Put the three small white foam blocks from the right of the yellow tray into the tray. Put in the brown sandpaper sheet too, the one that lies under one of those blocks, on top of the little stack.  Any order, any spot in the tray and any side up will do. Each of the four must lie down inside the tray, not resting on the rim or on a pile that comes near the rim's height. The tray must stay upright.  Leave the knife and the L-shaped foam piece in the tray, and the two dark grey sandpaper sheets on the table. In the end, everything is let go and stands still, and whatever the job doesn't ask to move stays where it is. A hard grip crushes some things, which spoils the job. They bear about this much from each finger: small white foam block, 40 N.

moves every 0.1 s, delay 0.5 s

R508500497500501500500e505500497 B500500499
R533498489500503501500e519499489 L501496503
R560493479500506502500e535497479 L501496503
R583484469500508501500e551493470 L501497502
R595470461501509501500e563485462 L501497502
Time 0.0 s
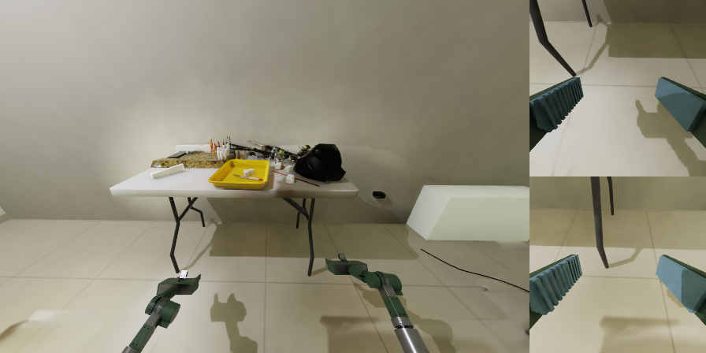C523 R596688394498566576600502501086e605658257 L400703385499565576600501501086e396660245 E500523

R598454455503508501500e572476456 L501498502
R590438453504505499500e576465453 L501499501
R575424454504501497500e577453455
R552414458503497496500e574442460
R527411463502493495500e568434467
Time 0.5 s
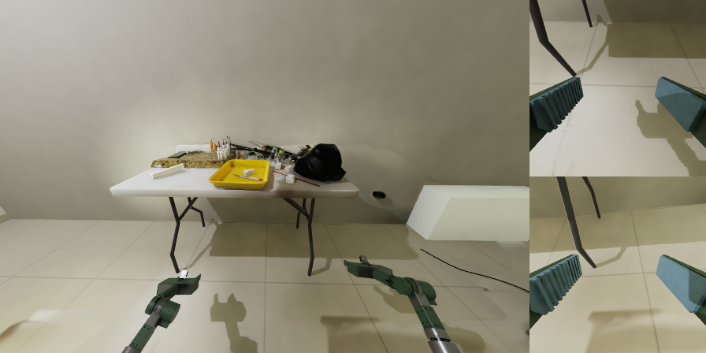C523 R628679383503564577599508489086e624652246 L400703385499565576600501501086e396660245 E500523

R503417468501489494500e559429474
R484428472499487493500e549429482
R471443476497487493500e539434490
R468458480497488494500e529443496
R473473485497490496500e519457499
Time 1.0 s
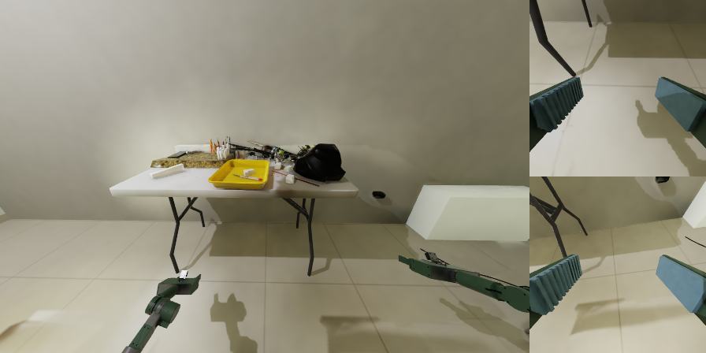C523 R660642362505558581599508489086e658632227 L400703385499565576600501501086e396660245 E500523

R484487491497494497500e511474501
R494496497499498498500e504490501
hold
hold
hold
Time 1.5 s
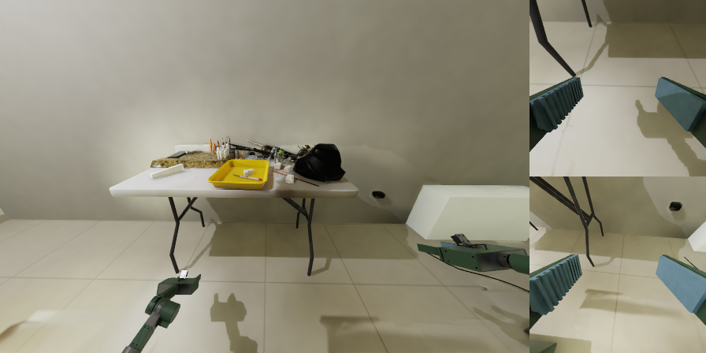C523 R649609349492560580599500511086e680601220 L400703385499565576600501501086e396660245 E500523

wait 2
R505498499499501500500e502494501
R518490497495505500500e507481503
R531477494492510500500e513463508
R537461493490514501500e515446513
R535448492488517502500e515433521
R524434494488518502500e511424530
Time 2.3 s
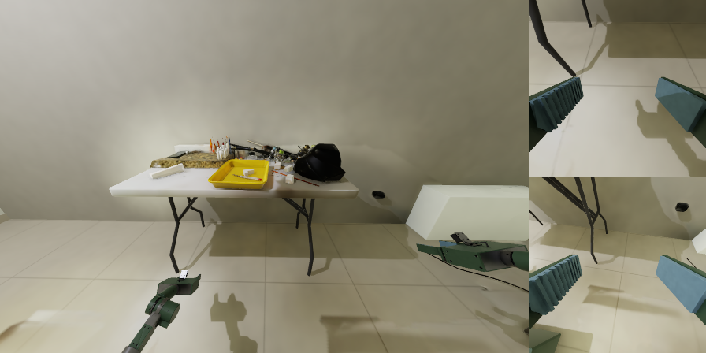C523 R646607347490561578599499514086e683593220 L400703385499565576600501501086e396660245 E500523

R506425495489517502500e504419539
R486423496489515502500e495419548
R467425496489513503500e486422554
R451431497490510503500e478430558
R443442495490507502500e472440558
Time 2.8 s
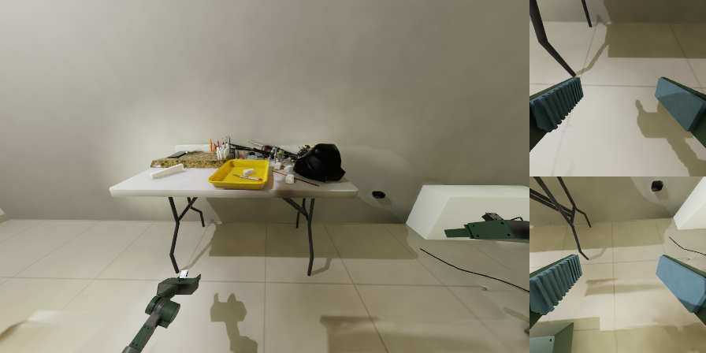C523 R664583343508576564599503484086e688565230 L400703385499565576600501501086e396660245 E500523

R442454492490505501500e469452554
R448466491491503501500e470464547
R460477493493501501500e476476535
R477488496496500500500e485487520
R491496498e494495508
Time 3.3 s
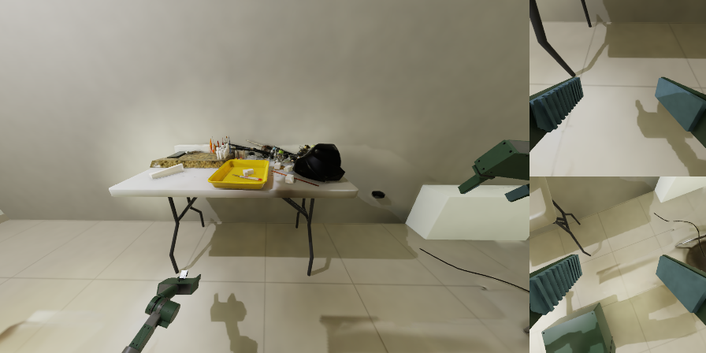C523 R648548340515587547592505461086e684530253 L400703385499565576600501501086e396660245 E500523

R498500500
hold
hold
hold
B505502505
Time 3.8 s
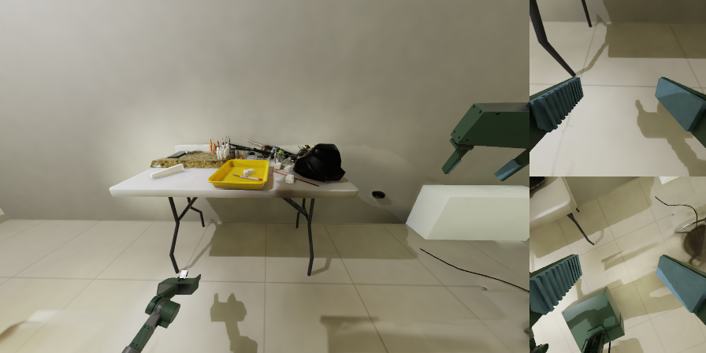C523 R628534336516592535590501457086e672514273 L400703385499565576600501501086e395660245 E500523

B510504510
B514506515
B517507517
B518508518
B518507519
B518507519
B518507519
B518508519
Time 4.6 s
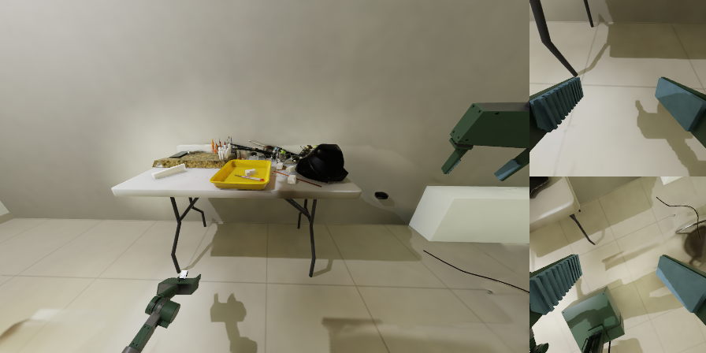C523 R627536338515593535591501460086e673516276 L398706380497565576600501503086e398662241 E500523

B518508519
B518508519
B518508519
B518508519
B518507519
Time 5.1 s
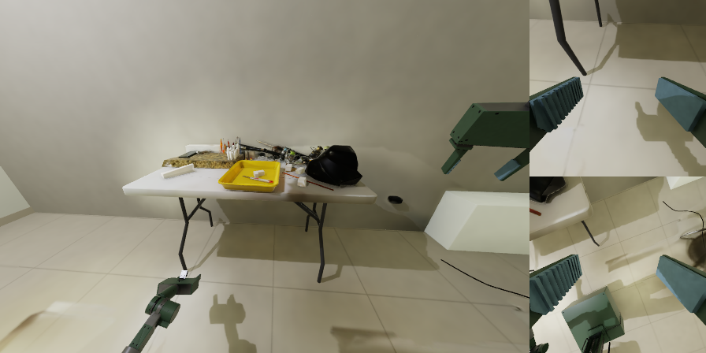C523 R627534336515593535591501458086e672514272 L399703383499565576600501501086e396660243 E500523

B518507519
B518507519
B518508520
B519508519
B519508519
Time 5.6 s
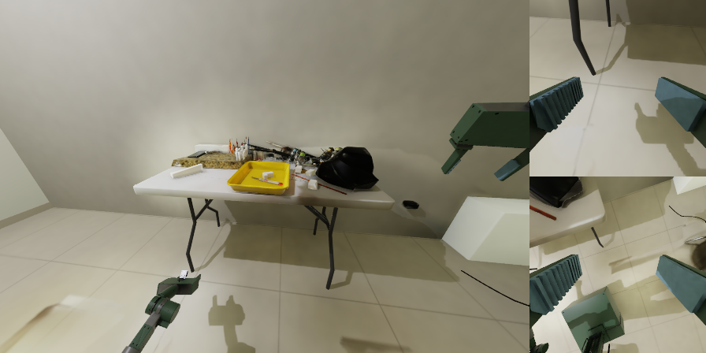C523 R626531342515593535591501458086e671511279 L397700388498565576600501502086e395656248 E500523

B519507519
B518507519
B518507519
B518507519
B518508519
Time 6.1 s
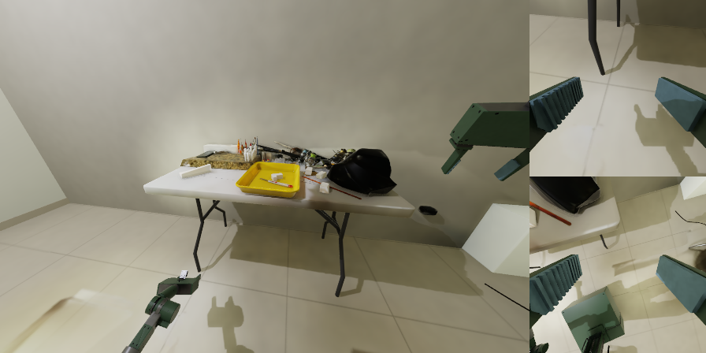C523 R628533337515593535591501458086e673513273 L400703382498565576600501502086e397659243 E500523

B518508519
B518508519
B518507520
B518507520
B518507519
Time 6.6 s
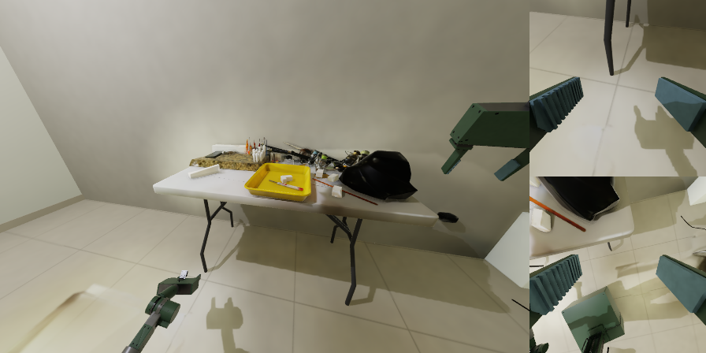C523 R628536337515593535591501458086e672516274 L399706383498565576600501502086e396662244 E500523

B518507519
B519507519
B519507519
B519507519
B518508519
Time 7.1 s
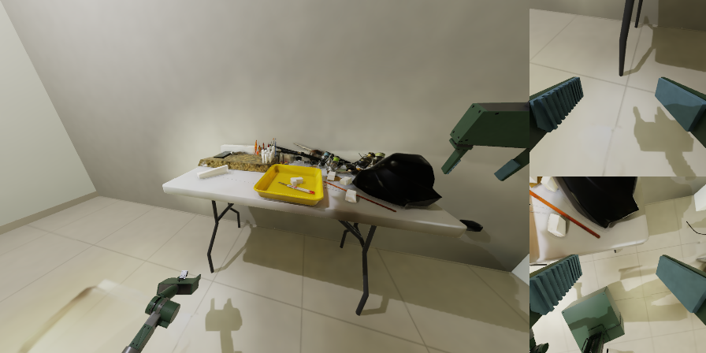C523 R626535337515593535591501458086e670515274 L397705383498565576600501502086e395661243 E500523

B518508519
B518508519
B518507519
B518507519
B518507520
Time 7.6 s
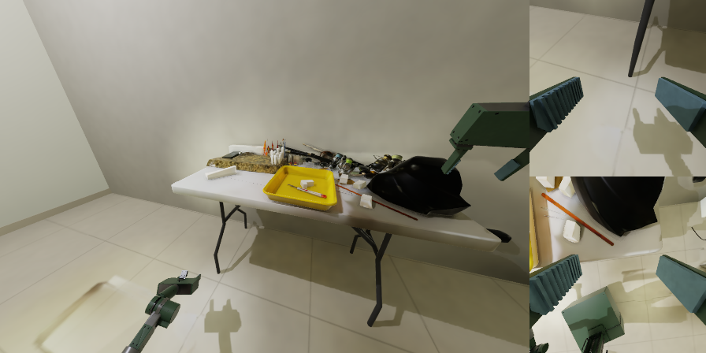C523 R623537338515593535590501457086e667517274 L395707386499565576600501501086e391663246 E500523

B518507520
B519507519
B519507519
B519507519
B518507519
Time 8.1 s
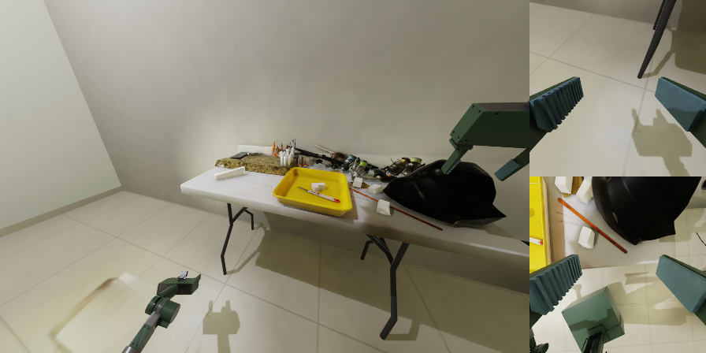C523 R630538337515593535591501458086e675518274 L402708384498565576600501502086e399664245 E500523

B518507519
B518507519
B518507519
B518507519
B518507519
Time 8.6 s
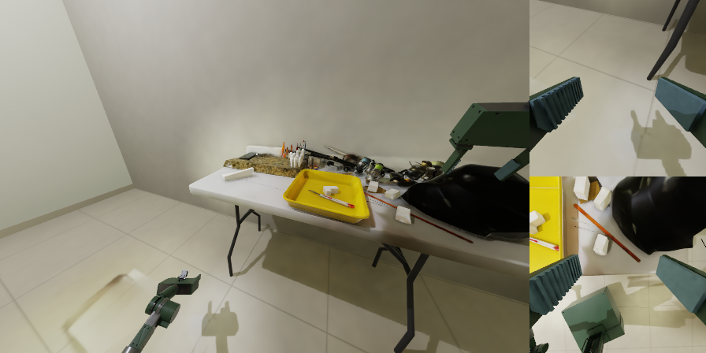C523 R626535338515593535591501458086e670515275 L397705385498565576600501502086e394661245 E500523

B519507520
B519507519
B519507519
B518507519
B518507519
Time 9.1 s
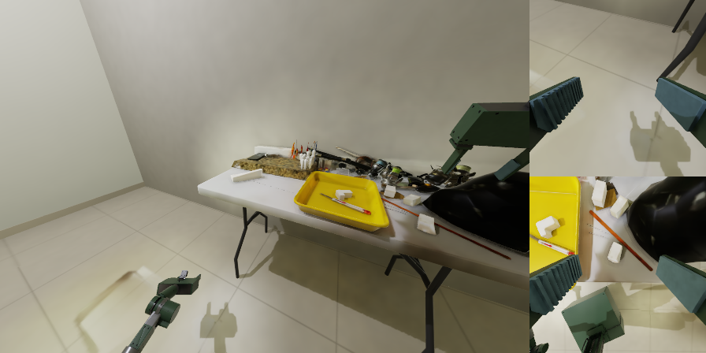C523 R630538340515593535591501458086e674518276 L401707385498565576600501502086e399664245 E500523

B513505514
B509503509
B505502505
hold
hold
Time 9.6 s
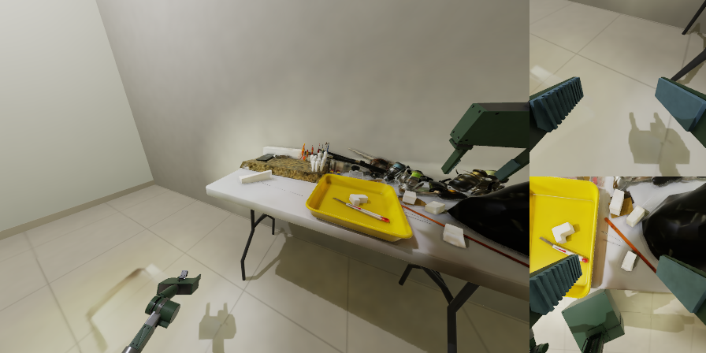C522 R630532339515593535591501458086e676512275 L402702384498565576600501502086e400658245 E500523

hold
hold
hold
E250537
E250537
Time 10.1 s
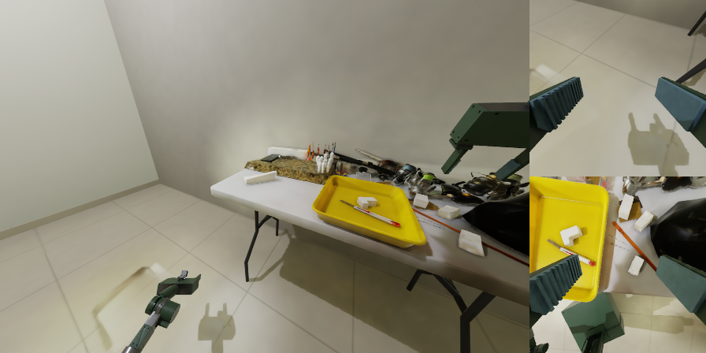C523 R629533334516593535590501457086e673513271 L401703383499565576600501501086e397659244 E498523

E297512
E367501
E439501
E486500
hold
hold
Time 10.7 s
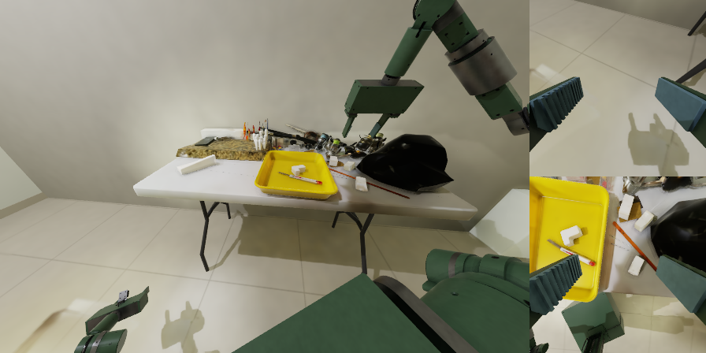C530 R579534375501593538600501496086e645514333 L351704331470565570592501539086e401660201 E474530

R504510503497504500500e504504501
R514537510490513498500e515515503
R526566514483521497500e527527505
R534580511480526496500e533533503
R534574504481524495500e530530501
R523548500488516496500e520520499
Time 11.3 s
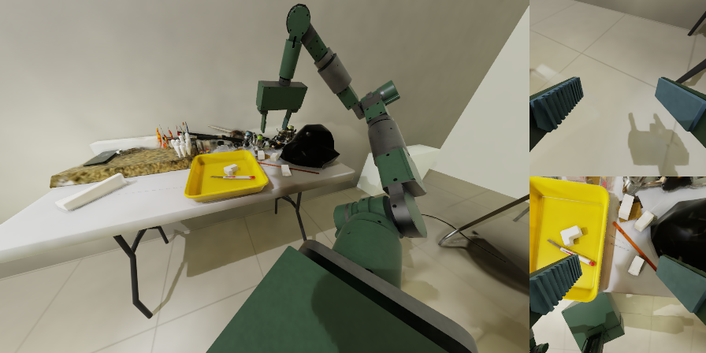C530 R508535398484593534592501540086e586515391 L323703255441565548564501577086e427660162 E450530

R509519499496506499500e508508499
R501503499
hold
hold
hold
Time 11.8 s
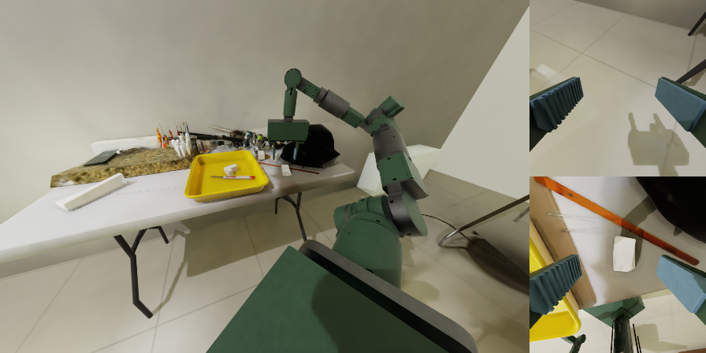C530 R522568403499600507600501501086e597527392 L323703255441565548564501577086e427660162 E450530

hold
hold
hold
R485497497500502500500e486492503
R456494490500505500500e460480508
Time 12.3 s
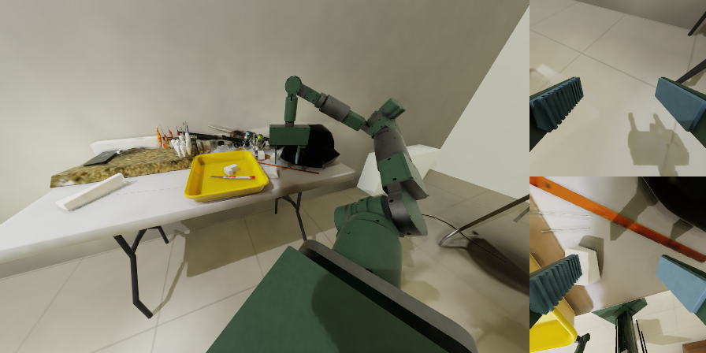C530 R523571402499600505600501498086e599529392 L323703255441565548564501577086e427660162 E450530

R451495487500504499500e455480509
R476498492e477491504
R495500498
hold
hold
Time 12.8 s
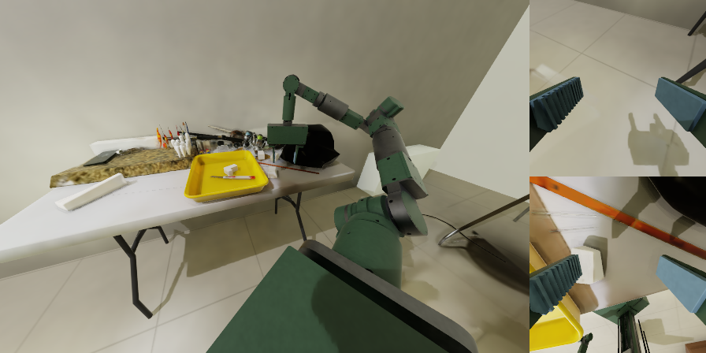C530 R517570401499600506600501495086e596527392 L323703255441565548564501577086e427660162 E450530

hold
R501511500499505501473
R502522500499509501473
R502527500500506500484
R501529500500502500492
R500517501500500500466
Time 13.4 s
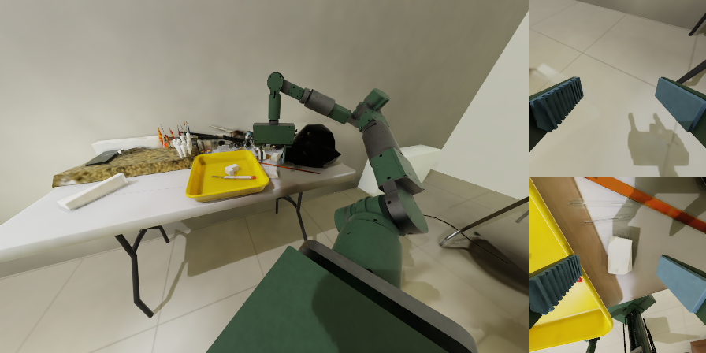C530 R507569399500600506600501493086e586523394 L323703255441565548564501577086e427660162 E450530

R500504501500500500468
R500500500500500500484
R500500500500500500490
R500500500500500500490
R500500500500500500490
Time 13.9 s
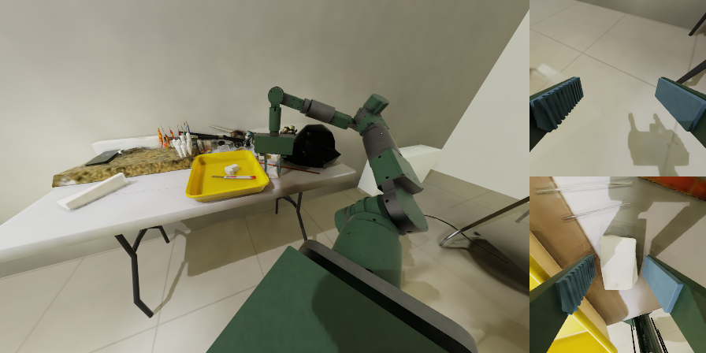C530 R508580398499600504599501485047e588526395 L323703255441565548564501577086e427660162 E450530

R500484500
R500468500
R500463500
R500462500
R499479500
R499495500
hold
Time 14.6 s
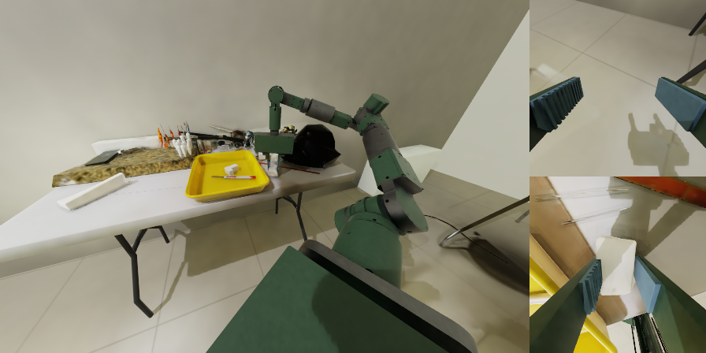C530 R508574399500600505599501484032e588525395 L323703255441565548564501577086e427660162 E450530

hold
R490500494e491496501
R465500479501496500490e469487502
R441502461501492500490e445480501
R432506448501491499490e433479499
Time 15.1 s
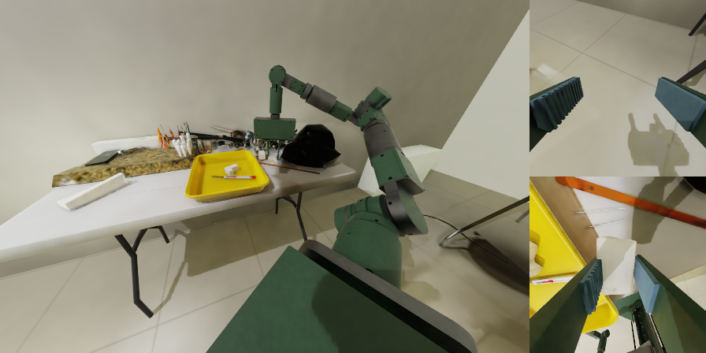C530 R508564399499600505599502484032e582519394 L323703255441565548564501577086e427660162 E450530

R440510446500491499490e436484496
R462509461499493499490e457492496
R486504484e483497498
R498501497
hold
hold
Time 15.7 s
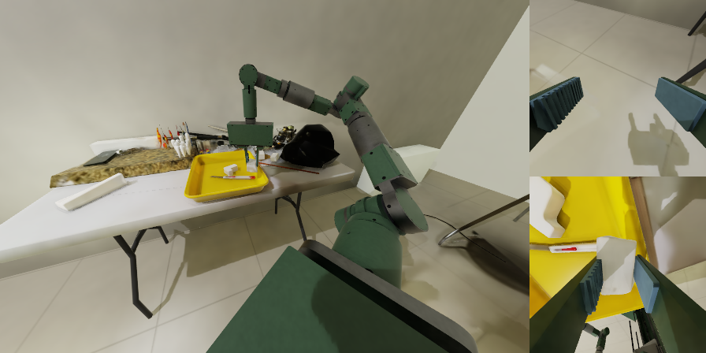C530 R480566378499600506600501496032e563513394 L323703255441565548564501577086e427660162 E450530

hold
R500515500
R500530500
R500523501
R500515501
R500516500
R500509500500500500517
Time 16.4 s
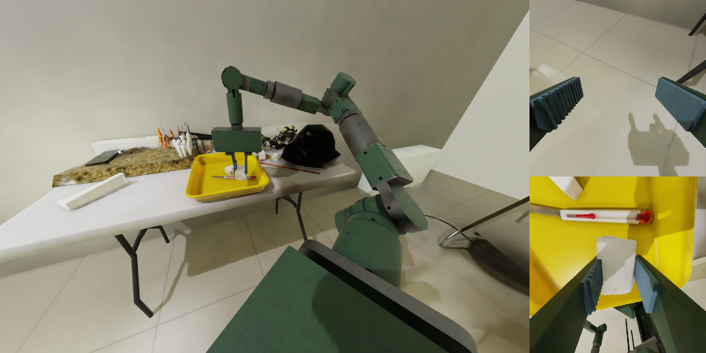C530 R477568374499600505600501499032e554512393 L323703255441565548564501577086e427660162 E450530

R501503500500500500517
R500501500500500500506
hold
hold
hold
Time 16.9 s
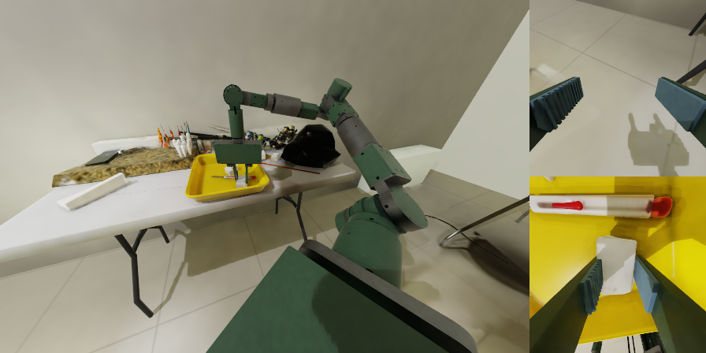C530 R477579374500600505600500499041e555515395 L323703255441565548564501577086e427660162 E450530

R500479500500500500518
R500458500500500500518
R499472499
R500494499
hold
hold
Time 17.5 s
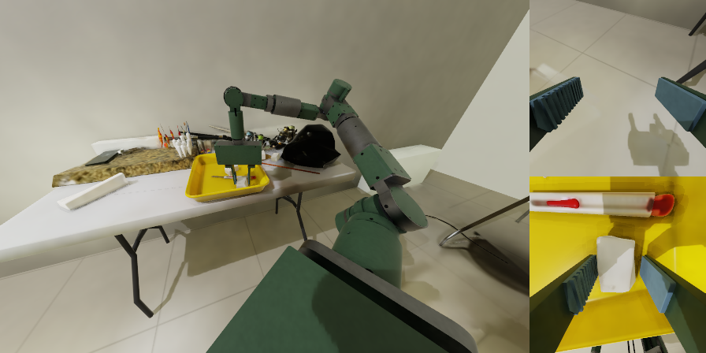C530 R477576375500600505600500498062e555515395 L323703255441565548564501577086e427660162 E450530

hold
R500500501e500500500
R500500503500499500500e501500500
R500500506500497500500e503501500
R501499509500495500500e504501501
R501499511499494500500e506501501
R502499514499493500500e507501501
R503499517500492500500e508501501
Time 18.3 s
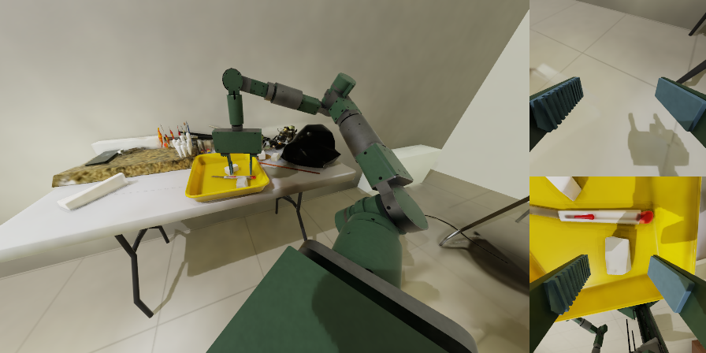C530 R477569374499600505600501499066e555512393 L323703255441565548564501577086e427660162 E450530

R503499519500491500500e508501501
R504499520499490500500e509502501
R506499522499489501500e510502501
R507499524500488501500e511502501
R508499526500488500500e510502501
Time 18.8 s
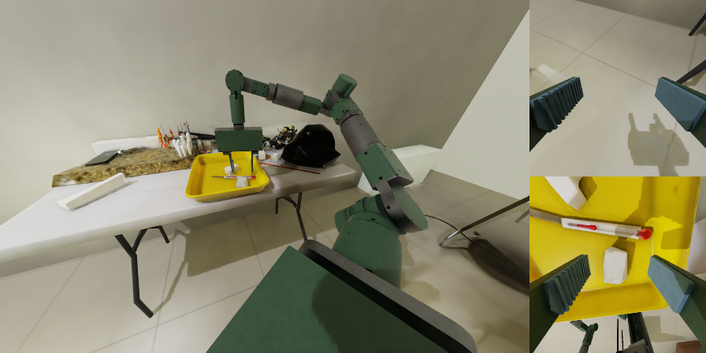C530 R477569381499600504599501513066e558512394 L323703255441565548564501577086e427660162 E450530

R509499527500488500500e510502500
R510499527500487500500e511502500
R511499528500486500500e511502500
R513500528500486501500e512503500
R514501528500486501500e513503500
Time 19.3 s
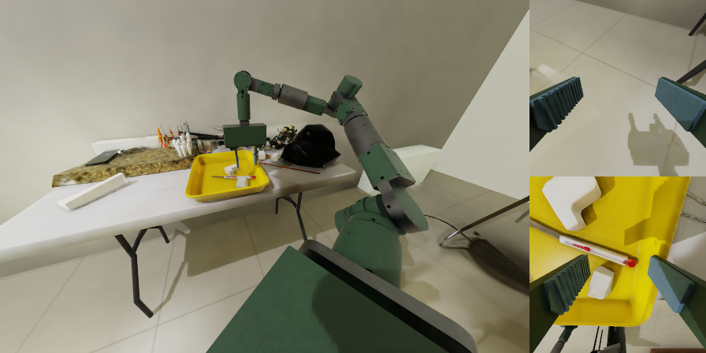C530 R480568392498600503594501533066e562513394 L323703255441565548564501577086e427660162 E450530

R515501529500486500500e511503500
R517501528500487500500e511503500
R517501527500487500500e512503500
R518502527500487500500e511503500
R519502525500487500500e511504500
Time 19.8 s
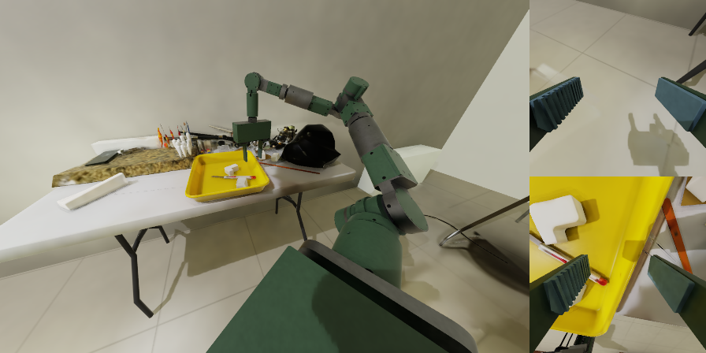C530 R487568408496600502580502560066e569515394 L323703255441565548564501577086e427660162 E450530

R519502524500488500500e511504500
R518502523500488501500e511503499
R518502521501489501500e511503499
R518502519501490500500e509503499
R517503517500490500500e507503500
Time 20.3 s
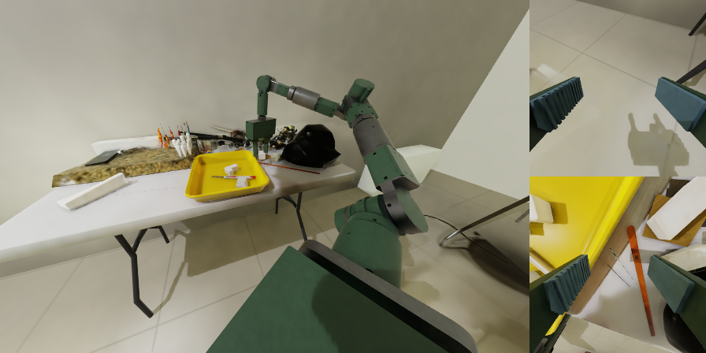C530 R495568422495600501562502578066e574516394 L323703255441565548564501577086e427660162 E450530

R515503514500492500500e507503500
R514502512500493500500e506502499
R512502511500494500500e505501499
R509502509500495500500e504502500
R507501506500497500500e503502500
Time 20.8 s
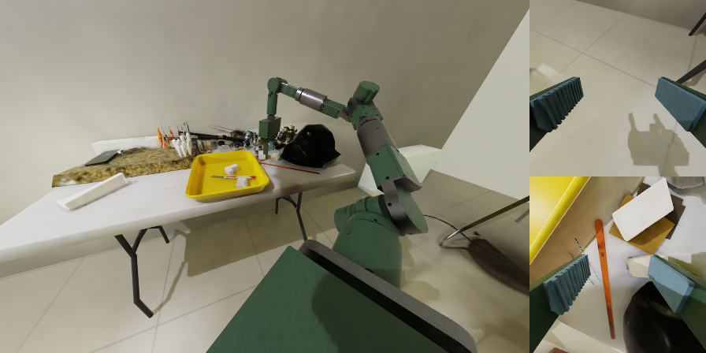C530 R505570433494600501543501590066e579518394 L323703255441565548564501577086e427660162 E450530

R504501503e502501500
Re501500500
hold
hold
hold
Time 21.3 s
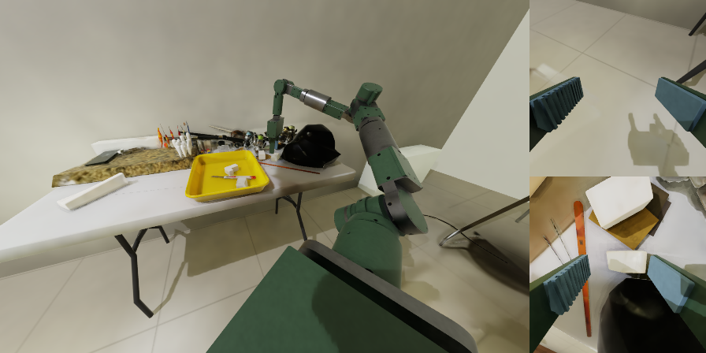C530 R511570439494600501532501595066e582519394 L323703255441565548564501577086e427660162 E450530

hold
R500500500500499500520
R500500500500499500520
R500500500500500500505
hold
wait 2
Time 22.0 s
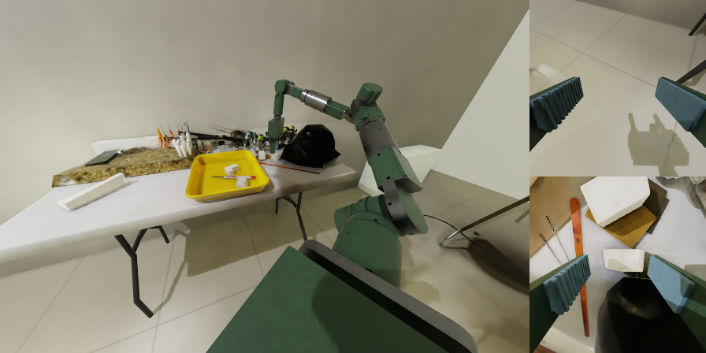C530 R512571439494600501531501595080e582519394 L323703255441565548564501577086e427660162 E450530

R502514504
R504529507501501500500
R504527506
R502512502500500500462
R501503500500500500462
R500500500500500500479
R500500500500500500492
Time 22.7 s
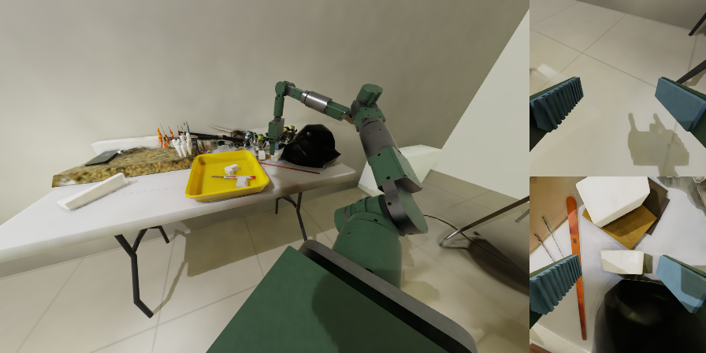C530 R512574440493600501531501595086e583520394 L323703255441565548564501577086e427660162 E450530

R500500500500500500493
R500500500500500500493
R500500500500500500493
R500484500
R500468500
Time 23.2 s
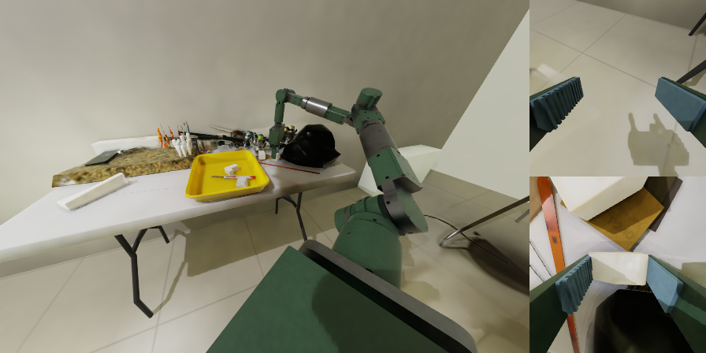C530 R513579441494600502531500595055e584522395 L323703255441565548564501577086e427660162 E450530

R500462500
R499462500
R499479500
R499495500
hold
hold
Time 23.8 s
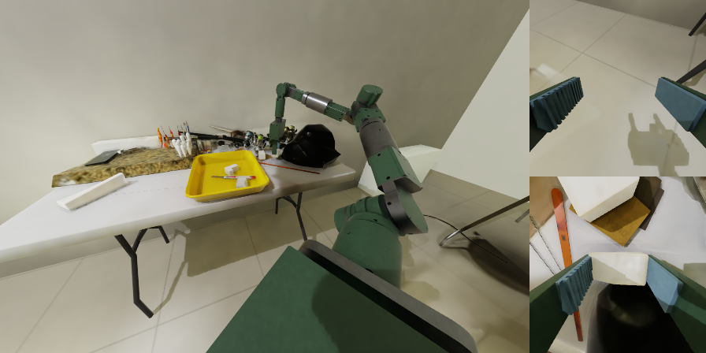C530 R514572442494600502532500595055e583520394 L323703255441565548564501577086e427660162 E450530

hold
R473498492500491499490e480497503
R414498469501469499490e437494507
R373507443500454500504e408499506
R396513444498463500500e422506502
R456508472499484500490e465505500
R493503495
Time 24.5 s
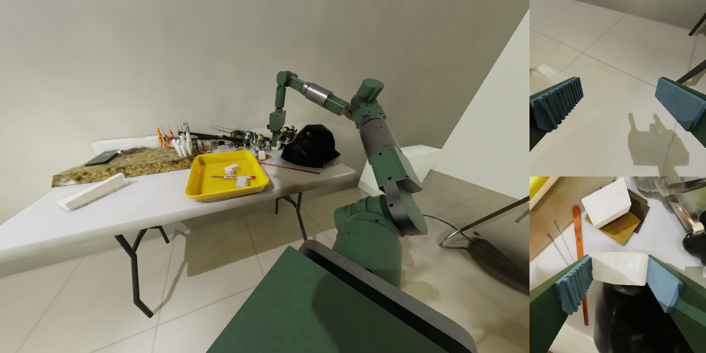C530 R510563441494600502527500596055e574516393 L323703256441565549564501577086e427660162 E450530

R500500501500500500504
hold
R500500500500500500490
hold
R500500500500500500504
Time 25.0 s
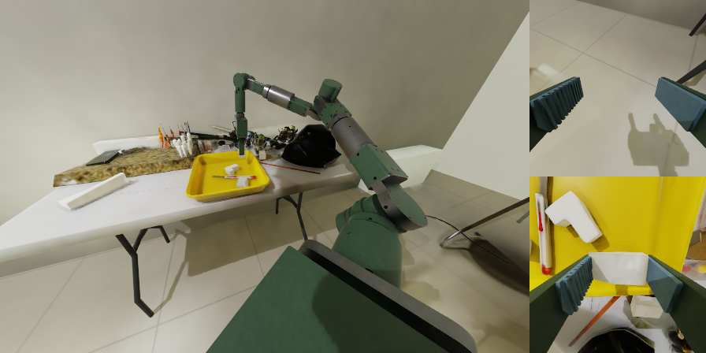C530 R470566422494600498477500597055e549516395 L323703255441565548564501577086e427660162 E450530

R500515500
R500530500500500500490
R500525500500500500504
R501519500
R501519500500500500490
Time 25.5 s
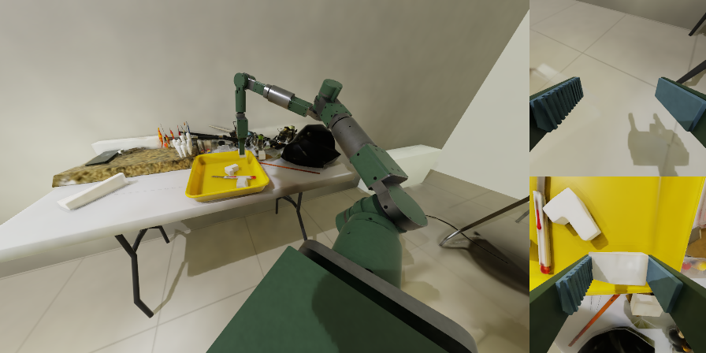C530 R470566422494600498478500597055e549517396 L323703255441565548564501577086e427660162 E450530

R501511500500501500522
R500503500500501499522
R500501500500500500510
hold
hold
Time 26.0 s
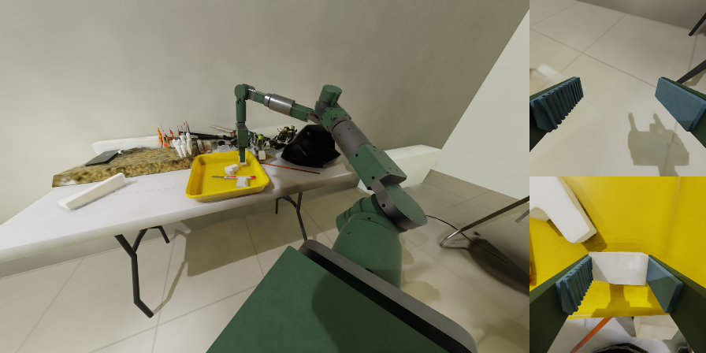C530 R470577422493600498477500597055e552520397 L323703255441565548564501577086e427660162 E450530

hold
R500480500
R500461500
R499474500
R499494500
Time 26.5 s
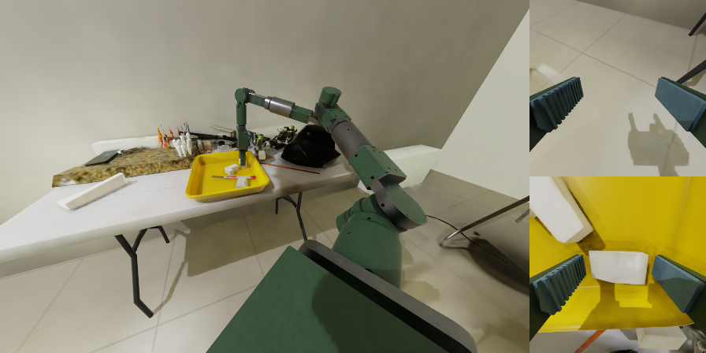C530 R470579422494600498477500597076e552521398 L323703255441565548564501577086e427660162 E450530

hold
hold
hold
R500500500500501500500e499500500
R502500502500504499500e499500500
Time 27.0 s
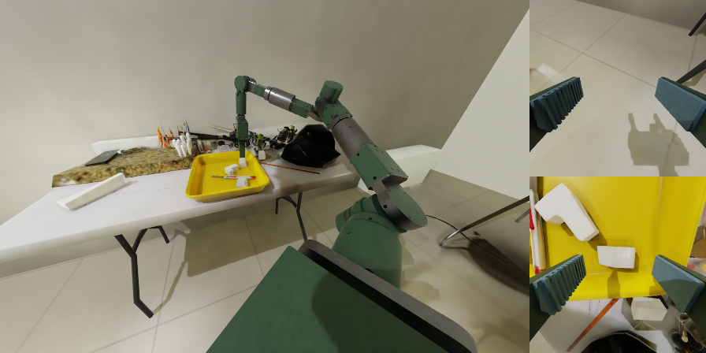C530 R470568422493600499478500598076e550517396 L323703255441565548564501577086e427660162 E450530

R504500505500509499500e501501500
R505500507500514500500e503501501
R507499508500517500500e504501501
R509499510500520500500e505501501
R510499512500523500500e505501501
R511499513500526500500e505501501
R512499513500527500500e505501501
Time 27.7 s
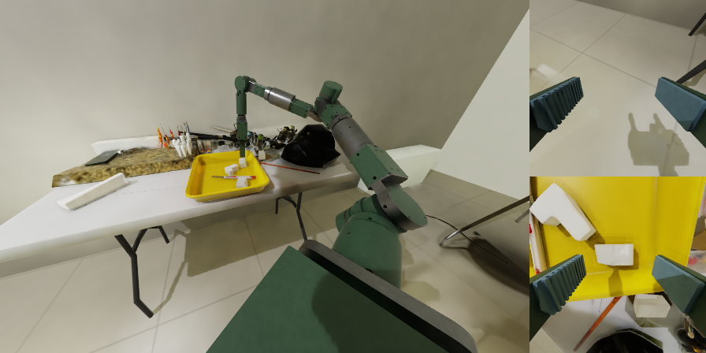C530 R471568423494600499488500599076e550517396 L323703255441565548564501577086e427660162 E450530

R514499514500528500500e506501501
R514499514500530500500e506502501
R514498514500530500500e505502501
R515499513500529500500e506501501
R515500513500529500500e506501501
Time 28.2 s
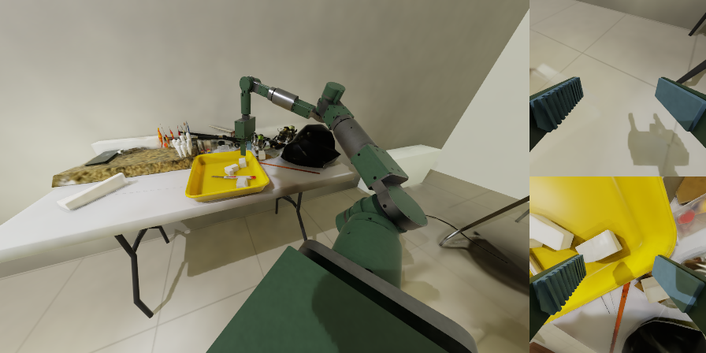C530 R476568429495600501531501595076e553518397 L323703255441565548564501577086e427660162 E450530

R514499512500528500500e505502501
R513499511500526500500e505502501
R512500510500524500500e505501501
R511500509501521500500e505501500
R510499508501518500500e505501500
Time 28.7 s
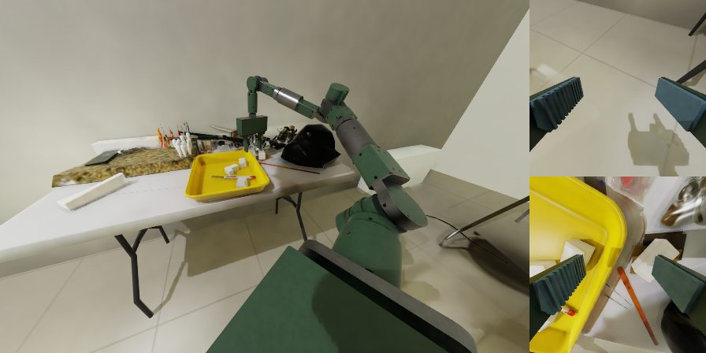C530 R484568437496600503578501563076e556519397 L323703255441565548564501577086e427660162 E450530

R508499506500515501500e504501500
R506500504500510501500e503501500
R504500502500506500500e502501500
Re500500500
hold
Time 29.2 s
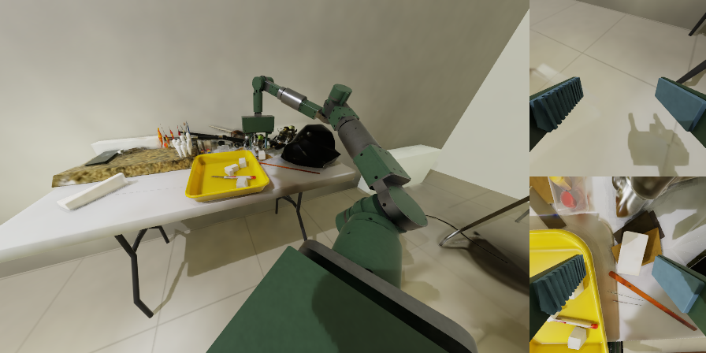C530 R491568443498600505598501518076e559519397 L323703255441565548564501577086e427660162 E450530

hold
hold
hold
R502515500500499500484
R505530501500498500484
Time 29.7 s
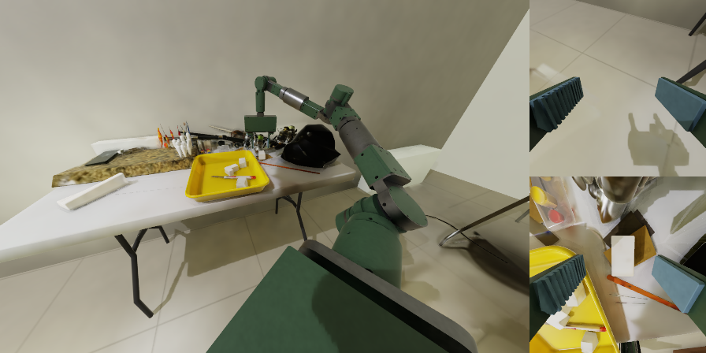C530 R493568444498600505600501507076e561520398 L323703255441565548564501577086e427660162 E450530

R507535501500498500495
R505523500
R502508500500500500462
R500501500500500500462
R500500500500500500478
R500500500500500500492
R500500500500500500493
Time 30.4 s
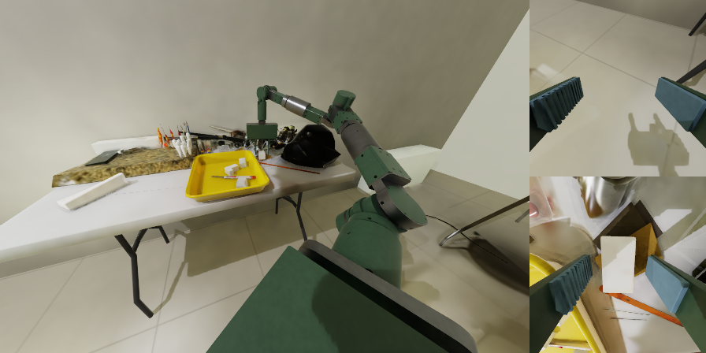C530 R496579444499600505600501510061e565524399 L323703255441565548564501577086e427660162 E450530

R500500500500500500493
R500500500500500500493
R500485500
R500470500
R499465500
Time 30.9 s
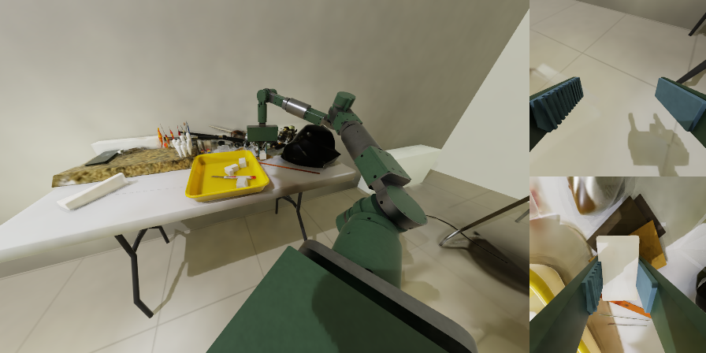C530 R496580444499600505600501510030e565524399 L323703255441565548564501577086e427660162 E450530

R499465500
R499480500
R499495500
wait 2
R488500496e490498499
R456500485e465492495
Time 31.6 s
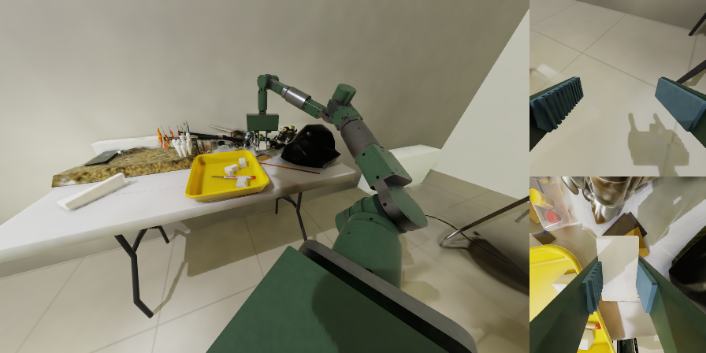C530 R495565444498600505600502509030e561519397 L323703255441565548564501577086e427660162 E450530

R422502469e437488488
R401505453e419488480
R399509444e416493473
R414511446e428498472
R446509463e454500479
R480505485e482500491
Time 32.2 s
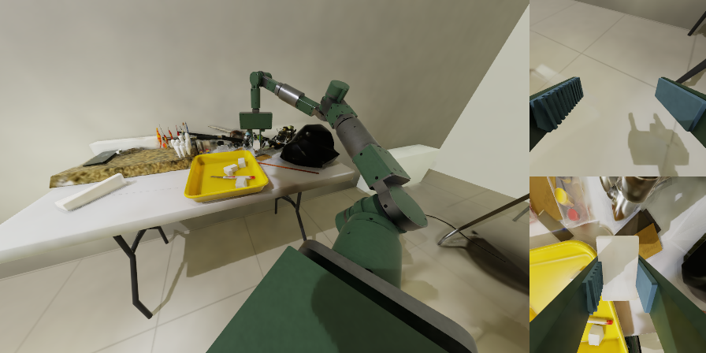C530 R478564438498600505600502508030e548516394 L323703255441565548564501577086e427660162 E450530

R498501498
hold
hold
hold
R500515500
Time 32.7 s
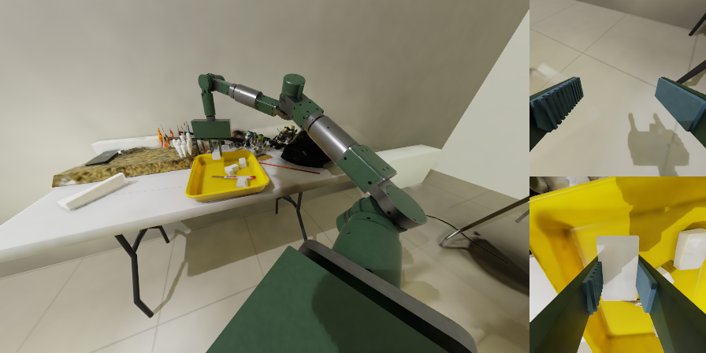C530 R441568417498600505599502510030e518513384 L323703255441565548564501577086e427660162 E450530

R500530500
R500521500
R500513500
R500514500
R500508500500500500518
R501502500500500500518
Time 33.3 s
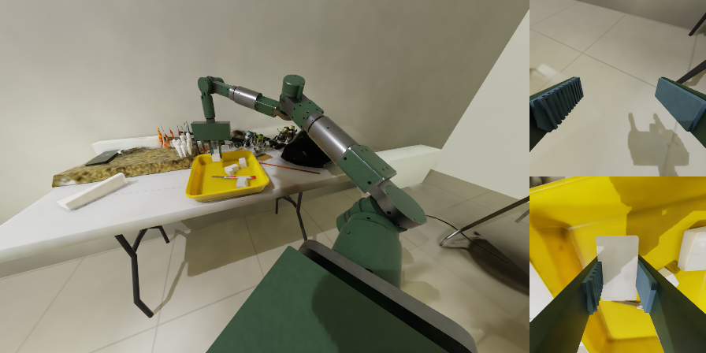C530 R442574417498600505600501510030e519514385 L323703255441565548564501577086e427660162 E450530

R501500500500500500507
hold
hold
hold
R500480500500500500524
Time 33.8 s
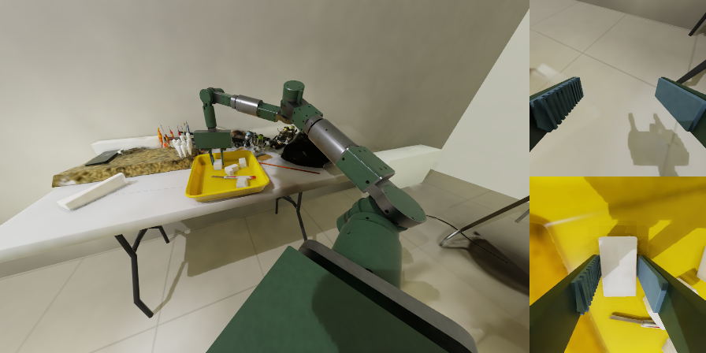C530 R442579416498600505600501510044e520517388 L323703255441565548564501577086e427660162 E450530

R500459500500500500524
R499472500500500500508
R498493499
hold
hold
hold
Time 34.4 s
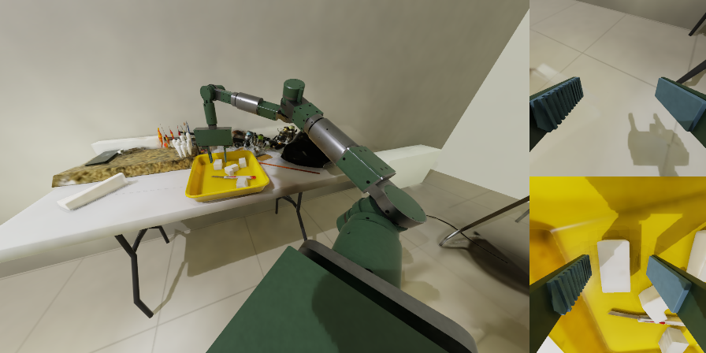C530 R443574418499600505600501509068e520516387 L323703255441565548564501577086e427660162 E450530

R504500503500502500500e504499502
R515498511500508500500e513497505
R529495521501516501500e524494508
R542493529501523501500e536492511
R552494533500528501500e542492511
R560497533499530502500e548492511
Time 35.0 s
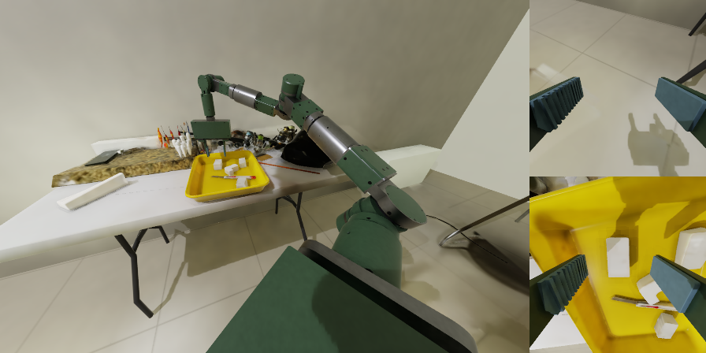C530 R442568417498600505600501509072e519513385 L323703255441565548564501577086e427660162 E450530

R563500529499531502500e551494509
R562502526498531501500e549497507
R558505520497529501500e545499505
R550507514497525501500e540500503
R537506509497518501500e531501502
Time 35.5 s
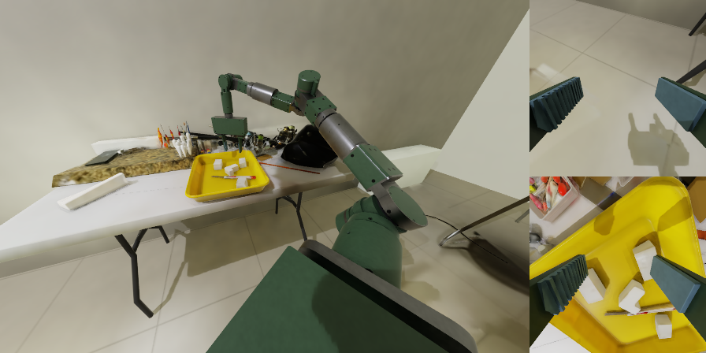C530 R466567432500600505593502464072e537510389 L323703255441565548564501577086e427660162 E450530

R521504505498510501500e518501501
R508502502500504501500e508500500
hold
hold
hold
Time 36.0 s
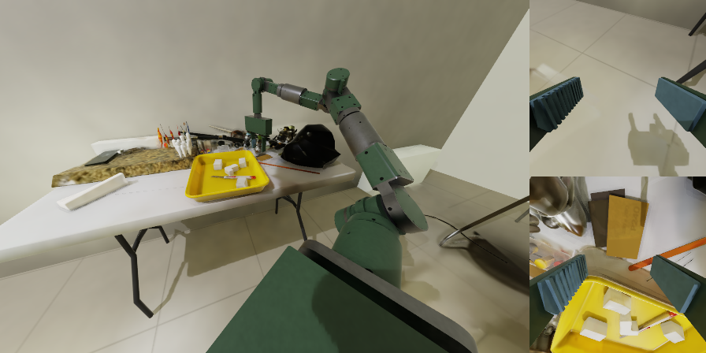C530 R492569441500600501566501425072e557509392 L323703255441565548564501577086e427660162 E450530

hold
R490502493504500494500
R483504488508501489500
R487502491506500493500
R495508497502500497500
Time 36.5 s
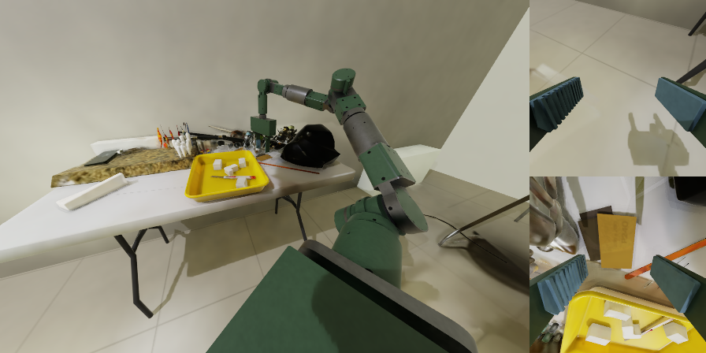C530 R496570442499600500562501421072e561509392 L323703255441565548564501577086e427660162 E450530

R500514500
R500513500501500499500
R500510500
R500508500
R501507500500500499500
R500506500
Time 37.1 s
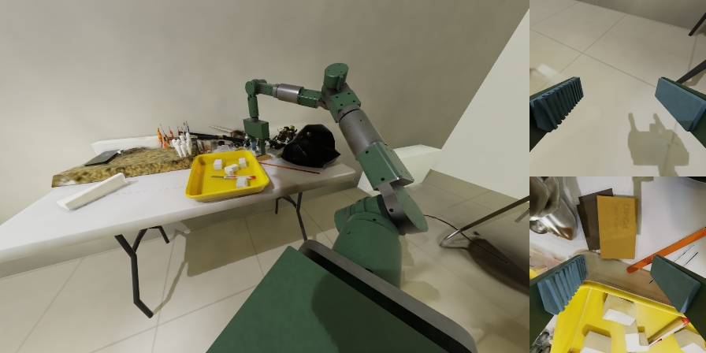C530 R491572438509599508561501421072e555506390 L323703255441565548564501577086e427660162 E450530

R500505500
R500505500
R500505500501500499500
R500504500
R500502500
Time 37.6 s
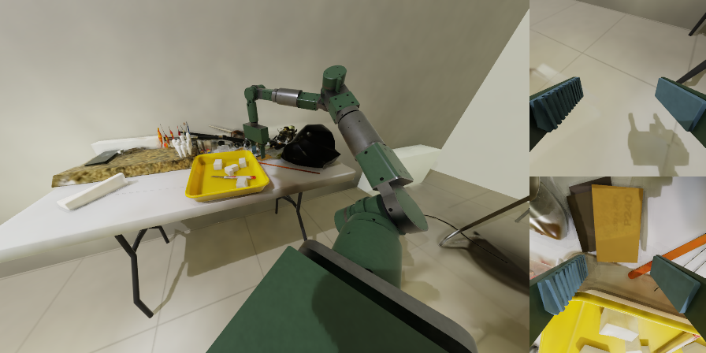C530 R491577438510599508561500421072e555507391 L323703255441565548564501577086e427660162 E450530

hold
hold
hold
R501504501
R502508503
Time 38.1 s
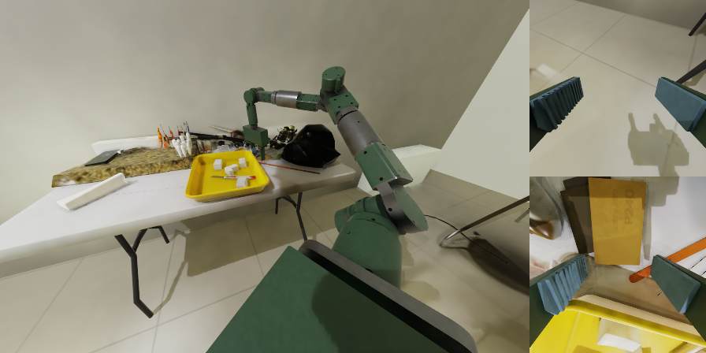C530 R491580438511599509561500421072e555508391 L323703255441565548564501577086e427660162 E450530

R502507502
R501504500
R500502500500500500473
R500501501500500500473
R501500500500500500488
R501500500500500500491
R500500500500500500491
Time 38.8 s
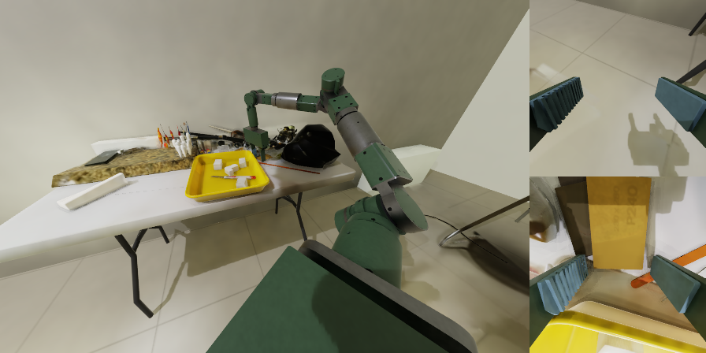C530 R491582439512599509561500421072e555509392 L323703255441565548564501577086e427660162 E450530

R500500500500500500491
R500484500
R500467500
R500462500
R499462500
R499479499
R499496499
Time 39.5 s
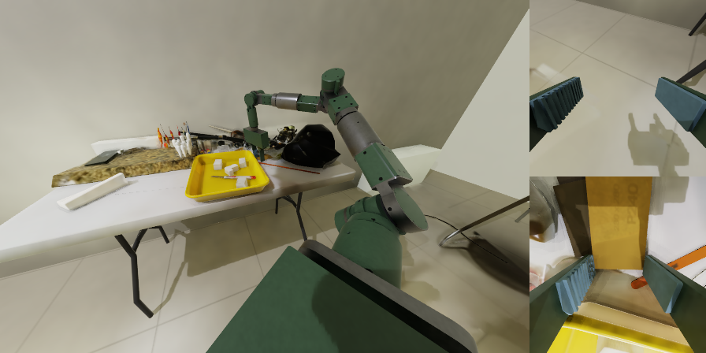C530 R493581439512599509560500420055e554508391 L323703255441565548564501577086e427660162 E450530

hold
hold
hold
R492500493500497500490e498499499
R471499475500488501490e492494495
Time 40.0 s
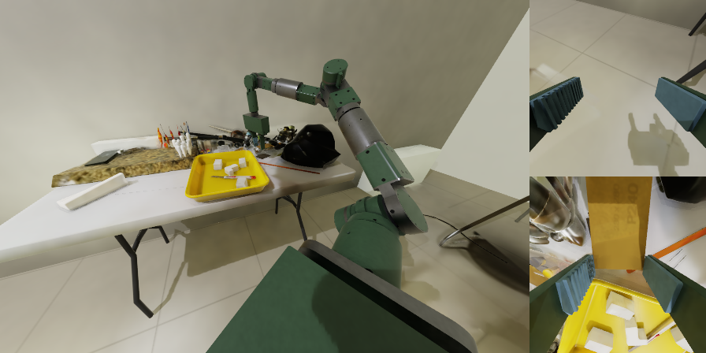C530 R492566439512599510560501420055e552503388 L323703255441565548564501577086e427660162 E450530

R449499450501478502490e485489489
R436500425501470502490e480485485
R436502406501464501490e476483481
R446506395501463500490e475482478
R461509395500464499490e477483478
R476511404500468499490e480485479
R489511425500476499490e485489483
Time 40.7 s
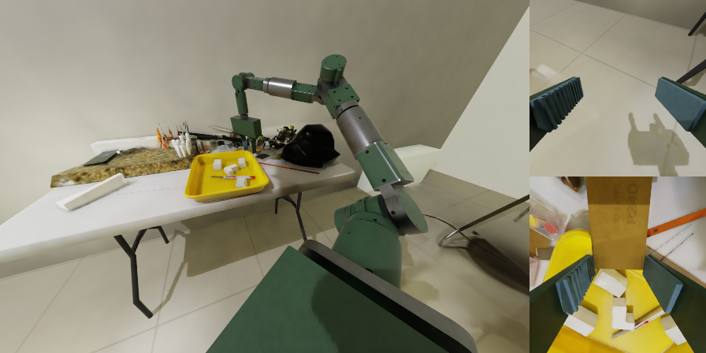C530 R477567423508599512578502437055e548501385 L323703255441565548564501577086e427660162 E450530

R497507455500486498490e490494489
R500502484500495499490e496498496
R500501498
hold
hold
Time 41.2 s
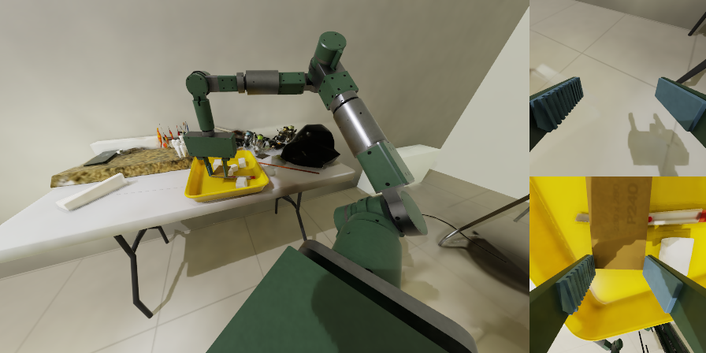C530 R454572367499599515600501500055e536492375 L323703255441565548564501577086e427660162 E450530

hold
R500513500
R500524500
R500520500
R500514500
R500512500
R500507500500500500514
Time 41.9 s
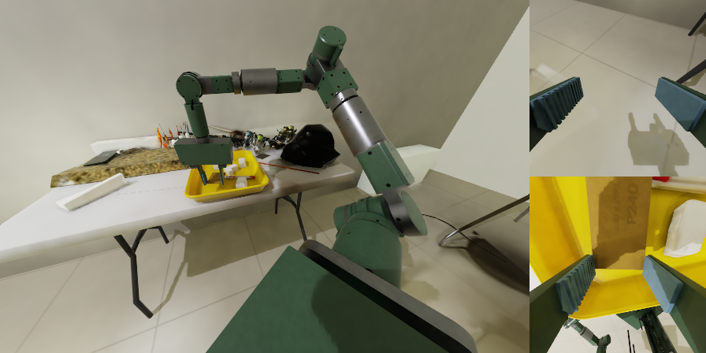C530 R454573363498599515600501505055e534491373 L323703255441565548564501577086e427660162 E450530

R500502500500500500514
R500500500500500500505
hold
hold
hold
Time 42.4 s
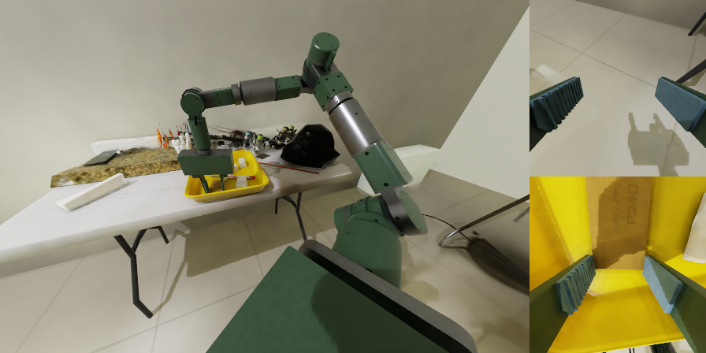C530 R453581362498599515600501506063e532493375 L323703255441565548564501577086e427660162 E450530

R500486500
R500472500
R500482501
R500496500
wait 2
R506473498e509489491
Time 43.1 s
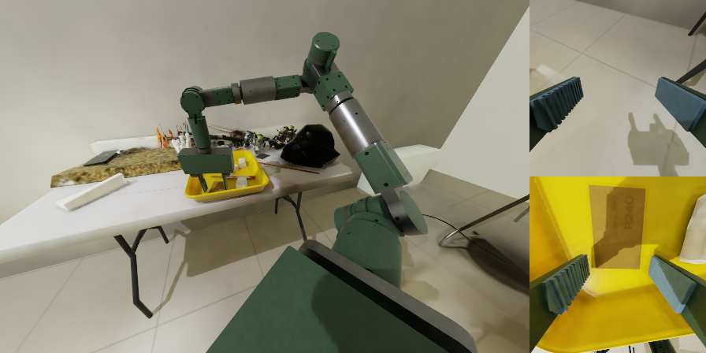C530 R454578363499599515600500505068e533493374 L323703255441565548564501577086e427660162 E450530

R522422489e528471475
R527414484e532469471
R513457491e516485485
R503492498
hold
hold
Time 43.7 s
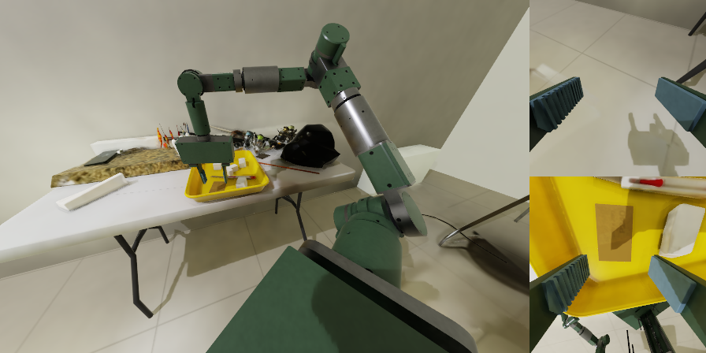C530 R456565362499599515600500505068e536489371 L323703255441565548564501577086e427660162 E450530

hold
hold
hold
hold
hold
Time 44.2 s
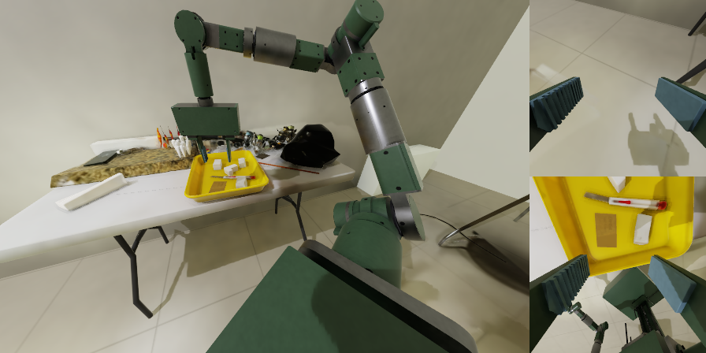C530 R462548358498599515600501505068e543482365 L323703255441565548564501577086e427660162 E450530

hold
hold
hold
hold
hold
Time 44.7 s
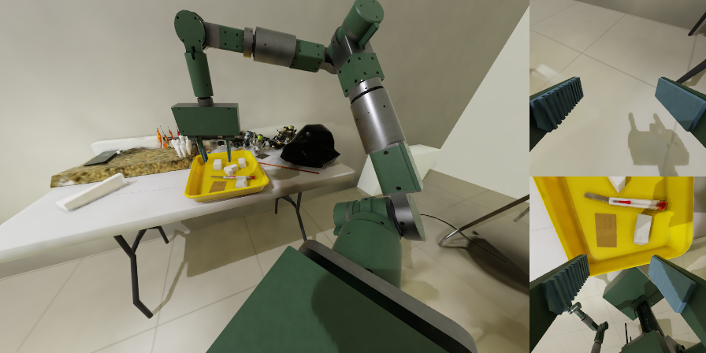C530 R462548358498599515600501505068e543482365 L323703255441565548564501577086e427660162 E450530

hold
hold
hold
hold
hold
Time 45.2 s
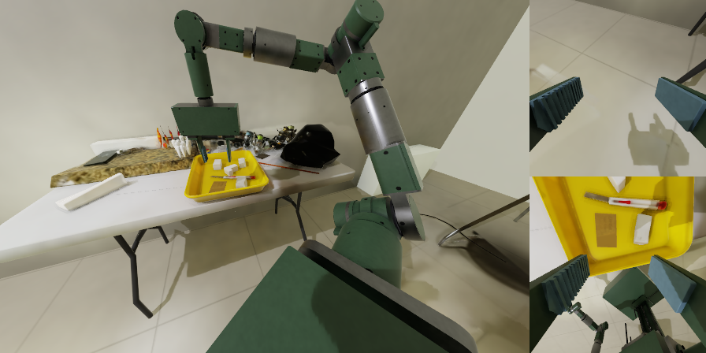C530 R462548358498599515600501505068e543482365 L323703255441565548564501577086e427660162 E450530

done
